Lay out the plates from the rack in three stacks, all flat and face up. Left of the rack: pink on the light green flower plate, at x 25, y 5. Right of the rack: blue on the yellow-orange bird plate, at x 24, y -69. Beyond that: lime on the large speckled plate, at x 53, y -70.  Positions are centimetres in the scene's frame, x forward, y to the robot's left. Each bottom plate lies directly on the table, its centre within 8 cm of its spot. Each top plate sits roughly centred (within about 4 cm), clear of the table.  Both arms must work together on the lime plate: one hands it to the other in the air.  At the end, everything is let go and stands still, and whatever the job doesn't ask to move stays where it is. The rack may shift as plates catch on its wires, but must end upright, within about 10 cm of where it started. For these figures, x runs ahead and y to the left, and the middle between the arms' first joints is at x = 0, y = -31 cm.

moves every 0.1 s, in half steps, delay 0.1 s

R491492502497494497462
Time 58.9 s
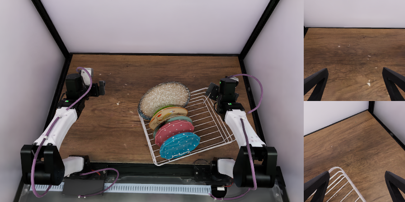C561 R585703378523562575590515459089 L430695389517554583599491486088

R485484504498488494462
R474472506497480490476
R465456511496472485500
R453436518498462481500
R444422520498456478500
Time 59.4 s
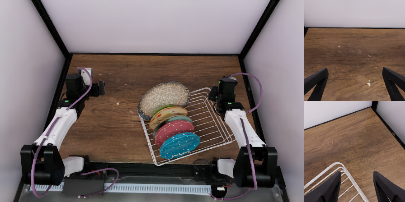C561 R582703377520565573593510466051 L430695389517554583599491486088

R440422518496450477500
R435428512494448474500
R434432508491446474500
R434438505490446472500
R434442502490444472500
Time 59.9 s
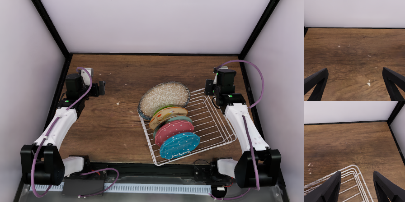C561 R572690381508565576600497492051 L430695389517554583599491486088

R435446500491444474500
R435448497491444474500
R434448495493444472500
R432448494494442474500
R433450491494442474500
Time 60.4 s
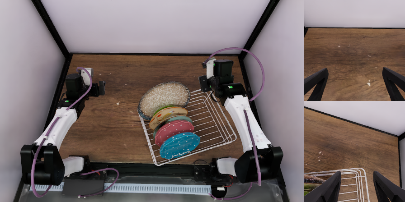C561 R562680382494568573596483524051 L430695389517554583599491486088

R434452490494442474500
R434456487495442475500
R435460484495442475500
R437462480495442475500
R437462480496442477500
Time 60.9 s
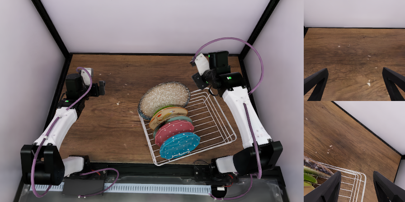C561 R551673381482572567580471553051 L430695389517554583599491486088

R437464477496440477500
R438470476498440478500
R439472473498440478500
R440476472496440480500
R439476470498440481500
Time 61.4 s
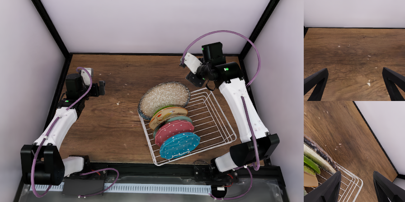C561 R541667380472577558554463576051 L430695389517554583599491486088

R440480469498440481500
R441484466498440481500
R442484465499438483500
R444486463499438483500
R460490468498454488500
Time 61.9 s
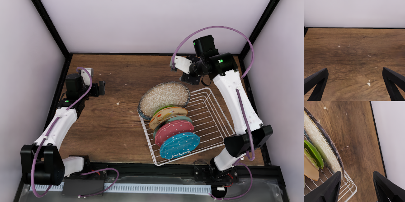C561 R531665377464581546522459589051 L430695389517554583599491486088

R462492467500458490500
R468492467500460490500
R466488471501462492500
R467488476501464494500
R471492475499468496500
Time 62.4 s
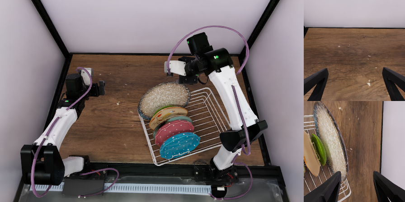C561 R525664374461584538499458591051 L430695389517554583599491486088

R473492473499470496500
R475490476499476498500
R475490476499476498500
R474492478499476498500
R478492479499480498500
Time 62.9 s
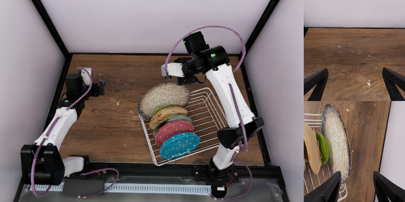C561 R523664372460585533486459590051 L430695389517554583599491486088

R480492483497484500500
R486492483498488501500
R489490486500490503500
R489492486498492504500
R489492486498494504500
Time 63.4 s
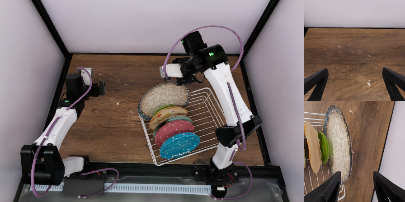C561 R521664372459586530480459589051 L430695389517554583599491486088

R490490488498494504500
R492492491
R496494495
hold
hold
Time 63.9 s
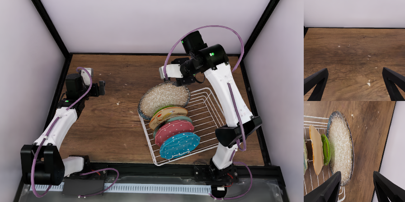C561 R520663370457586529478459589051 L430695389517554583599491486088

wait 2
R499512496502502499500
R498522491
R495528491503504497500
R496518495507506499500
R494508508513508503500
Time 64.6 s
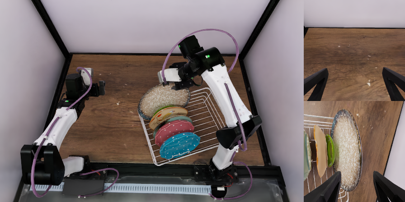C561 R519669368458588524476464590051 L430695389517554583599491486088

R493514516513508503500
R491520523511508501500
R488524526511508501500
R488522526511508501500
R489520525510510500500
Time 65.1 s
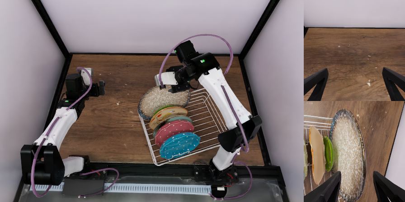C561 R516674369457587525476463589051 L430695389517554583599491486088

R495510522510510500500
R498504520510510500500
R503502516507508499478
R507502512507508499478
R508502509504508499486
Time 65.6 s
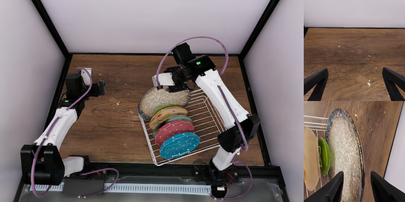C561 R514677370457586527476461589036 L430695389517554583599491486088

R508502509504508499500
R508500509504508499500
R508498506504508499500
R507494505504506499472
R504492502506504501472
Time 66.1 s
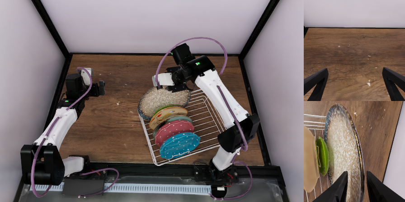C561 R514678372458586528478460589022 L430695389517554583599491486088

R503490500504502502486
R503494497503498500493
R502494499502496499493
R503494500502498499493
R503490497
R503486497504498499493
R503476495506498501493
R504464492508498501493
R505448488513496503493
R507430484515498503493
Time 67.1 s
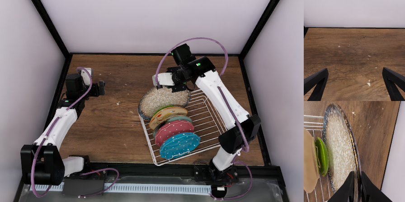C561 R514677371458586530481460589008 L430695389517554583599491486088

R506412482519498505493
R506394485526498507493
R504374489536498512494
R501356492541498518494
R495334488546498524494
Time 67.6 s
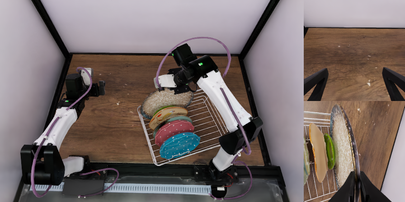C561 R517674367464589528478462590007 L430695389517554583599491486088

R485346492543496527494
R483340488544494528494
R484336484547494529494
R484358490542496525494
R487346490546496527494
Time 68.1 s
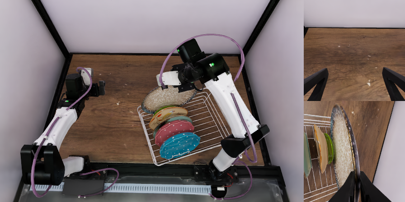C561 R519660363462585537478453586007 L430695389517554583599491486088

R485368494542496525494
R484382503539496525494
R481402511534498526494
R480412514533498524494
R480412514533498524494
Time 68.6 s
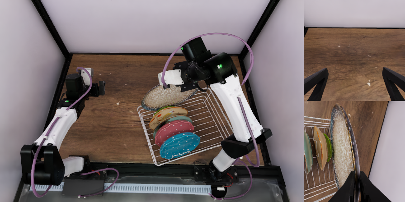C561 R520653360461583541478449583007 L430695389517554583599491486088

R479412515533496524494
R479412515533496524494
R480418517530498524494
R480436517525498521494
R477458522518498516494
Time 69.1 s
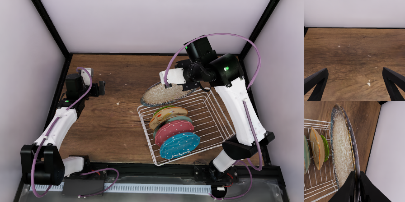C561 R520645359457577547480441578007 L430695389517554583599491486088

R475476529513498513494
R476486530509498508494
R479490531508500506494
R483494527507500505494
R485498526505502503494
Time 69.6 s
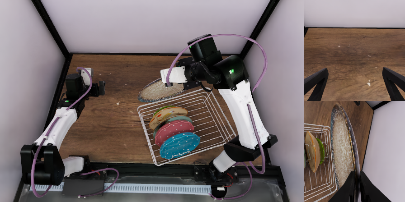C561 R519642359453573550482437576007 L430695389517554583599491486088

R490502519
R493502514
R498502507
R499500506
R501498504
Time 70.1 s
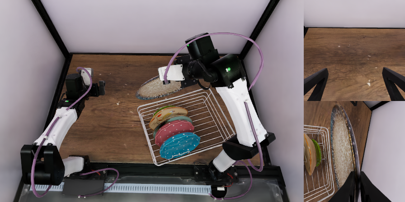C561 R517642361453572550482436575007 L430695389517554583599491486088

R501498504
R501498504
R501498504
R501498504
R501498504
R501498504
R501498504
R501498504
R512498505500506500494 L516498492498504504460
R525498505498512501494 L532496482497508505460
R543498508495522504494 L553492467495512512460
R558498507494530505494 L570484455494518515469
R572498505493536504494 L576478450494520518475
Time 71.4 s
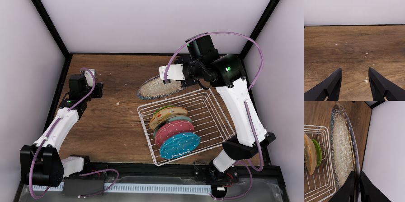C561 R519643363455573551486438577007 L435696386519556580598493482035

R578494497493538504494 L572474449493520519490
R572488490494534505494 L559472459494516518500
R573492481492534506494 L558468457497516518500
R573498478491534505494 L558468454498516520500
R575506477488536505494 L564468449498518520500
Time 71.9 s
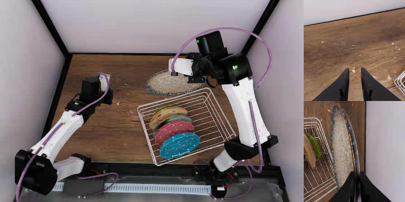C561 R530644366464574557504440580007 L450695376525563574595500468018

R576510479487536503494 L566466448498518520500
R574512480485538504494 L563466448498516520500
R573514478485538504494 L562468446495516519500
R571516475484538506494 L562472446495516519500
R569518471484536506494 L559478446495514519500
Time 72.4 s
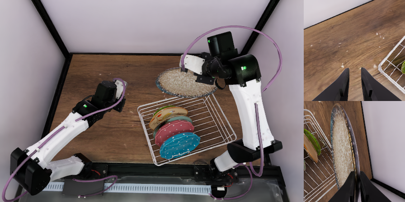C561 R541646367474576559523445581007 L466691365529568568587510452018

R570520468483536504494 L559484446493514519500
R567522465481536505494 L558486444493512519500
R565524462479536507494 L558482444494512518500
R563528461479536507494 L557484443495512519500
R561530457478536508494 L555484441495512519500
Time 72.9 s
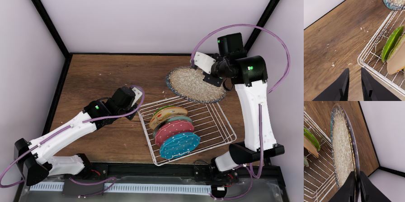C561 R552649367483579559541452577007 L480689353531574560577518439018

R560530456478536508494 L555484441497512518500
R555530454476536509494 L554486443497512518500
R556532451476538512494 L552486441497512518500
R556536448475540513494 L554488443497512518500
R550534448475536513494 L543488451497508515500
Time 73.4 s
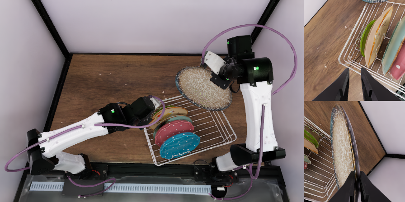C561 R563653365491583556559459570007 L494688341530579553565524428018

R549536444474538516494 L542490450500508516500
R548538442474540519494 L539490452500508516500
R535534445476532518494 L528490464500504513500
R532532445477532522494 L524492470500504510500
R526530447476532525494 L516492476500502510500
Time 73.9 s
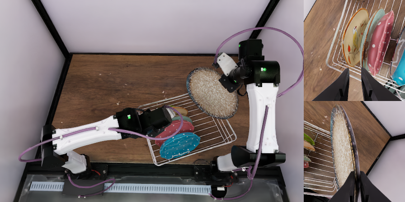C561 R575657362499586551577468555007 L504688330528583549554528421018

R516530448476528525494 L515490480501502507500
R513528447478528526494 L511490488
R508528447479526528494 L500492497
R505530446477524529494 L497490500504494502500
R499526449479520528494 L500488500
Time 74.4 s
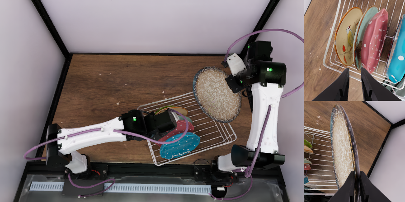C561 R581660361501587549587476542007 L506688328527584547551529419018

R495522450482518528494 L500488500
R490522451483518530494 L501490502
R489522452481518531494 L498494501
R489518455483518532494
R484516456484516531494
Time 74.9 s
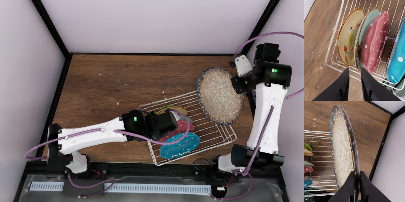C561 R586661359501588548593482531007 L506687328526583549553530421018

R478516458485510528494
R471516459484504524494
R467516460484500524494
R465516461484500524494
R467516460482500522494
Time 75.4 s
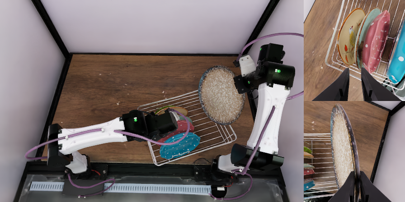C561 R588661359501588548596485525007 L506687328525583550553531421018

R467516460484500521494
R468516461484498521494
R472516463486498517494
R476512468487498513494
R483510473489498509494
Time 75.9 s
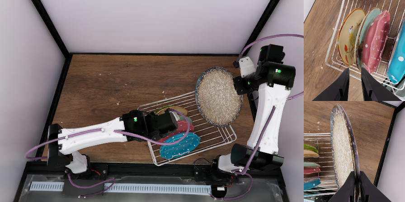C561 R585662356495589545596493525007 L506687328525583550553531421018

R488508479491498505494
R494508487493498504494
R496506493
R499504498
hold
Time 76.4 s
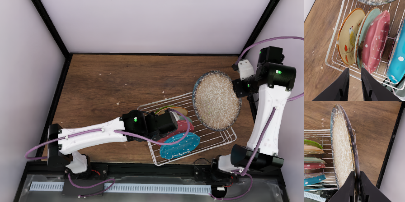C561 R583663353493591542597496526007 L506687328525583550553531421018

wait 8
R513504503499512508494
R523504502498526517494
R532504504499536527494
R532504507498544533494
R528504515497544537494
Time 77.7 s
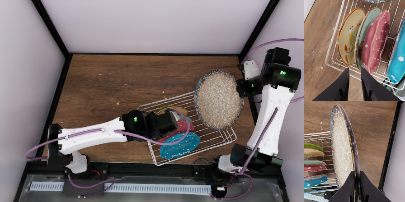C561 R587663353492590543599502515007 L506687328525583550553531421018

R521502522499544540494
R516500531499544543494
R514492535502544543494
R511492545504546543494
R509494552507546543494
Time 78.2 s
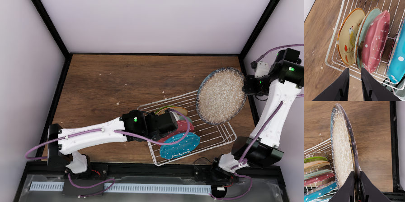C561 R594666355488590542597519488007 L506687328525583550553531421018

R510502565509548542494
R510508578512548542494
R513520591515550540494
R515532597515552540494
R516542601515552537494
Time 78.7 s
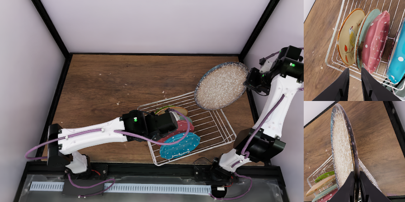C561 R598670364486587547585535461007 L506687328526583550554531421018

R517542602515550534494
R510526590519538526494
R510522590521536522494
R511522592522538521494
R512516584521534516494
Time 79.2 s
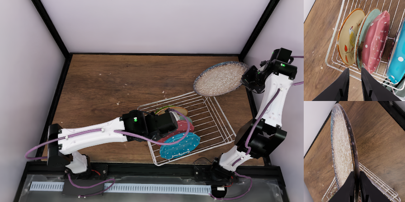C561 R602681375487585550566546440007 L506687328526583550554531421018

R516524591521538513494
R521528594523540512494
R522518586524536506494
R527516586525536505494
R530506584525536502494
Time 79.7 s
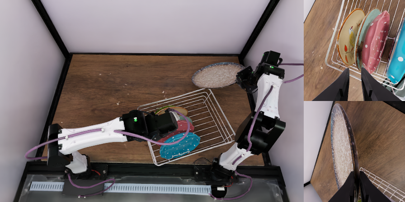C561 R602693384488584552547551428007 L506687328526583550553531421018

R531500581527534498494
R528492578529530497494
R527486574527526495494
R525480571529522494494
R525474568528520493494
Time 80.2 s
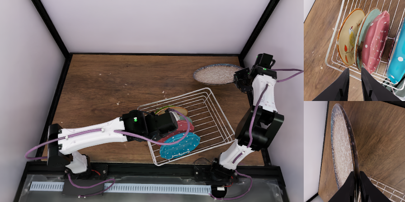C561 R604701389492584554532553422007 L506687328526583550553531421018

R523470562528516490494
R523466559528514490494
R523466559528514490494
R524468561528514490494
R524468561528514487494
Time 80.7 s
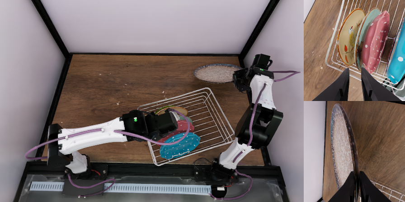C561 R604704391494584555525554420007 L506687328526583550553531421018

R524464558528512487494
R523458553527508485494
R522454552527506485494
R522452552528506484494
R522450552528506484494
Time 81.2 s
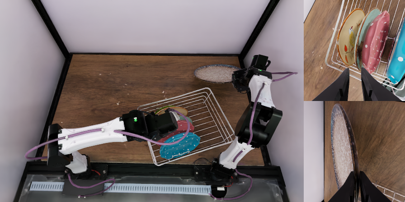C561 R605706392495584554522554419007 L506687328526583550553531421018

R522450552528506484494
R522450549527504485494
R521454545525504487494
R519458539524502488494
R517460533521502491494
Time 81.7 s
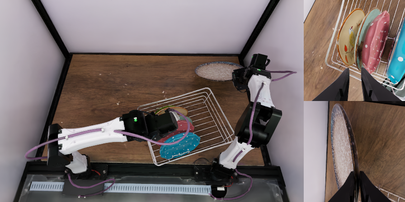C561 R605705395499582557522556420007 L506687328526583550553531421018

R513464528518500493494
R509470521513500494494
R507474515512500495494
R506478513510500497494
R505478512510500497494
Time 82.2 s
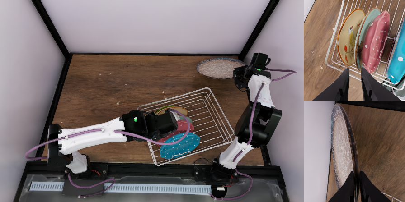C561 R607703397501579561523559423007 L506687328526583550553531421018

R505478512509500495494
R505480512507500496494
R503480510507500496494
R505480509507500496494
R505480509507500496494
R503480510507500496494
R503482510507500496494
R505482509507500496494
R505484509507500496494
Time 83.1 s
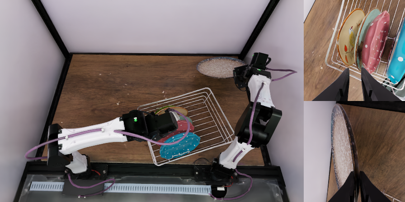C561 R607702398501579562523560423007 L506687328526583550553531421018

R504486507506500498494
R504486507506500498494
R504486507506500498494
R504488507506500498494
R502490506
R504490507
R504492507
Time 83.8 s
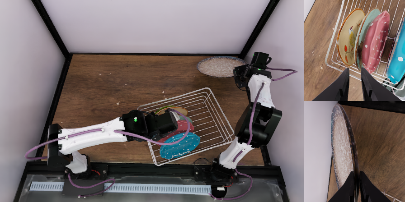C561 R607701398501578562523560424007 L506687328526583550553531421018

R504494507
R504496507
R504496507
R504496507
R504496507
R504496507
R504496507
R504496507
R504496507
R504522502518500503494 L509514508500504500500
R503548497532500507494 L518530516500506500500
R503576495540500511494 L521536519500506500500
R499594493541496515494 L515542518
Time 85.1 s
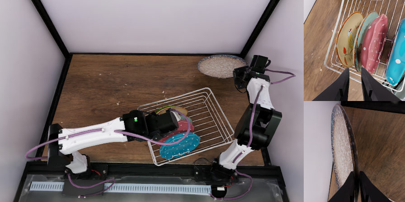C561 R607704397502574568523565428007 L508687328528582549552530420018

R500584503540496514494 L506540516
R499570514536494509494 L503536516
R495556525531494506494 L500536516
R493556532527492504494 L500538518
R490574526519490505494 L500542518
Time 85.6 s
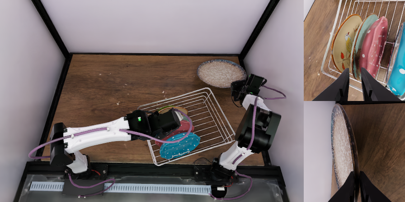C561 R608718395501563578519576438007 L511691331530582549551530420018

R489596512511492507494 L498540517
R487614500504494507494 L498540517
R486620493499494508494 L497538515
R488616492499494508494 L497538515
R488596492502494506494 L496536514
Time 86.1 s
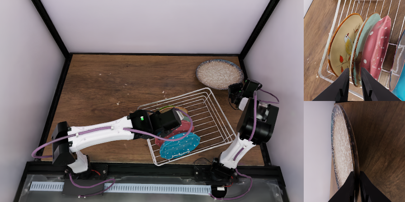C561 R609729397500560580520578441007 L512694333529582549551530420018

R487586490501496504494 L496536514
R485582482497496505494 L495532512
R485580476494496508494 L493532511
R484576472491496508494 L491528508499500506494
R483574470491496508494 L489526506499500506494
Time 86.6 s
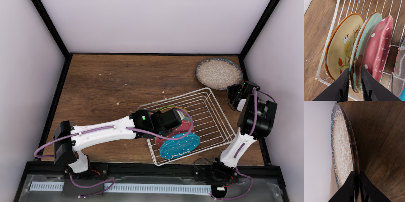C561 R610732400500555583521581446007 L513696334530582549551530420017

R480574470488496507494 L489524506499500506500
R482574468488496507494 L490524503497500505500
R482574468488496507494 L490524503497500505500
R483570470488498507494 L490524503497500505500
R483564470487498506514 L491522502497500505487
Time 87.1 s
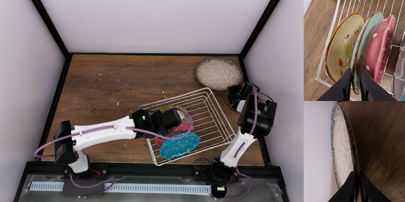C561 R610734400500553585520583448007 L513697335529582550551530420012

R484556472484498506508 L493514501498500504487
R485552473483498504507 L497510497497502503495
R495544478481502502500 L497510497497500503495
R499532483484502500500 L496510495498500501495
R501522486487504500500 L498510494
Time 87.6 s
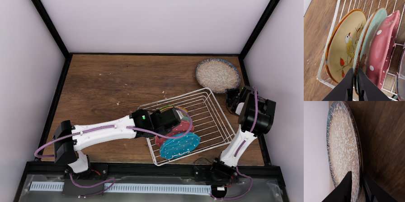C561 R607739398496555583519582447016 L512698336528582550551532420005

R502516490492504499500 L497508497
R504510483492504499509 L498502491503498503495
R505506475492504499509 L500496484509498505495
R504502461493504501514 L501484479515498506495
R504500445491504502508 L504474473519498507495
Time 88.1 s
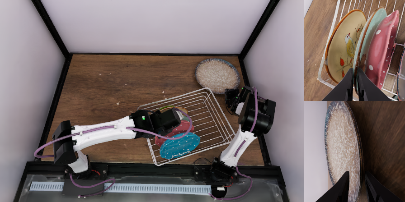C561 R607739397496555583520582447025 L512698335528581552550534420005

R505494434491506502505 L500460484515496506495
R506488432493504504500 L496446495508496504495
R504496445491504505500 L494430505
R498508460489502506500 L491412508
R493524470486502509500 L490392513505498496495
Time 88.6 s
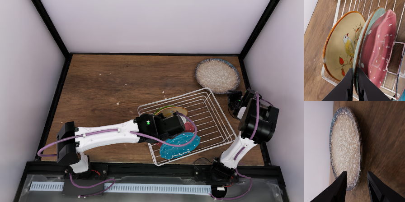C561 R608733391498553585522583449031 L513697333523580555547540422005

R493532470485502510500 L494378518505498491495
R493532470485502510500 L501366520508498485495
R493532470485502510500 L502364522510498484495
R491528474486502509500 L501374520510498484495
R495518481489502506500 L500388518511498485495
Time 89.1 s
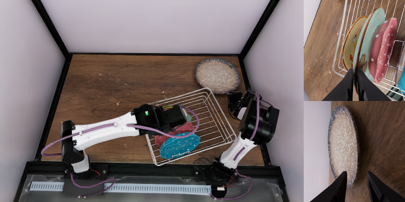C561 R608735389497555583521582446031 L512685334520582553546540421005

R500508490495502504500 L500398516510498484495
L500406516510498484495
L501408514510498484495
L503412513512498483495
L502412512510498481495
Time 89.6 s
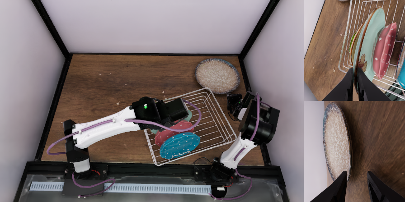C561 R607737387497558581519580443031 L511678336519583553545540420005

L500414513512498480495
L500414513512496480495
L502416512512496480495
L503422510512496480495
L502428512512496480495
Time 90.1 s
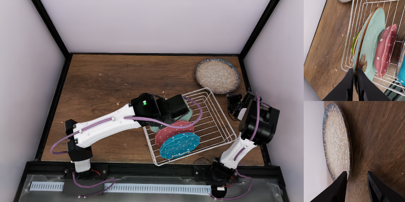C561 R607737387497558581519580443032 L511674337519583553544541420005

L500432510512496480495
L500432510512496480495
L502432509512496480495
L502432509513496479495
L503436510512496480495
L502450509510496481495
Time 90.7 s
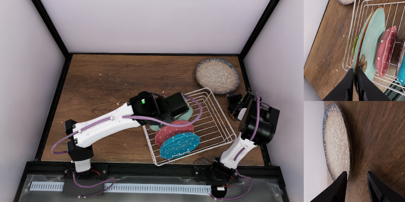C561 R607737387497558581519580443032 L511671337520582554545541421005

L501458507508496485495
L499470506505496488495
L499474506505498491495
L499480506505498491495
L501486504503498495495
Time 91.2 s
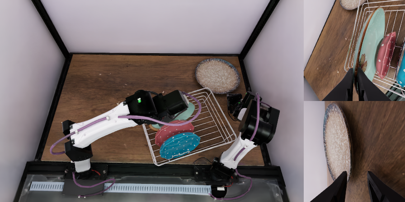C561 R607737387497558582519580444032 L511667338523580556548541422005

L503494503
L504504502
L504508502
L504508502
L504508502
L504508502
L504508502
L503508500
L503510500
L503510500
R493490498499494496511 L494492502500500497495
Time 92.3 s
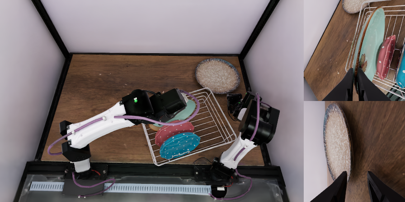C561 R607737387497558582519580444032 L511665338526578557550540423005

R487482497501490492511 L483472501501498492495
R481468495503482485507 L466446502500496484495
R474462490503476479500 L450422502498494476495
R475478489500478484500 L450426500499496477495
R470480489499476483500 L434420495497494474495
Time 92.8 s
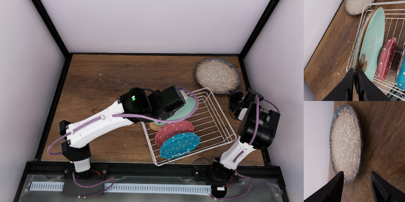C561 R607730387496554584527581449042 L510661340528576558553538425005

R466484487498474481500 L424422490495494473495
R462482485496472480500 L424430490493494472495
R456470484501468476500 L417434494490490469495
R453468484501466473500 L412442495488488466495
R456474484500466474500 L421456493486490470495
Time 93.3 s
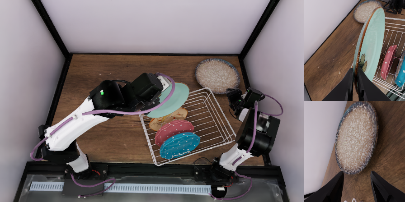C561 R603723386492552585543579456042 L498647342535571561565529430005

R452474483498464473500 L418476492482486468495
R448474481500462472500 L421494495479484468495
R456480484498468476500 L442510493478490474495
R453474484501464473500 L446514498480488470495
R452474483503462472500 L452516498481486464495
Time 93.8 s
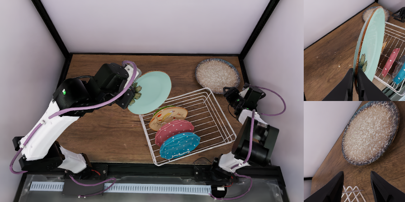C561 R597715384485550585562572468042 L479642344536569562579513440005

R457480486501468476500 L469516497483492467495
R454474486504466473500 L466518500483488464495
R452472486504464471500 L468520503485486460495
R459478488504468476500 L481522502488492463495
R457474486504466473500 L476528502488488463495
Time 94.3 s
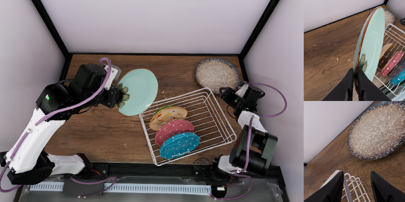C561 R590710381478550584576562483042 L465648346535571561588497453005

R454474486505464472500 L477530504490488459495
R460476489505468475500 L490526503491492461495
R454470489507464474500 L484532506491490461495
R456468487508464472500 L484532508494490458495
R458472490507466474500 L495530507495494460495
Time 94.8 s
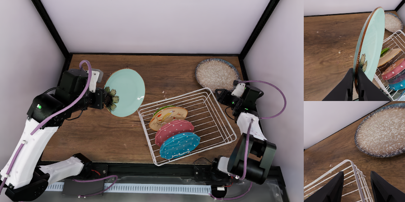C561 R584706378471550581586551499042 L453656347533571562594482471005

R454470486508464472500 L488536507495492460495
R452472483508464472500 L491536508497492459495
R456476484508468475500 L501534507498498460495
R455474483508466475500 L494540508497494461495
R453476481508464472500 L494540508500494459495
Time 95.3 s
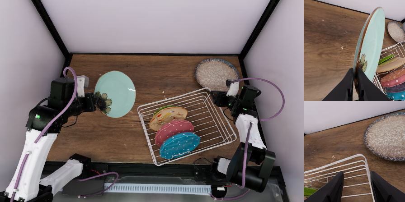C561 R576702374465551579591537517042 L442667349531570564594467491005

R458480483506466476500 L502536509501498460495
R453478481508464475500 L495540507501496460495
R452478480510464474500 L496542508502496459495
R455478480508466475500 L504538507504500461495
R454476479508464475500 L498544507504496461495
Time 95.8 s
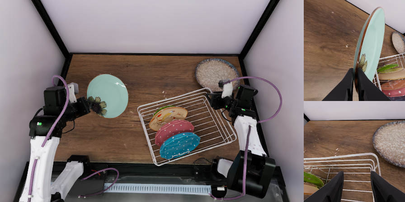C561 R569699371459552574591522535042 L432679349528569567588454510005

R455476477510464474500 L499544508505498459495
R459482479508466478500 L506538508507500461495
R456484475508466475500 L499542506505498459495
R456482472508464475500 L498544507507498458495
R458482475506466476500 L505540506508502460495
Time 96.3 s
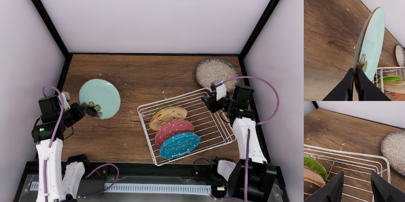C561 R562697367453554570585507552042 L423690349524568569578444528005

R461480475508466475500 L499546506508500460495
R460484473508466475500 L501546504511500460495
R463488474506468476500 L508540504514504460495
R464486472508468475500 L503544500511500460495
R466486471508466472500 L504544502512498459495
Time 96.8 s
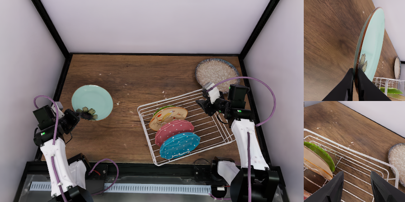C561 R554694362447556563573493568042 L413703348520568571562435544005

R471488475507470474500 L510538502515502459495
R469488471508468472500 L506546501514498457495
R470490470507468471500 L506548498516498456495
R473492473507472474500 L513536500518502459495
R473490470508470472500 L514538499518500459495
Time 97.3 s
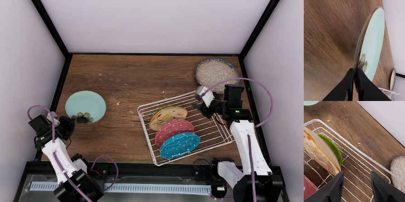C561 R548692357443559557557479580042 L404715346516567572544430556005

R474492469508468472500 L518530500521502462495
R477492472507472474500 L525520502522506464495
R478490474507472474500 L527518501522506464495
R480494475505474475500 L532510504524508467495
R482494476505476478500 L537508503526508468495
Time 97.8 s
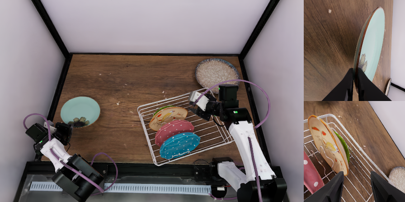C561 R542690353441563550539467586042 L398724343512567573529427562005

R489496481503482482500 L544502506525512471495
R492496484502484483500 L548496507525514471495
R490494485502484483500 L549494509525516471495
R487492485504482483500 L549496506524514470495
R490494485503484485500 L552498506524514470495
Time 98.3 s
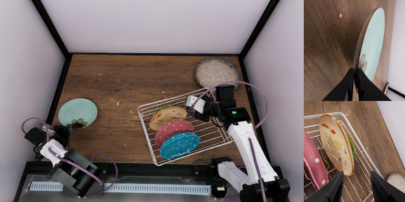C561 R539689349441566546526461588042 L395728342510567574523426564005

R491496486501486486500 L556492508524516472495
R491494486503486485500 L559488511525518474495
R493492488501488486500 L559484511525520474495
R497494490501490489500 L559484511525520474495
R501496494498494491500 L560484510525520474495
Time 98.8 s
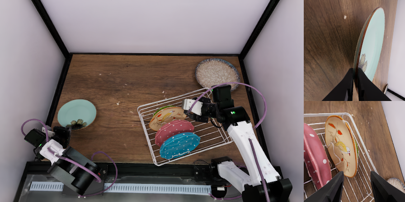C561 R537689347441568543516457589042 L394729342509567574521426564005

R502496496498496494500 L560484510525520474495
R500496497498498494500 L557482512524520475495
R500496497498498494500 L548476514525518480495
L538472515523516484495
L534472513521514485495
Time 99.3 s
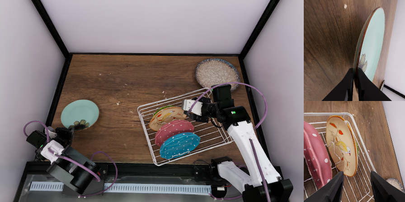C561 R537688347442569543514456589042 L397730341514564575518423562005

R502506499 L529474513518512488495
R500506500 L523478509515510490495
L519484507511508491495
L515488506509506492495
L511492501505502493495
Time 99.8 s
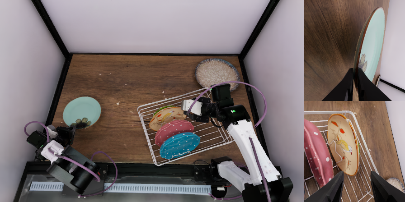C561 R537689346443571542513458590042 L400728343520558579518419555005

L507496499
L504500499
hold
hold
hold
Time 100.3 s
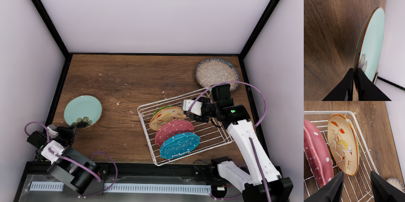C561 R537689346443571542513458590042 L401727343522556580517417553005

hold
R494506508 L497516500
R489512515501502502500 L494532499
R485518520 L493542501
R485524523 L488542505
R484534524500506500500 L482532507505500509495
R481546524497506500500 L479528509507500512495
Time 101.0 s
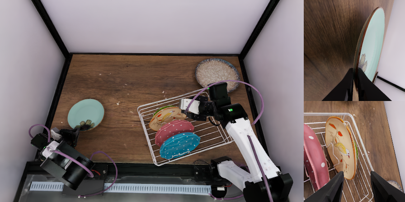C561 R534689349442570542511456589042 L403734342525557578512418556005

R478552523496506501500 L479522509507500512495
R479552525496508501500 L482518510507500512495
R482546522498508501500 L483510511507502512495
R484540521498508501500 L485510510506500511495
R490532516498506501500 L488508507505500509495
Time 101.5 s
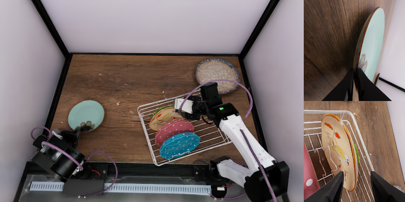C561 R529695352442570541511456589042 L402738342524557579513418555005

R495528512498506501500 L493508504504500507495
R499524506498506501482 L491506502
R501524502497506500482 L493506501
R503522500497506500489 L494504502
R504522499496504501500 L494504502
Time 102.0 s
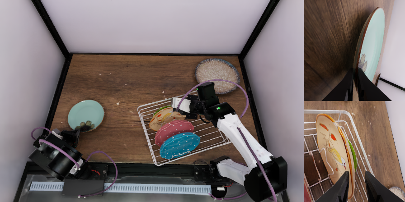C561 R528696354442570543512455589025 L402739343523556580515417553005

R506522498496504501500 L496504501
R505524496496504501500 L494504499
R505520496496504501476 L494504499498500504514
R503508500498504501476 L496504501498500504508
R503498503500502500488 L497504500497500503506
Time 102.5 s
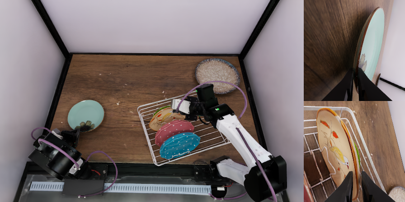C561 R528699354443570542513457589009 L401739343523554581516416552011

R501498502500502500495 L495510497494498502500
R501498502500502500495 L495510494493496501500
R501498502500502500495 L495510494493496501500
L496508495494498502500
R504492492508502504495 L494506487494498502511
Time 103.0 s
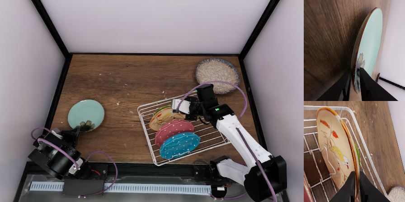C561 R528699354443570542513457589006 L401738344523554581516416551013

R507486481518502506495 L492502481494498502511
R510476474528502508495 L490496466494498502515
R510464471532502510495 L491490458496502501508
R504452483524500506495 L493482454496504498505
R497438497515500506495 L503478451496508495500
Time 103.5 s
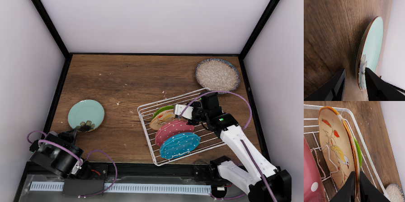C561 R530698350442564550516448584006 L397738339518555581517417553031

R491424508509496505495 L519484463496510493500
R485406510509494505495 L531490477498510491500
R482388512511494507495 L535496489500510490500
R482378512512492508495 L527496495500508490500
R482374512513492510495 L519496498499504493500
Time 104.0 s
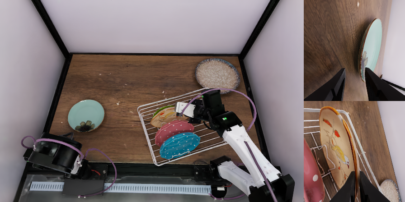C561 R532692350445565552517448584006 L396736334519556581519417553031

R481376511513492510496 L514496499499504493500
R481388508513492510496 L512496498499502493500
R482398507513490510496 L507496499
R483406504513490510496 L503496500
R483412504513490510496
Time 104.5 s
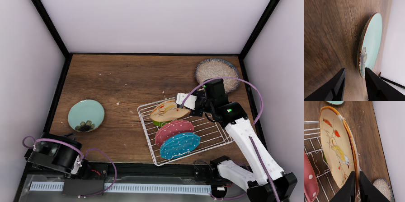C561 R531680352445566552517448584006 L398735334522556580517417553031

R481416502515490511496
R483418504516490510496
R481418505517490512496
R479416507519490513496
R481416508520490512496
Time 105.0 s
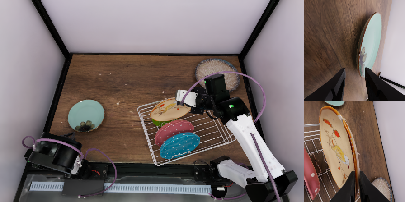C561 R531676352446567550516450585006 L398735334522556580516417553031

R481418508520490512496
R482424507520490512496
R482430507520490512496
R483434504520490512496
R481434505520490512496
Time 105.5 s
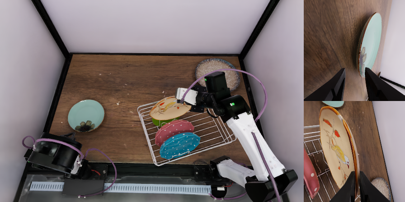C561 R531674353446568550516450585006 L398735334522556580516417553031

R481432505521490513496
R482436507520490512496
R483450504516492510496
R487468503514492507496
R491482502508496504496
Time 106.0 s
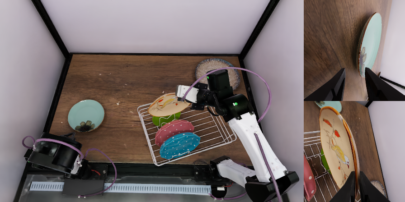C561 R529666353441562552517446582006 L398735334522556580516417553031

R497490503506498501496
R500496500
hold
hold
hold
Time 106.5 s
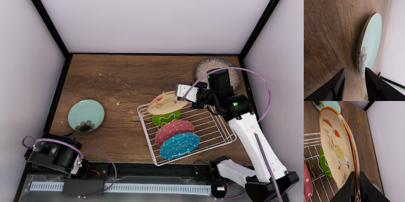C561 R528666354440560553516444582006 L398735334522556580516417553031

hold
hold
hold
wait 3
R510500500495506504496 L505490503501504504505
R522498498494510508496 L514478507503510510505
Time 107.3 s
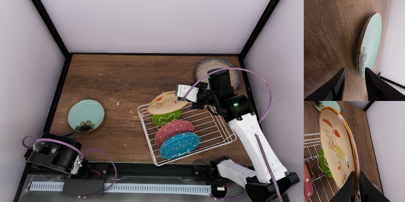C561 R528665353440560553516444581006 L398735334522556580516417553032

R534494498489518512496 L523460512504518517500
R544494497484524518496 L531450513507522521500
R551498499478530523496 L541442515506526523500
R553502498473534527496 L550444513505530522500
R555510501469536531496 L556446514506534523500
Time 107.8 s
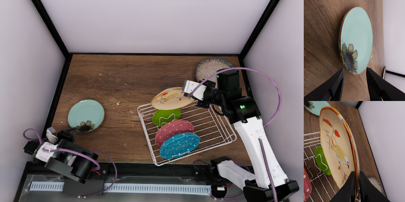C561 R536662355444556560530446578006 L403726338525555580536418545035

R555514501467538532496 L556452514505534525500
R557520502467540535496 L556462514503534526500
R557526502467540535496 L553468513503534529500
R555532504467540538496 L547472513503532529500
R552540506465540539496 L541476515504530530500
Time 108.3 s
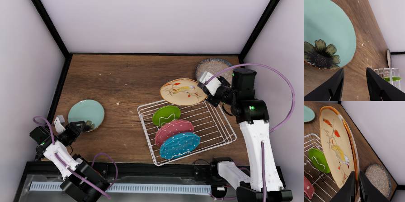C561 R549660358452554570558460571006 L416715342538553576561424523035

R553550511465540539496 L540480517506530532500
R551554515466540541496 L539480519509530536500
R552554519469542541496 L536476525513528541500
R553554523472542541496 L533474530517528543500
R554552528476542543496 L532474536520526543500
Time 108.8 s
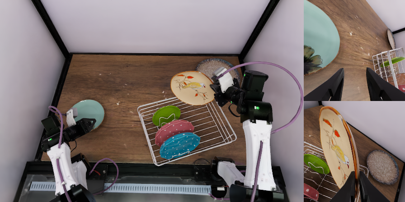C561 R562664360462555575581480555006 L429711343550557565575434500035

R558552532478542542496 L532474539522524542500
R558554535480544545496 L535474539524524542500
R557554538482544544496 L537472542526524541500
R559554537486544546496 L540472545529522541500
R562552537487546544496 L544472547530524540500
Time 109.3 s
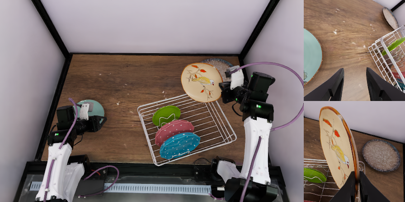C561 R573669365473554580595501531006 L442707345556562555582451472035

R563550536490544542496 L542472548533522537500
R556546534492540538496 L537470547534518534500
R551542530494536534496 L528472547534514532500
R544538525495532528496 L523470543533508527500
R539536519494528524496 L516472541531506521500
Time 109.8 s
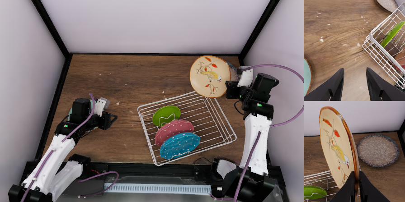C561 R583674370481551584597521509006 L454706347556567548581467451035

R535536518494524521496 L511474538528504518500
R533538514493520516496 L507474536527502514500
R529538513494518515496 L507474536527502514500
R527540511493518514496 L508474535526502512500
R527538511493518514496 L508474535525500511500
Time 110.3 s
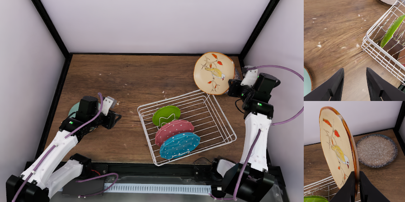C561 R586675372485549586596528500006 L459706348554570547579476444035

R529538510493518514496 L508472535525500511500
R526536510493514511496 L504474533525498508500
R522534508494512508496 L498474533522496505500
R517532504492510506496 L493476532521494503500
R515532503494508505496 L491478530519494505500
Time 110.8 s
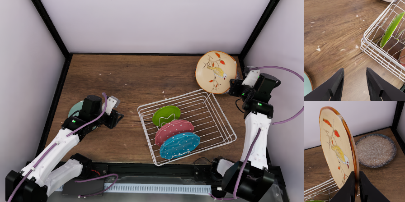C561 R588676373488549586595532496006 L461705348553570547578481441035

R515532503494508505496 L493478529518494503500
R514532504494508505496 L493478529518494503500
R513528503493506504496 L495478525517496502500
R510520502494504502496 L495482519513496503500
R506508501 L497488513508498501500
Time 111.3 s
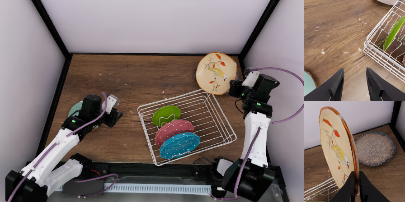C561 R590679373489551585594534492006 L460704351552568552579485441035

L498494507
hold
R497498500
L499502496
L499502496
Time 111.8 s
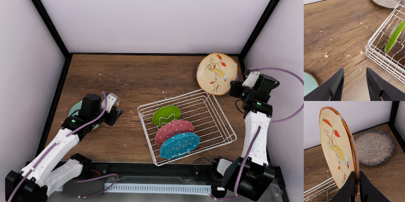C561 R590680373490552585594534491006 L460702352551566555580488441035

L501502494
L500504497
L500504497
L500504497
L502504496
L500504497
R519508507502514509496 L530500499503512510500
R540518517502526519496 L560496500508524519500
R537516516501526517496 L557496502510522518500
R551524520501534520496 L560490507516522523500
R556526524502538522496 L559494511522522526500
R548522520502532519496 L554484512522518521500
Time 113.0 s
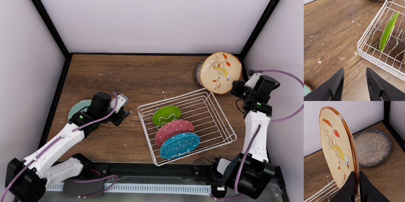C561 R595683375495551586589542481006 L470703351552570549571496430035

R553528521502536522496 L564486515523520522500
R558532520502540522496 L565488516525520524500
R548524517504534517496 L558486514522518521500
R550536513501536520496 L567486515523520522500
R550542510502538522496 L568486514525522524500
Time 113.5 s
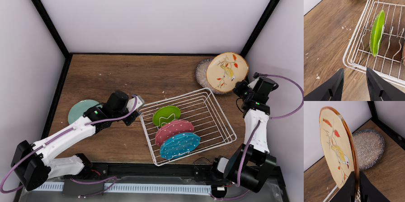C561 R602691378505553585576553463006 L484701351551572547557513419035

R545534510502534519496 L561488511522520521500
R542544504501534517496 L566494508523522522500
R540548498500534518496 L566496508526522525500
R534554490501534520496 L576494507527524527500
R531560484499532521496 L575494506526524525500
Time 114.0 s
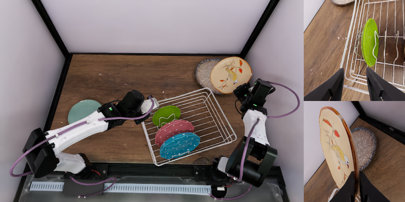C561 R607700377512555582562561450006 L497700352550573547541527413035

R526560476498530523496 L556498505523518522500
R521558469499528524496 L542498504519514520500
R518552462499526524496 L524500504516508516500
R513550456500522526496 L510502502509502511500
R508542450502518527496 L497504503505500509500
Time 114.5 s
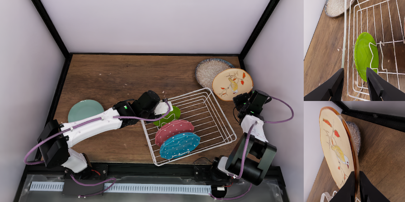C561 R609715369515563576540567437006 L508699352549573549527541413035

R499534446505512527496 L496506501504498507500
R494522443509508529496 L496506501504498507500
R491512442510504531496 L497506503502498506500
R490510441510502531496 L498506501
R485512445507498530496
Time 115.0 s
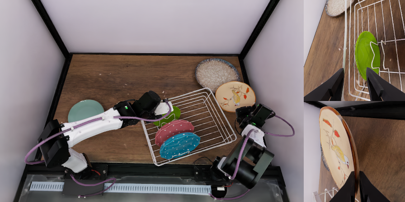C561 R611723358513565575522572434006 L508700352547573550526542413035

R476516455505494527496
R467520460502492527496
R463520465501490523496
R463518465501490520496
R465514470502488519496
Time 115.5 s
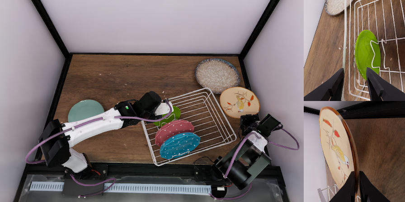C561 R613725349510564576509576435006 L507700352546573550526543413035

R468512474501490517496
R467510478500488516496
R463510481500488516496
R462512479501488517496
R462512477501490517496
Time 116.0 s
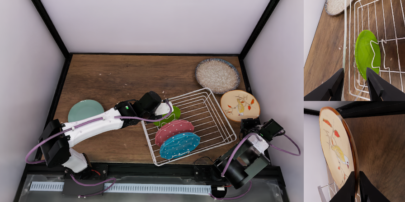C561 R613727345508564576504576435006 L507700352546573550526543413035

R462512482503488516496
R461508488501488514496
R461506493503486513496
R461504496503486513496
R463504497502486512496
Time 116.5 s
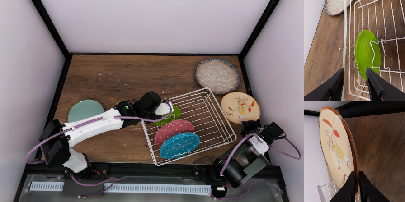C561 R613727343507564576502576436006 L507700352546573550526543413035

R463504497502488512496
R466504497502488512496
R473504496500492510496
R483502498501494507496
R492502499
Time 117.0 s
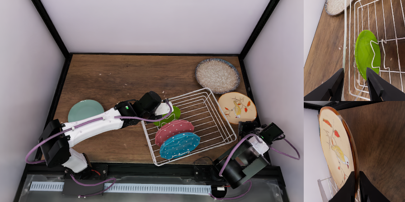C561 R609728343501564577502577436006 L507700352546573550526543413035

hold
hold
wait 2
R503508485 L514508507502502499500
R504514471 L527518514503506497500
R501526455500502497496 L534524519503506497500
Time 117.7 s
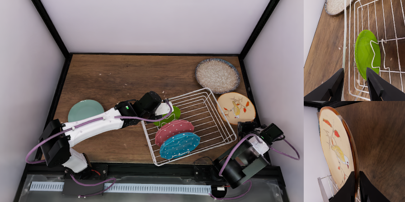C561 R609728342500563577502577437006 L508701353546574550525543413035

R495534447 L536524522503506495500
R488542451 L535516523505504493500
R486542455503492497496 L533510524504504492500
R483538467504490499496 L530508524504502492500
R478534477503490500496 L528508524504502492500
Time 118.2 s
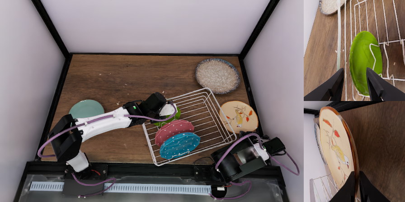C561 R610734332504564577500577436006 L513708355546575549522543413035

R477526491503490500496 L523506522504502492500
R479520499506492501496 L521504522504502492500
R483516504507492502496 L517500520504502492500
R485514504505494503496 L514496517502500493500
R488508505505496503496 L511492514502500493485
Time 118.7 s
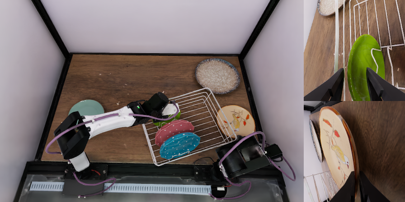C561 R608739329503564577503577436006 L516711357547574548522543413035

R487508503504496505496 L509490511503500495485
R487508503502498506496 L506490511503500495491
R486506501501498507496 L505492509
R486508501501498507496 L505492509
R487508500501498507496 L504494507
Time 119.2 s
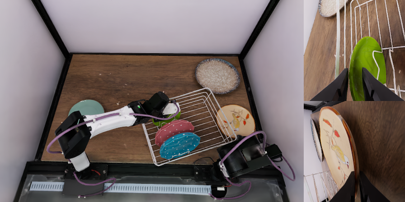C561 R609739329504563578505578437006 L517711358547573549523544413021

R487506500501498507514 L502496506500500497479
R490506500501500507508 L501498502499500498479
R492504499498500504506 L500500500499500498491
R496512493494502502500 L501502494
R497514490493504504500 L501502494
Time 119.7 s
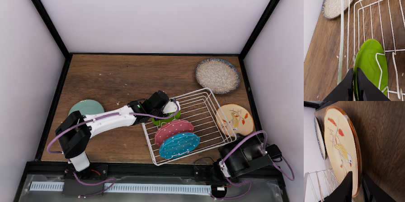C561 R607738330501559580505580441014 L517710360548571551524544414004

R498514491491504502500 L501504494
R496514493493502504500 L501504494
R497510484493502504511 L501498492503502503496
R500506474491504502511 L503492487508502504496
R498500463491502502516 L501480486512502505496
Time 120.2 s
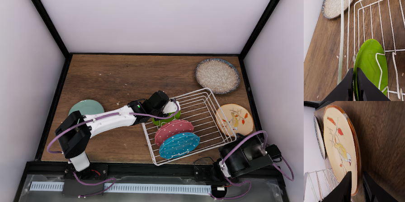C561 R607739330501560580504580440020 L517710360548571551524545414004

R497494456493500501509 L500470487515502506496
R496482451494498499505 L498454491514500504496
R499470452497494497500 L496440498513500503496
R496472467497492497500 L494422505508500501496
R490478485499490498500 L493410511509498498496
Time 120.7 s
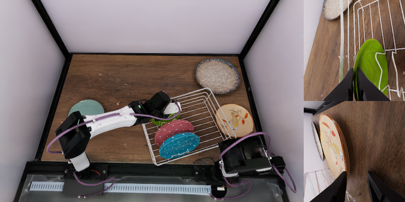C561 R608738321505562578500578438032 L517708359547571552521548415004

R486486499500490500500 L489400515507498496496
R491488502501492502500 L487398513506498498496
R497488503 L483396514
R501488502 L482400512
R503490500 L481416508
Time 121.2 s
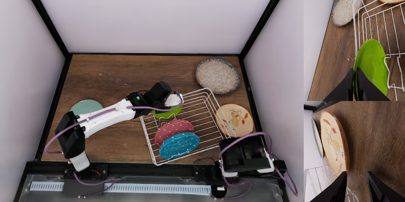C561 R607737320502562579503579438032 L519694363548570554521550416004

R503492500 L478434505
R501496502 L478448502
L478456505
L482462507
L482466507
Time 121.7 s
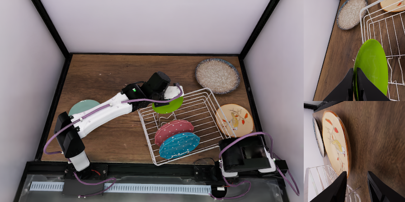C561 R607736320501562579503579438032 L518683364549569553521550416004

L485472507504496502496
L486474509504496502496
L488476507503496503496
L489474509504494502496
L491480508504494502496
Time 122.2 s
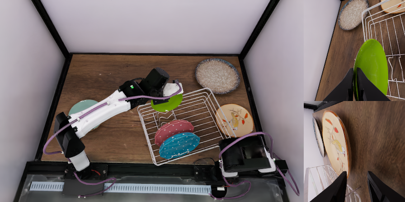C561 R607736320501562579503579438032 L517679365549569553521550416004

L491492508503494503496
L489498506501494504496
L492496506503494503496
L492494506504496502496
L492494506504496502496
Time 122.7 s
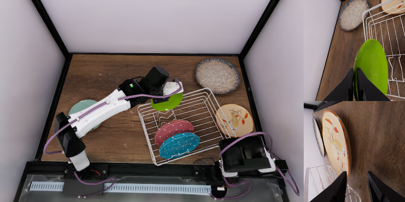C561 R607736320501562579503579438032 L517678365549570553521549416004

L492494506504496502496
L494494505
L494494505
L495494504
L497494503
L498494501
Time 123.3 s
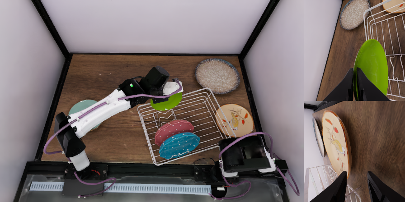C561 R607736320501562579503579438032 L516678366548570554521550416004

L498496501
L500496500
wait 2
R500482490500504497509 L506498501496498495496
R502462480501508494509 L511496504492498491496
R501436473504512492506 L518494509486498483496
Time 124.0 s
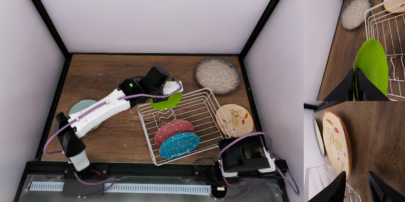C561 R607735320502562579504579438038 L516677366548569555522551417004

R494422468505512491500 L523498509482496478496
R481442480506506498500 L525508505482498481496
R469440494508500501500 L531512503478498479496
R465434505511496501500 L537506503478500477496
R471420511513496497500 L539500507477498472496
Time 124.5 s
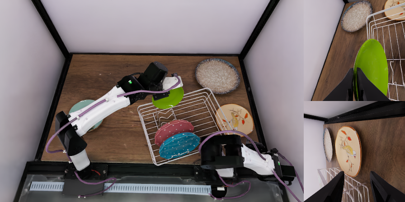C561 R610722315515559579508579440040 L517675368551568552527544415004

R471414524516490494500 L540496508477498469496
R465420539517484496500 L545494510475498466496
R460426549519478498500 L549490512473498465496
R466446541514482501500 L543492508480500470496
R464452541515482503500 L545490507479500468496
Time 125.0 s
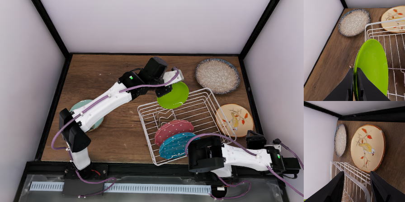C561 R605704322511550586524582448040 L521675371559567545536529411004

R457456546517480502500 L546488506478500467496
R456458550517476502500 L547488510475500466496
R451456551519474498500 L550486513472500463496
R453456550520472496500 L553484513471500462496
R460464543517476496500 L549484509475502464496
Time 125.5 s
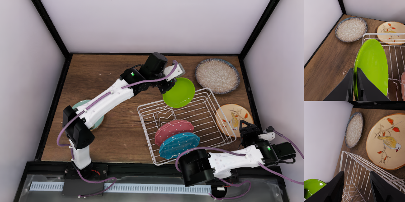C561 R596697330498543590534585460040 L525674374566563540541515410004

R455466540517474496500 L550482508475502464496
R451468541517474496500 L549480509474502462496
R457478533513478497500 L545480507478502467496
R453480534514474499500 L543480508478502467496
R451482532514474499500 L542480507477502469496
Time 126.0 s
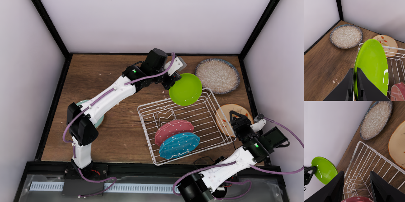C561 R584689338481533592547586479040 L530672376575557535544497410004

R459492529510478500500 L538482505480504473496
R455488527513478497500 L535482505484504474496
R465488527513482497500 L531486503484504477496
R469494526509482498500 L530486501488504479496
R476496525507488496500 L527488501490506482496
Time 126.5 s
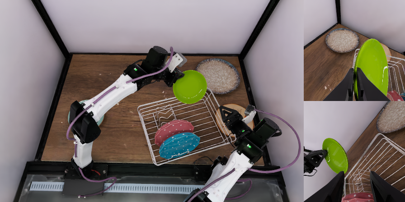C561 R572683342462525589551586498040 L534670378580552531545485412004

R485500523507492496500 L523492499493506485496
R489504522506496495500 L519494498495506488496
R497508521505500496500 L519494498495504488496
R505510519502504496500 L517494496495506491496
R507514518502506496500 L517496496495506491496
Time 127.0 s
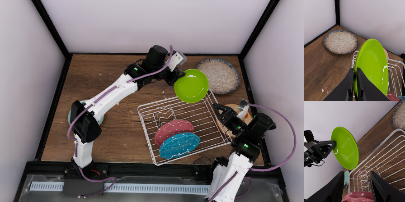C561 R565680344451520585551585509040 L535669379581550530544482412004

R508516516502506496500 L515498496496504493496
R504516517502504496500 L510498497498502494496
R504514517502504496500 L506498498
R505514519502504496500
R512518518499508496500 L500506497
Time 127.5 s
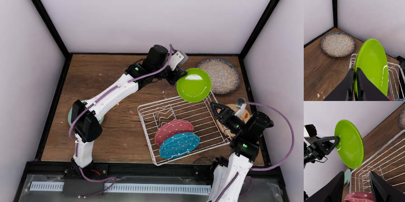C561 R562678345447517583551585515040 L537668379584546528542479412004

R517522517497510497500 L499510498
R521524516496512498500 L497510500
R520524515496512498500 L497510500
R520524515496510498500 L497510500
R520526515496510498500 L497510500
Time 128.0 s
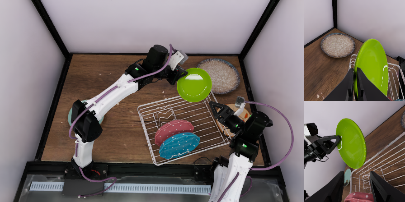C561 R561677345447517583552584516040 L537668379584546528542478412004

R516522513496510498500 L497508500
R513514510497508500500 L497504500
R508506506
R503500503
hold
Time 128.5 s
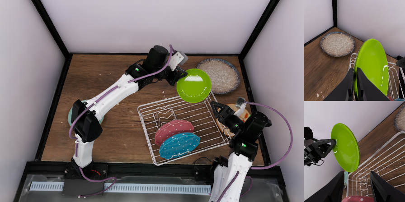C561 R564680347451519585553584512040 L537669378584547528542478412004

hold
hold
hold
R494506505500496503500
R490510510500494503500
R488512517501494504500
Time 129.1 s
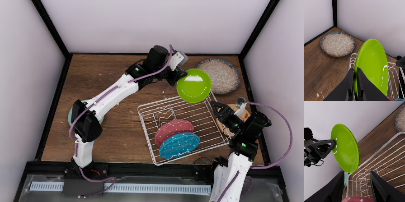C561 R563681347451518585553584512040 L537669378584547528542478412004

R491508520501494504500
R492502522
R492498522
R487498529
R484498534506502501500
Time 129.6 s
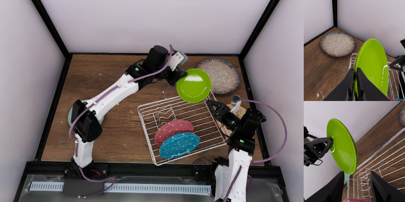C561 R560684351446518582549586513040 L537669378584547528542478412004

R490496529504504499500
R496496529504506499500
R499492527506508498500
R496492527507506496500
R498494520506506498500
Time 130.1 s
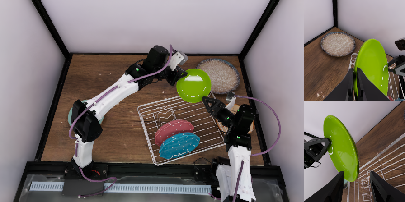C561 R557685355445518581549586514040 L537669379584547528542478412004

R501492517506506498500
R501492517506506498500
R497492518504504499500
R497494515
R500494513
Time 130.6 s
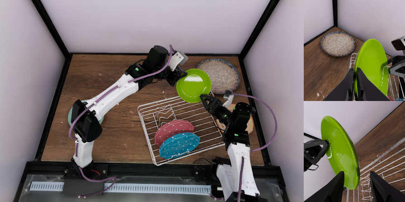C561 R555686358446518582549586513040 L537669378584547528542478412004

R502490512506504498500
R502488509506504498483
R501488504506502498483
R503488503506502498489
R504488502
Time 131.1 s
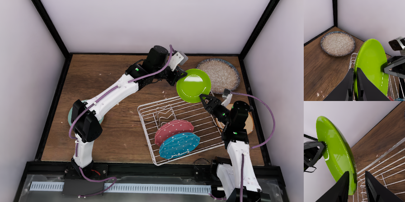C561 R555687360446519582549586512024 L537669378584547528542478412004

R504490502
R504490502
R504490502504502499476
R503492500503502500476
R503494500503502500489
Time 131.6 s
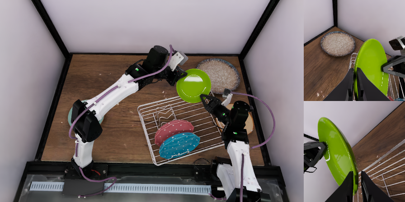C561 R555686360446518582549586513005 L537669379583547528542479412004

R503496500
R503496500
R503496500
R503496500
R503496500
R503496500
R503498503
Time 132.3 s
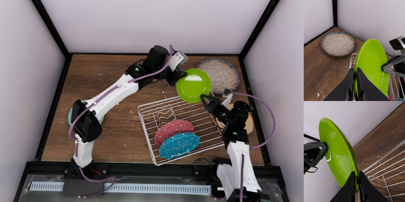C561 R555686360446518583549586513005 L537669378584547528542479412004

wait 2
L500500500498500501526
L500500500498500501526
L500500500498500501522
R496500498
R495500497
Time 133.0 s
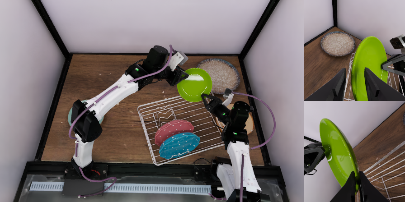C561 R556685361449517584550586513005 L537669378584547528542478412029

R495502497
R495502497 L486488496
R492500496 L470480491
R493500495 L445470481
R495500497 L425460472
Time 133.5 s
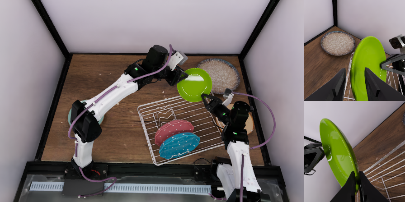C561 R556686361449517584550586513005 L535668378583548528542478412029

R505504509494500502497 L424474449505496512500
R514508520490504503497 L434494430509494524500
R515508521490506503497 L457518442508494525500
R527504532487510503497 L475546435508490535500
R536494543485514504497 L480564436512484542500
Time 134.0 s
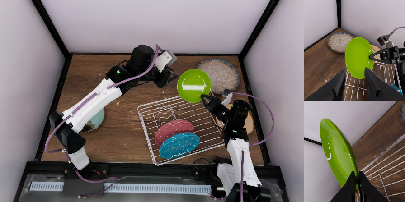C561 R556690362448522583548587507005 L523657368581548534546484413029

R533482540490514503497 L483570452509486539500
R542492551483516504497 L479564447512484539500
R549504556477520506497 L472556453515480540500
R550506554477522506497 L472554460515480537500
R556512558475524508497 L476554452515482537500
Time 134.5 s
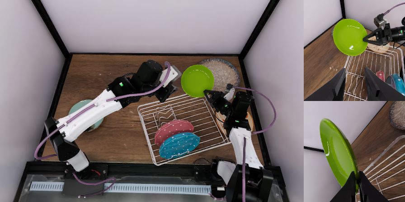C561 R562692371452530583547588495005 L522662356568559542553499415029

R556516558475524508497 L473556458515480537500
R562516566474524509497 L470558457516478538500
R566522567472526510497 L470558455516478538500
R565524566472526510497 L467558454516476538500
R566526567472526510497 L464556457518476537500
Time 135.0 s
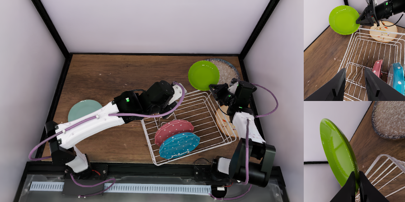C561 R572698382460541582542588476005 L521667343555566552556517419029

R549516550481520508497 L467550473514478530500
R550520547481520508497 L466554474514478530500
R551526546481520508497 L466558474516478531500
R560530560479522509497 L467564460518478534500
R550522547482520507497 L472560469516482531500
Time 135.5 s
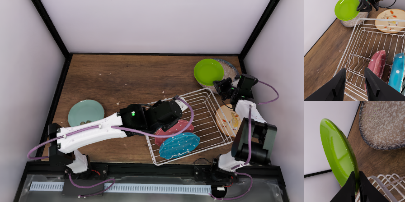C561 R582706393466551579534585460005 L518671333542567561558532425029

R549528543481520508497 L472568476517482533500
R547530544481520508497 L471574480518480534500
R556538555479522509497 L470578470521480537500
R547532541482518507497 L477568475517484533500
R545538535482518507497 L475566479520484533500
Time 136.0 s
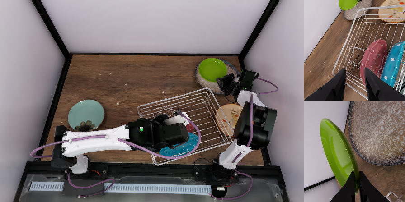C561 R589714401470557577528582450005 L516676325532567567557543430029

R544534534482518507497 L473562486521484529500
R546532540485518507497 L473560483521484529500
R545534535485518507497 L478560479520488527500
R537530526487516506497 L477556488520488527500
R532520523488516505497 L478550495520490525500
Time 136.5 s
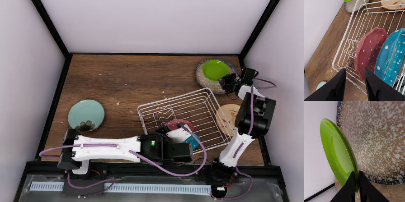C561 R595723407473562573521578442005 L515683319522565572556552436029

R528512521490514503497 L479544499519490523500
R524504516491512502497 L481538502517492520500
R523504515493512504497 L481532505515494518500
R520506512493510504497 L484528506514496517500
R520506512493510504497 L485524507513496515500
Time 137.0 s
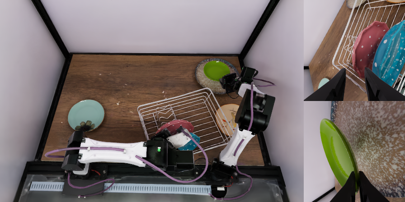C561 R598727410474564572518576438005 L514686318517564575556557439029

R521506513491510502497 L485526507513496515500
R521506513491510502497 L485526507513498515500
R519500510493510504497 L485526507514498517500
R515498506494510502497 L487524506511498517500
R513496503494508502497 L493516504507498512500
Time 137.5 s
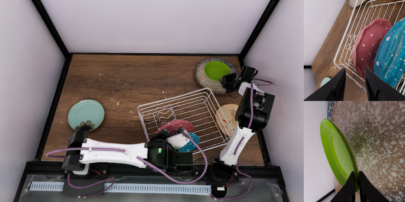C561 R599730412475566571517575436005 L513688318515562577554560442029

R511494504494508502497 L495506504504498505500
R511494504496508501497 L497498503
R511494504496508501497 L498496501
R511494504496506501497
R507496502
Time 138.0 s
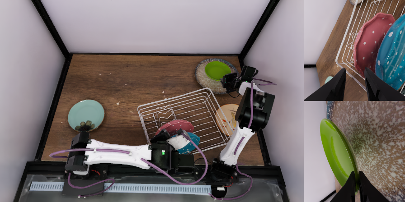C561 R600729412476566571515575435005 L512690319511560579552564444029

R503500500
R500504497
R499504496
R499502498
hold
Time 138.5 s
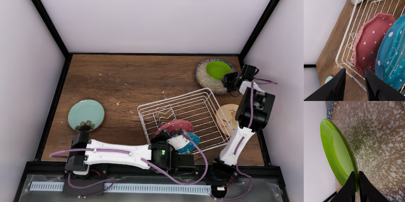C561 R601729412477567570513574434005 L512690319511560579552564444029

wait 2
R502512499503500500497 L497502503500502497500
R503526495506500501497 L495506507502502493500
R505536493507500502497 L496510511504504492500
R504544489507498502497 L504504515504504486500
R498542491505498503497 L511500517504504486500
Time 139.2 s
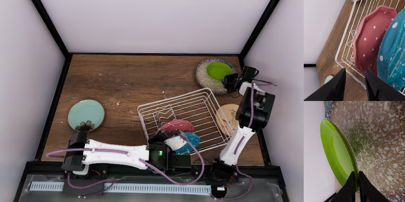C561 R602732412478567571513574434005 L510692319512560579552565444029

R492532496505496503497 L515498518504504489500
R487522500507496502497 L519504529505502491500
R487520500507496502497 L519510539505502493500
R486520499505496503497 L520514543503502495500
R487522497505496503497 L521512545503502495500
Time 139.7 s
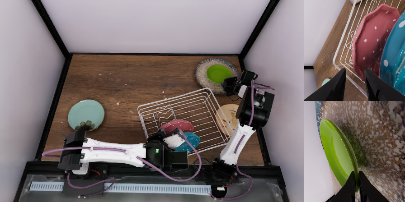C561 R603737411479567572513574434005 L510696322514559580553564444029

R486520496503496503497 L523508538502504493500
R486518496503494503497 L524510532502504493500
R486514496503494503497 L522506523501504494500
R486514493503496503497 L521502516499504493500
R486514493501496504497 L519500510501504494489
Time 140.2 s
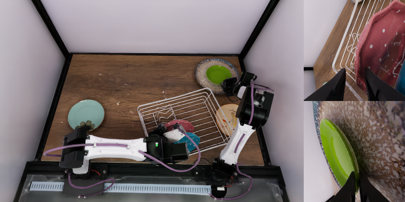C561 R603739412479566572513575435005 L511698329514558581554564445029

R485514492501496504497 L515502506499504496489
R485514492501496504497 L514502504499504496493
R485514492501496504497 L511500504
R485512492 L511500504
R489510493 L511498504
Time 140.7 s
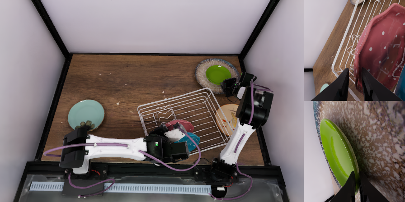C561 R603740412478564573513576437005 L512699329515557581554564445019

R492508494497498503514 L510498502497502497480
R496508493497498503508 L507498502497502497480
R496508493496500501506 L504498499499502498492
R498514488491502502500 L503496500499500498494
R498512491493502501500 L503496500499500498493
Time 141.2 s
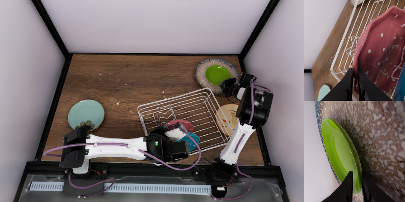C561 R602739412476562574513578439012 L513699329516558580554563444007

R500512490493502501500 L503498500499500498494
R501512492493502501500 L503496500
R503506485493502501509 L505492496506500501493
R505500478493502501509 L505486491510500502493
R509488467493502501510 L505474488515500503494
R509482454491502502505 L505462488519500505493
R514464444493502501505 L504448492519500505493
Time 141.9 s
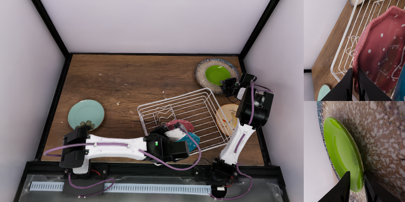C561 R602738411476562574513578439022 L513699329516557580554563444007

R515448446 L503434497518498503493
R510450465 L503418503516498500493
R505452488505496493500 L505406509515496496493
R504454505511496491500 L506396513516496492493
R505456512512496490500 L505390519514496489493
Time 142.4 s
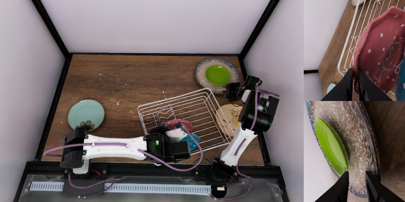C561 R604737401475568569508573432025 L512693329514557581548568444007

R505456512514496491500 L504384520515494487493
R505456512512496493500 L501384520515494487493
R507458512514498491500 L500392518514494486493
R504464515512498493500 L498406517514494489493
R506476513509498495500 L499418514512494490493
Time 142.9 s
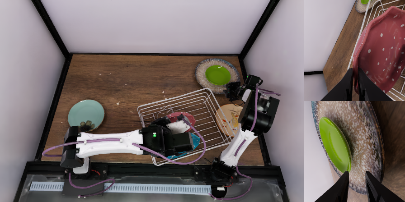C561 R604734401476567570510574433025 L513679331515556581548568444007

R505490512506498498500 L499426514512494490493
R505496509 L500434513512494490493
R502496509 L501444514514492491493
R502496509 L500446513514492491493
R501498507 L503446513512492490493
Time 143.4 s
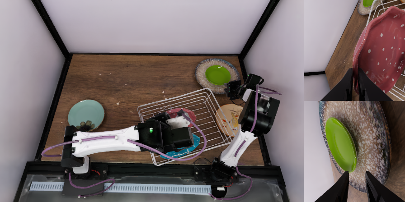C561 R604732402476566572512575435025 L512673332515557581547568444007

R501498507 L503444513514492489493
R501500504 L504446515514492489493
R503500503 L503452513514492489493
R503502503 L505460512514492489493
R501502502 L505464512514492489493
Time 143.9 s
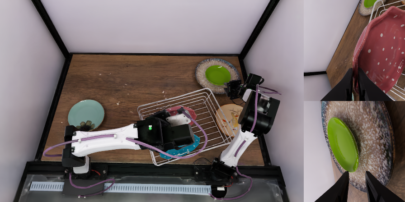C561 R604731403476565572513576436025 L512669332515557581547568444007

R501504502 L506464511514492489493
R500508500 L506464511513492487493
R500508500 L505464512513492487493
R499508498 L500470510514492489493
R500506497 L498476510514492491493
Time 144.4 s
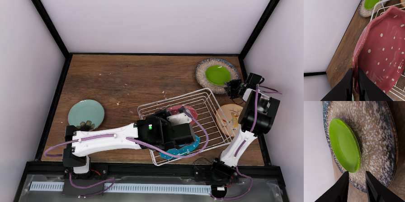C561 R604731403476564573513576437025 L513668332516556581548567444007

L498482510511494494493
L499486508508494494493
L501490504506496495493
L503492500
L503496500
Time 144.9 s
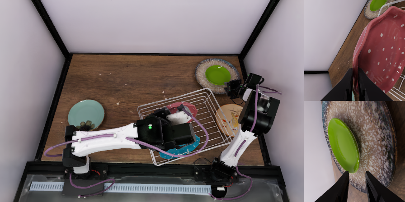C561 R604731403476565572513576436025 L512665334514552584551569449007

hold
hold
hold
hold
hold
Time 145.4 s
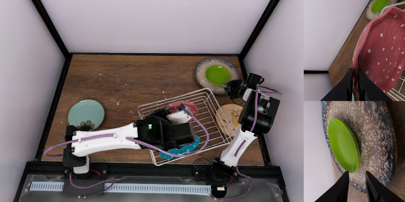C561 R604731403476565572513576436025 L512665334514550585553569450007

R487492497501496494515 L486502511495498497493
R475480498502492490515 L472504523492492494493
R459464495503486482509 L451506541487486487493
R448446494506482476500 L428510551482482484493
R435430491509478470500 L414510553478480479493
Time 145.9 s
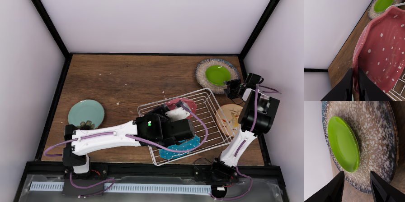C561 R603731403475565572517576437040 L510665338511551585557567453007

R434422487512478467500 L415508547474482475493
R443438482509482470500 L431510536476486474493
R446452475504482471500 L437520531474486472493
R446458472503482469500 L439528530473486473493
R445458471503480469500 L440532531471488472493
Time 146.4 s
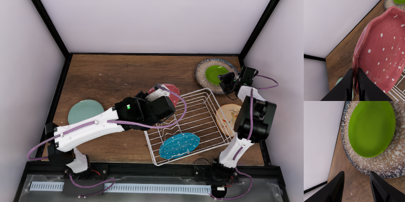C561 R592717404475563574537576448040 L493664350503556583572557459007

R442454468504478468500 L436532529472486469493
R441450466506478466500 L436528527475486466493
R445456465504480468500 L445526522476488465493
R443458462504480468500 L447528521475488464493
R443462459506478466500 L448532522475488461493
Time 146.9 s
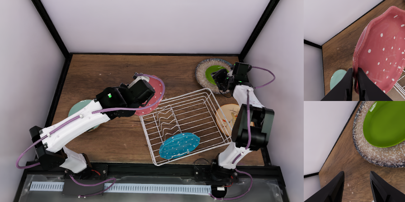C561 R580707402474563573557571459040 L476667360496564577584544468007

R447468458504480468500 L454534517475490461493
R446468454506478466500 L455536514477490459493
R446470451506478466500 L459536510479490455493
R452476451506480469500 L470534507481492456493
R451476450506480469500 L467534507481492456493
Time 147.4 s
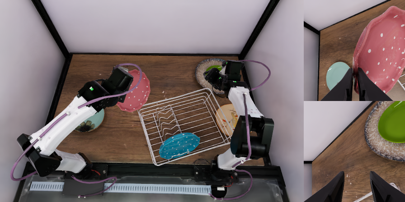C561 R569699397472563573573563474040 L458672366491571570593530481007

R451476447506478466500 L468534506483492454493
R458482449506480469500 L478534505485494453493
R457482445507478468500 L476538502486492452493
R459482441509478467500 L477540501486492449493
R463488445506482469500 L489536499490496451493
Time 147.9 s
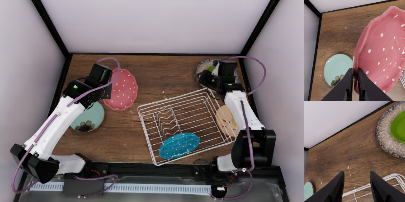C561 R559692390471563572585552490040 L443678368489577562599516497007

R463486443507480468500 L485538497490494451493
R464488441509478467500 L486542496494494448493
R471494446506482469500 L497538497495496450493
R469492440509480470500 L493542495496494449493
R470492439509478467500 L496544495497494446493
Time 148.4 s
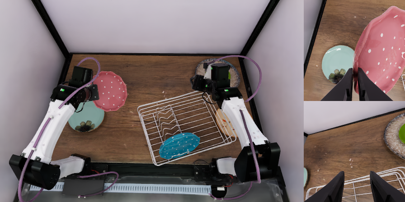C561 R550686382468563571592538508040 L428685367489583555599503516007

R476496442509480470500 L505542496499498446493
R477496441509480470500 L504544492499496446493
R481500443509482470500 L509542495504498448493
R483504444507482471500 L515540496504500448493
R491508458505488478500 L530526501506506454493
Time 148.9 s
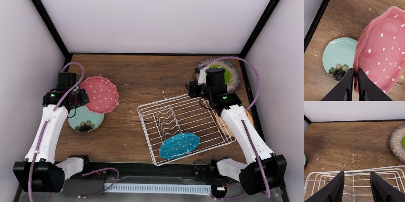C561 R542682373466562571594523525040 L416695363491586550594491534007

R498510466505492481500 L537520503508510457493
R500514469505494481500 L544516506511512457493
R497514468503492482500 L542518504510512455493
R499510470504494483500 L539518504510510458493
R502508475504496486500 L544514506511512460493
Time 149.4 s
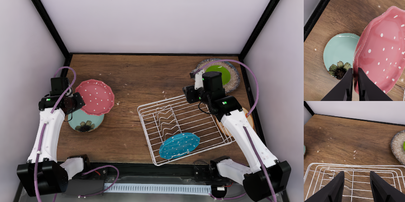C561 R539680368465562570593514534040 L410700361493588548589484543007

R502510477504498486500 L548512507511514460493
R502512477503498487500 L550508508512516461493
R502512477503498487500 L549508509512516461493
R503512479501498489500 L549510509512516461493
R506514482502500490500 L552506509511516463493
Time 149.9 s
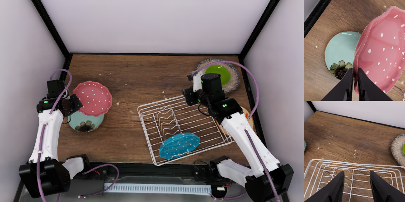C561 R538679365465562570592508539040 L407703359494588547586481548007

R507514486501502492500 L556502511512518464493
R507514489499502493500 L560498513513520466493
R508514491501504494500 L561498514513522466493
R506512492501504494500 L560498513513522466493
R506512492501504494500 L560498513512522467493
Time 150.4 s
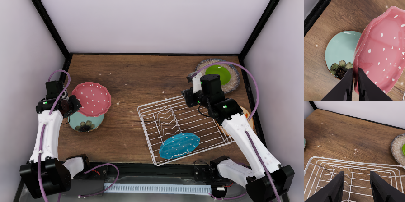C561 R538680364465563569591507540040 L407703359495588547585479549007

R506508495 L559496511512520467493
R506504498 L557494512510520471493
R504502499 L553492511510518474493
L546492509506516476493
L541494505506514479493
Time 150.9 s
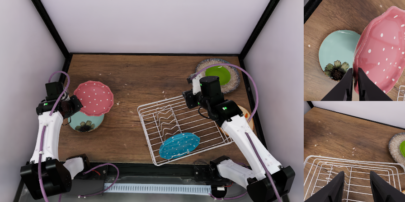C561 R539681363468564570592504538040 L409704360501587550585473545007

L534496503503512482493
L530496501503510485493
L524498501501508489493
L516498500501506492493
L510498500501504494493
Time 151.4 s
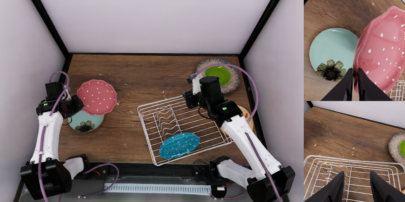C561 R539681363468564570592504538040 L413703361509585552585466541007

L504500499
hold
hold
hold
hold
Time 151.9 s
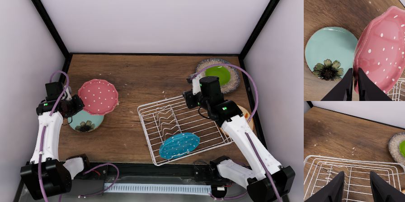C561 R539681363468564570592504538040 L414703361512585552584464540007

R490496482505490493500 L481522487496490493493
R479490463508480485500 L462542477494480484493
R480488457509478482500 L456550472493478482493
R483488452512476477500 L453556469493476479493
R490494451513476471500 L460552471496476477493
R493500457511478473500 L474544478501482476493
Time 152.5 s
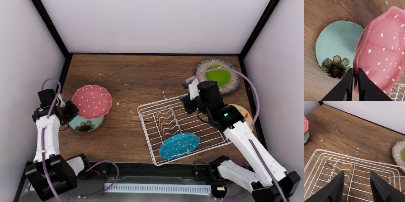C561 R534678356463562569587497550040 L406711355511586549574460554007

R493500451511474470500 L473546473501480476493
R495502447514472467500 L474550472500480474493
R493502438516468463500 L477550469501480473493
R495502434518464462500 L482552468498482473493
R501504439518466462500 L492544475498488476493
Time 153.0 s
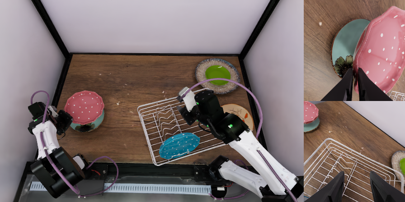C561 R529676344457561567572479566040 L397721349511585551557452567007

R504508442517466460500 L500536482499492477493
R507512445518466459500 L510524490502498480493
R507514445518464459500 L516514494502502483493
R510514450519466461500 L522508498500506484493
R512516451519466461500 L526508497500506484493
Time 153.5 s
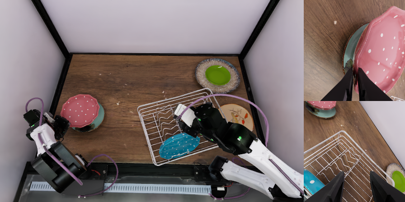C561 R527675331451561562548459578040 L393725346511585552550450571007

R514518454521466459500 L526508497499506486493
R516520456521464459500 L525508495499504486493
R517524460522464461500 L522508495497504487493
R518524462522464461500 L518508493497502490493
R518528465523464462500 L515506493496502493493
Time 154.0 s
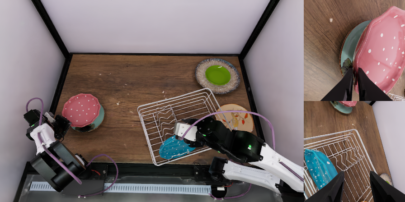C561 R528675321446562557518442580040 L395725346515583553549447569007

R516530466522464461500 L512506493496502495493
R517532473522468464500 L508504494
R516530479520472468500 L505502493
R517526489517480473500 L502502496
R515522493515484477500
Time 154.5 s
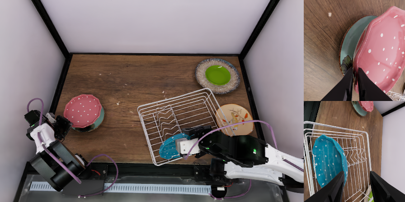C561 R529680313444565551488433573040 L396726346518584552548447570007

R513518494515488480500
R511518494513486481500
R510516497510492484500
R511516501510492484500
R512516498510492484500
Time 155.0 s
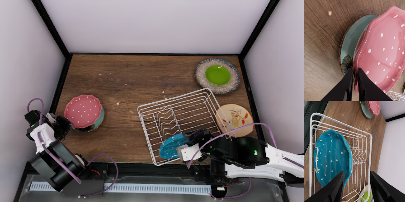C561 R529682310444567549475430567040 L396726345518584552548447570007

R510514500510492487500
R510510502507496489500
R508508506506500492500
R506506508505502493500
R506506508503504495500
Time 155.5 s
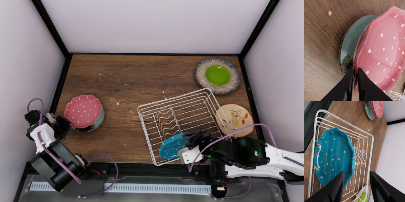C561 R530684309444567548469429564040 L396726345518584552548447570007

R505504506503504495500
R505504506503504495500
R504504505
R500504503
hold
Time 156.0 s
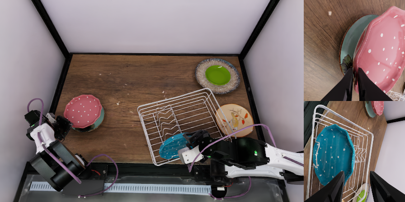C561 R531684310446567550469428562040 L396726345518584552548447570007

hold
hold
hold
hold
hold
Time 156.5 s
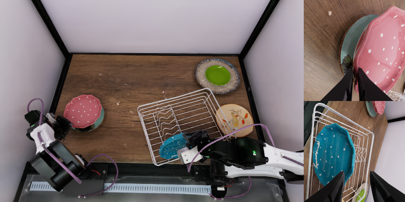C561 R531684310447568551468429562040 L396726345518584551548447570007

R503510503495502507500 L497512503
R504522507493506514500 L497524505
R499526511491506518500 L497532505
R489516509494502521500 L495534507
R469510510495496519500 L492528509
R459510510497492515500 L490524513505498503493
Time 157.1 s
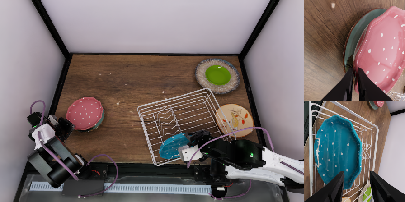C561 R533691313450569552475430567040 L397731344520585549547447571007

R455510514499490514500 L490522513505498503493
R452508517500488513500 L492518512505498503493
R453506515502488512500 L493514511505498503493
R453504513503488510500 L493510511505500503493
R460496508503488510500 L494508508
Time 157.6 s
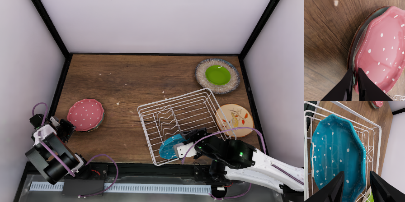C561 R529697316449569551476431569040 L397735345519584550547447570007

R467492507503490510500 L497510505
R474486503503492510484 L497508503
R478486502503492510483 L497508500
R483486501502494509489 L499508498
R484488500502494509500 L499508498
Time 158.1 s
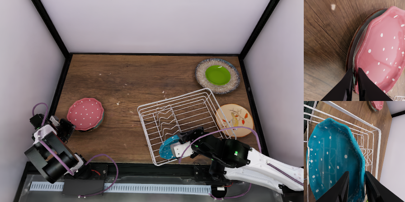C561 R526697317447568551475430567024 L396736346519583552548446569007

R486488499501494507500 L499506498
R486488499501494507500 L497506497
R489490499501494507477 L497506497496496501514
R492492499501496504477 L499506496496496501508
R496496498500496503488 L499506496496496501506
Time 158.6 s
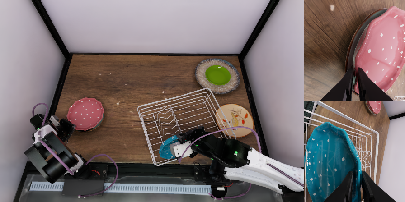C561 R525696317445566550476429567013 L396736347519582554548445568012

R496498498501498502488 L498510488491498502500
R497498500501498502488 L500510487491498502500
L500510487491498502500
L500510487491498502500
R501492494505500503490 L499500483491498502500
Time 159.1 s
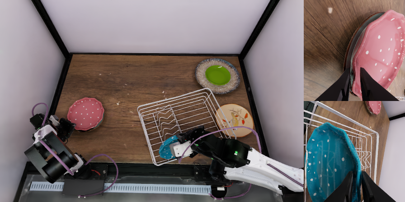C561 R525696317444566550476430567013 L396736348519582554547444568015

R501486489511500504490 L498490481493498501500
R503476487515502506490 L497472474496500501505
R508468491518504506489 L490454469497500500505
R508458504512508505491 L485436466498502501508
R510446515507512505492 L485426466498504501505
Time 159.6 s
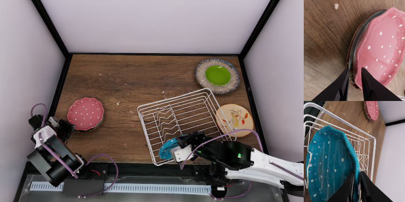C561 R524695314440563550473426561009 L396733344518583552546446570020

R508428522505512506492 L493412467500506500529
R505408525505512506492 L500404466499506498527
R499386527507510512492 L507398471499508496516
R493372526508506516492 L511396475499508496500
R490366526510506518492 L516426482499508493500
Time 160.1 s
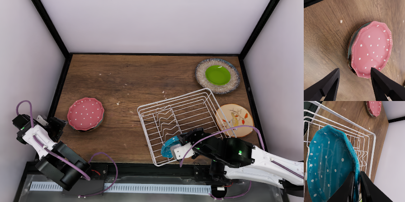C561 R525688316446567551470428563009 L391715340514584552547448571049

R491370523510504518492 L518456485499506493500
R491384520511502517492 L518482488499506493500
R494396518511504517492 L514486491501504494500
R497406518510504515492 L507484496503504497500
R497410515510504515492 L504484499504504499500
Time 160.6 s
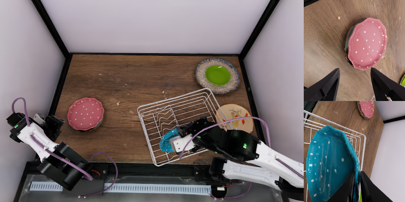C561 R524677318446567550470429563009 L393712338518585550547448571049

R498410517510504518492 L501484502506504501500
R499414514512504518492 L500486503
R497416513511504519492 L500490503
R497418513512506518492 L500496503
R496418514511506519492
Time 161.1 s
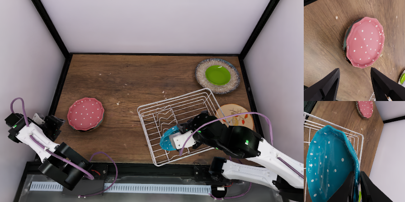C561 R524673319446568550469429564009 L393710338519584552548446569049

R497420515512506518492
R499426514512506518492
R500432513512506518492
R499436511512506518492
R499436511512506518492
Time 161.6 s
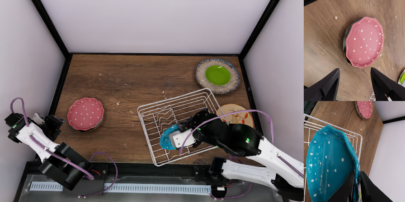C561 R523671320446569549469430564009 L393710338519583552548446569049

R499434511514506520492
R499438511512506518492
R499452511510506515492
R499470511509506511492
R499482508506504508492
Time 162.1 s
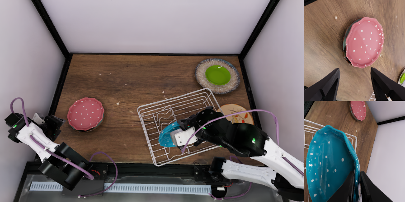C561 R523665320443564552473426562009 L393710338519583552548446569049

R499488506505504506492
R498492504
R497498503
hold
R498504501
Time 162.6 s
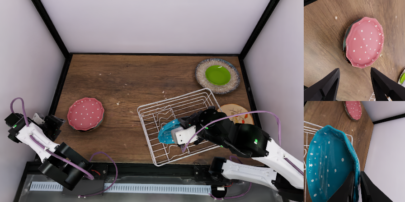C561 R523662321442560555477423560009 L393709338519583552548446569049

R499506498
R499506498
R499508498
R500506500
R500506500
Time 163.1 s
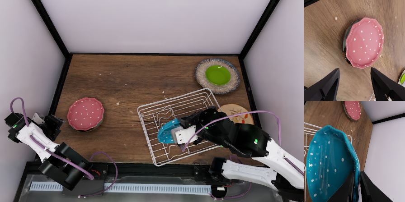C561 R523662321442560555477423560009 L393709338518583552548446569049

R499506498
R505506503497504503492
R509506508495508507492
R517506514493516514492
R521506519494520518492
R522504521492524525492
R525502524490526529492
R526500528491528533492
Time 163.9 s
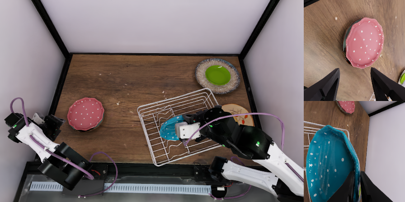C561 R529663325446557562492423564009 L393709338518583552548446569049

R526498528491530536492
R524498529492530540492
R521496529492530540492
R521494532492530543492
R520492530494530544492
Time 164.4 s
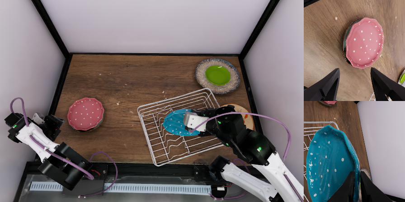C561 R538665332454551573523427565009 L393709338518583552548446569049

R520492533496530545492
R521490532496530545492
R522488533497530547492
R522488533498530548492
R522488533498530548492
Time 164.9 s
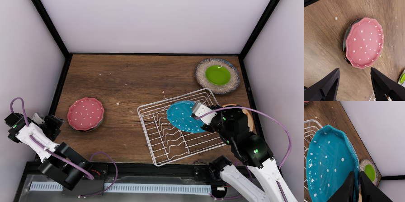C561 R547667338466545582553437557009 L393710338518583552548446569049

R522488533500530550492
R524486535501530548492
R525486536502530550492
R528486537504530549492
R529486538505530550492
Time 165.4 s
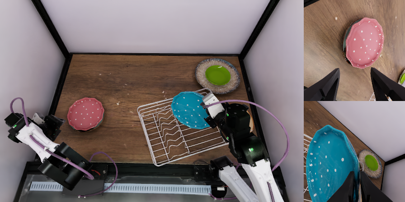C561 R557669344480542588579453540009 L393710338518583552548446569049

R530488540505528550492
R530488540505528550492
R532488541505528550492
R532490541507528549492
R530492543507526549492
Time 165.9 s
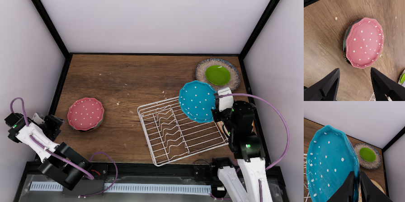C561 R568670349495540592595473517009 L393710338518583552548446569049

R526492538509522545492
R520490533509518539492
R504482523513508531492
R497480521513504528492
R497482521510502525492
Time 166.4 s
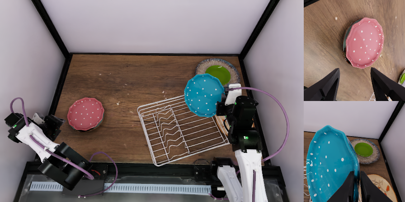C561 R576674354505541591599490499009 L393710338518583552548446569049

R499484521509502524492
R502486522509502524492
R501484520511502522492
R498482520512502521492
R495482519511500519492
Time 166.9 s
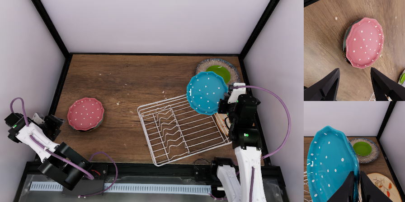C561 R579674356509542590600498491009 L393710338518583552548446569049

R490484519510498518492
R490484516510496515492
R486482514510494512492
R485480513512492511492
R485480513512492511492
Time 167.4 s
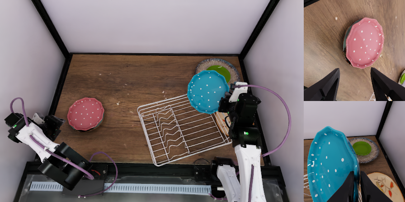C561 R580675356510542590599501489009 L393710338518583552548446569049

R483480511512492511492
R485482510510492510492
R486486509508494506492
R491494505
R497500503
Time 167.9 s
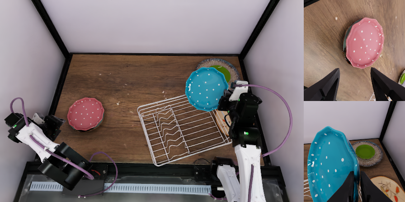C561 R578672358505538592600506492009 L393710338518583552548446569049

hold
R502504499
hold
hold
R503502497
R503502497
R503502497
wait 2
R524508506498512510492
R544514516497524521492
R562522524494532531492
R568520529497538537492
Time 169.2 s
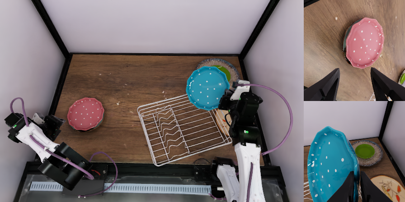C561 R583675359510541591598512484009 L393710338518583552548446569049

R567512528501538538492
R564504527506538539492
R566498526511538538492
R567496528511538538492
R566496526512538537492
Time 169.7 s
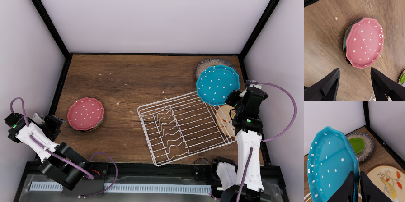C561 R595684363521550584587530461009 L393710338518583552548446569049

R563498523512536537492
R558496520512532534492
R554492515514530530492
R546492514512526527492
R539494512512522524492
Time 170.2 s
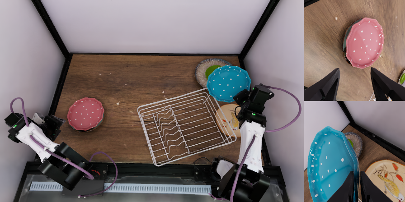C561 R607692364529557576566545440009 L393710338518583552548446569049

R533500509511520522492
R534506503511518522492
R530518496508518522492
R528534490505516525492
R520554481502512524492
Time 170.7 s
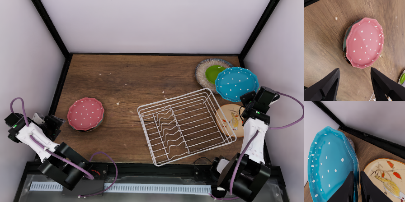C561 R615697362534561572549553431009 L393710338518583552548446569049

R513570471498510525492
R503578463494506524492
R498574463495504522492
R495568465497502518492
R493560470498500517492
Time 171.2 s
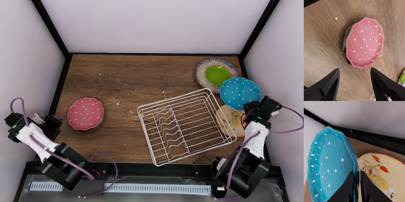C561 R620711354534569564534555423009 L393710338518583552548446569049

R488546479499498514492
R487538485500494513492
R484530490502492512492
R483530488500492510492
R481528490499490508492
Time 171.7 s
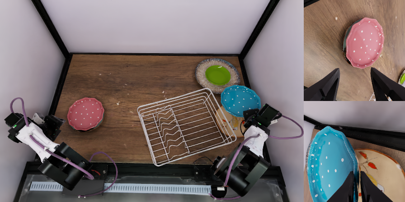C561 R621719348534572561527555421009 L393710338518583552548446569049

R479524494499490508492
R479522494501488507492
R481522495501488507492
R479522494501488507492
R478522492498488507492
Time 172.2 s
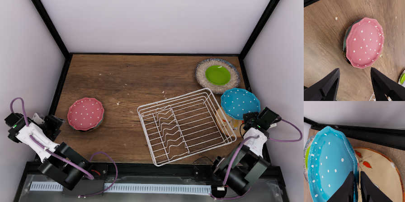C561 R621722346533573560525555420009 L393710338518583552548446569049

R476520496498486507492
R477514501499486506492
R478512502501486507492
R478510502501488507492
R478510502501488507492
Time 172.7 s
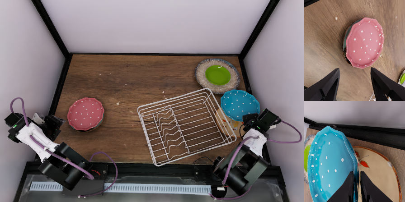C561 R621724345533573559525554420009 L393710338518583552548446569049

R478512502501488507492
R478510502499488506492
R483508501499492506492
R489506499498496504492
R493504498
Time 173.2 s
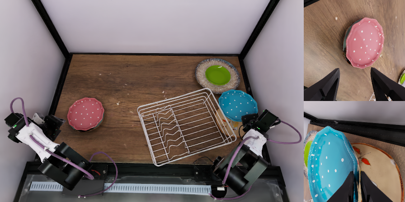C561 R619724346529573562527555421009 L393710338518583552548446569049

R495504497
R496506495
R496504495
R499504496
hold
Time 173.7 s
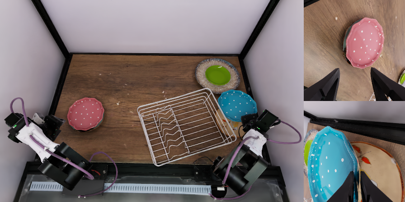C561 R618725345528574561527555421009 L393710338518583552548446569049

hold
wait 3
R503504485
R503512469503500500492
R502522452
R498528444504498499492
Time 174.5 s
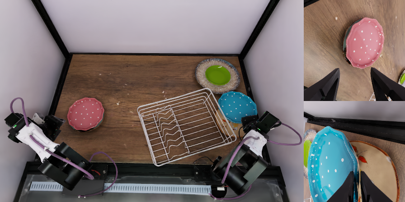C561 R619727342528575560524555420009 L393710338518583552548446569049

R493526451507494496492
R491526461512490495492
R489524471511488494492
R481526477506488495492
R474526485502490499492
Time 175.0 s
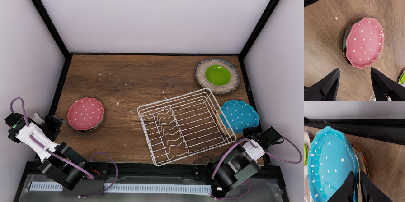C561 R620732332529573562523558422009 L393710338518583552548446569049

R470528489500492503492
R470530491499494506492
R470530491498494507492
R470528491498494510492
R470528491496496511492
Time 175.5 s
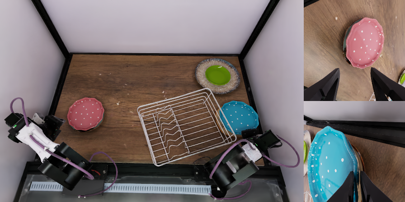C561 R620734332532569565528558424009 L393710338518583552548446569049

R470528491495496512514
R470526491496496514508
R471526490496496514507
R474528485492500512500
R476528486490498510500
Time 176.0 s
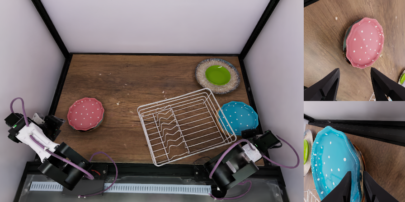C561 R619734332530568566528560425017 L393710338518583552548446569049

R479526487492500509500
R484522487491500508500
R486512483491500508500
R486502480491502508500
R490484472492500506500
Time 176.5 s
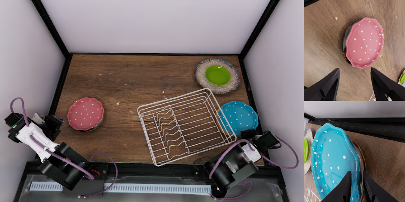C561 R618734332529569567528560425017 L393710338518583552548446569049

R495468465491502505500
R505448462493502504507
R516426466496500498507
R518404475499498493531
R513396481499496496527
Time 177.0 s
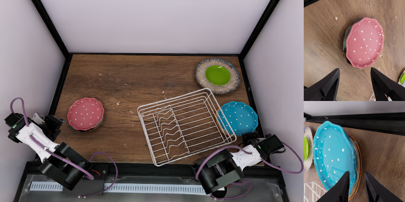C561 R616727325527572564523559423033 L393710338518583552548446569049

R505392491499494496517
R503390497499494496500
R500424497
R502452496
R505476496
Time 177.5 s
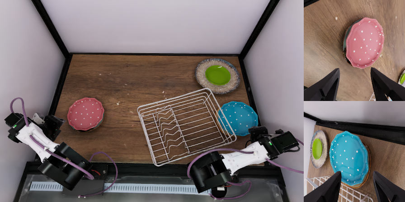C561 R616712324525572564525559424050 L393710338518583552548446569049

R509478498
R516474500501500492500
R521472501501502489500
R520474502501502489500
R516482500501502492500
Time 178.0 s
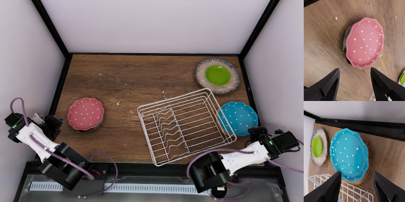C561 R615711324524573564525559423050 L393710338518583552548446569049

R512490498
R509494498
R507496499
R506498501
R506498501
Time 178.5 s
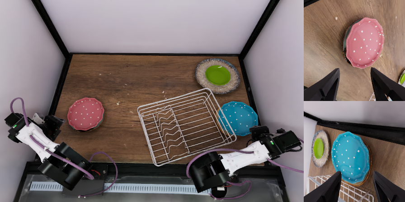C561 R616710324526572564526559424050 L393710338518583552548446569049

R504500499
R504500499
hold
hold
hold
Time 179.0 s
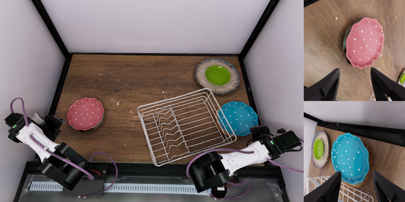C561 R617710324527572564526559423050 L393710338518583552548446569049

hold
hold
R503506503500496500478
R507512505500490497478
R511520507501484492486
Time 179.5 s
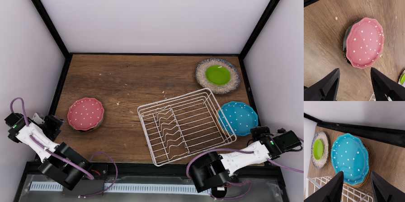C561 R617710324528572564527558423036 L393710338518583552548446569049

R513526510501478489500
R513536515503472487500
R511546519504466486500
R509556521504460483500
R511556522505456481500
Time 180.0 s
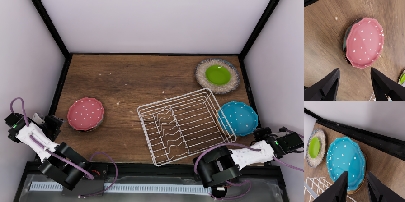C561 R623714325527570566540554426029 L393710338518583552548446569049

R509552524505454478500
R508550525508456478500
R505548527509460480500
R503548529509462482500
R501546536508470488500
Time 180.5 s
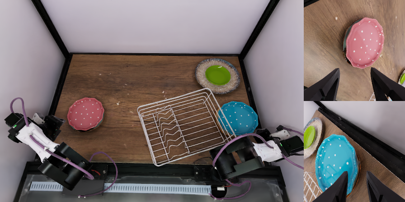C561 R628722328520568571561548437029 L393710338518583552548446569049

R495542538508478494500
R489530530509486498500
R483526532508490501500
R482526528507494505500
R476528525505494509500
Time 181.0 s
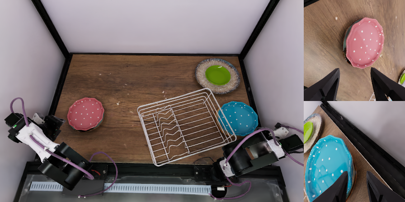C561 R631727333519565573570544443029 L393710338518583552548446569049

R477530519503496510500
R479530515502498512500
R477530513502498512500
R476534512500498513500
R476534512499500511500
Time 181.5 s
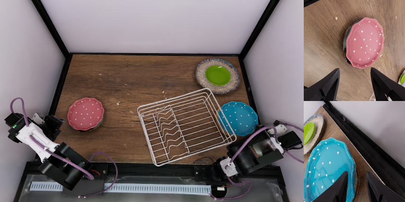C561 R632728336518564575571544445029 L393710338518583552548446569049

R475534510499500511500
R475534508499500511500
R478530502499500511488
R477528498499500511488
R475526498499500511492
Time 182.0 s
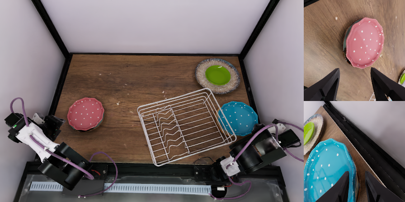C561 R632730339518563575571544446017 L393710338518583552548446569049

R475524498497500513500
R472526497497500513500
R475522498497500513500
R482516497499500508484
R492506499498500504484
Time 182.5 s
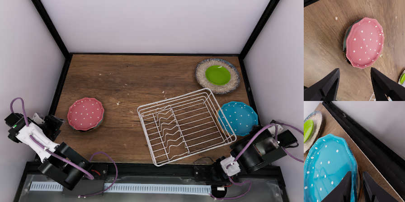C561 R630732338516564575570547446012 L393710338518583552548446569049

R497502500498500501493
R499504498498500501494
R499504498498500501494
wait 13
R499498498
R499492498501500504494
R493492495499504508494
R488494492497508515494
R481498487497514521494
R473502483495518528494
R472504482495520528494
R470506483495520528494
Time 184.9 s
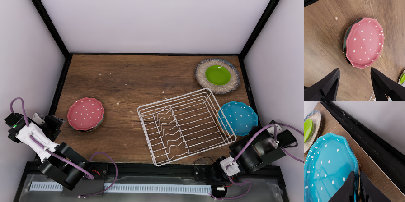C561 R629732338515566574567548443008 L393710338518583552548446569049

R472506485496516524494
R474508485498512523494
R476510486498510520494
R477514488497508518494
R477518488496508517494
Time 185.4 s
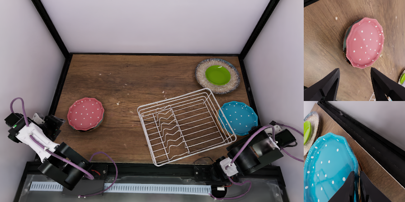C561 R628732337516567572563550440008 L393710338518583552548446569049

R477522488496508517494
R477522488497508515494
R477520488497508515494
R475520489496508517514
R475518489497508518508
R477518488496508517506
R488504495499504508500
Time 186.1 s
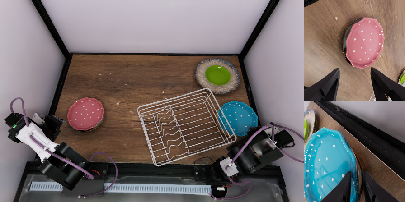C561 R626734336515569571558552438016 L393710338518583552548446569049

R491504495
R491504495
R493504495
R491494489
R490484482
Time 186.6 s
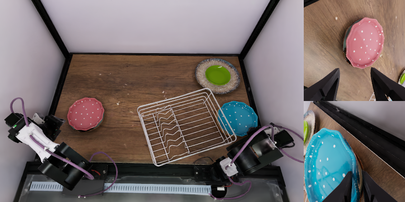C561 R626734336515569571557553437016 L393710338518583552548446569049

R489468468498498501505
R492452460502498499505
R500430453504496492508
R506412454508492488505
R504392471508490485529
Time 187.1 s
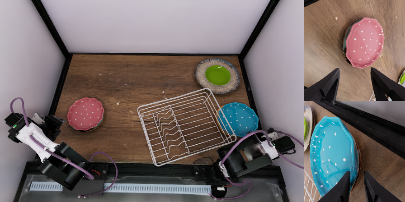C561 R621732328512573567550554433023 L393710338518583552548446569049

R498378488510488484526
R488368507511486485516
R484364516513488487500
R493396516511490488500
R500428518512492490500
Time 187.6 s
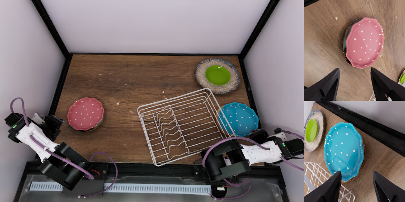C561 R618715322513574566551552432050 L393710338518583552548446569049

R507454518512492490500
R515458518513492487500
R522456521513492484500
R527454520513494481500
R525458518513494481500
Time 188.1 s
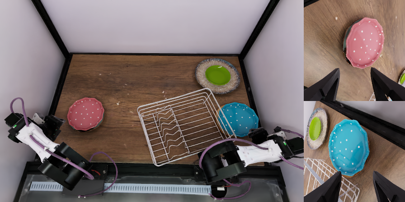C561 R615713323510574567550554432050 L393710338518583552548446569049

R520468515510494484500
R516480510507496489500
R512488505504498492500
R507494502
hold
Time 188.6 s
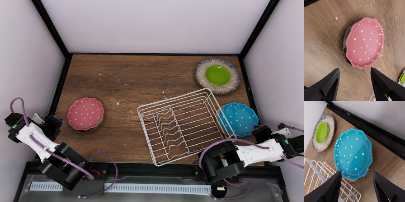C561 R618708325513570571556554437050 L393710338518583552548446569049

hold
R499504498
R499504498
R499504498
R499504498
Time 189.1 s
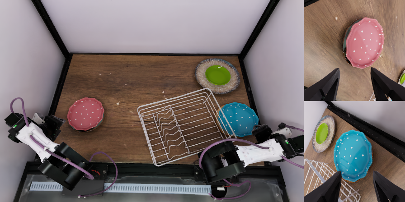C561 R619708325514569571556553437050 L393710338518583552548446569049

R499504498
R499504498
R499504498
R499504498
R499504498
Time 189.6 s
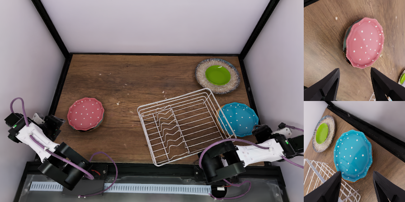C561 R619708325514569571556553437050 L393710338518583552548446569049

R499504498
R499504498
R499504498
R499504498
R499504498
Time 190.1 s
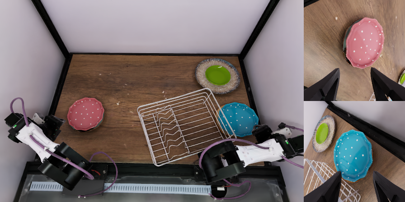C561 R619708325514569571556553437050 L393710338518583552548446569049

R499504498
R499504498
R499504498
R499504498
done
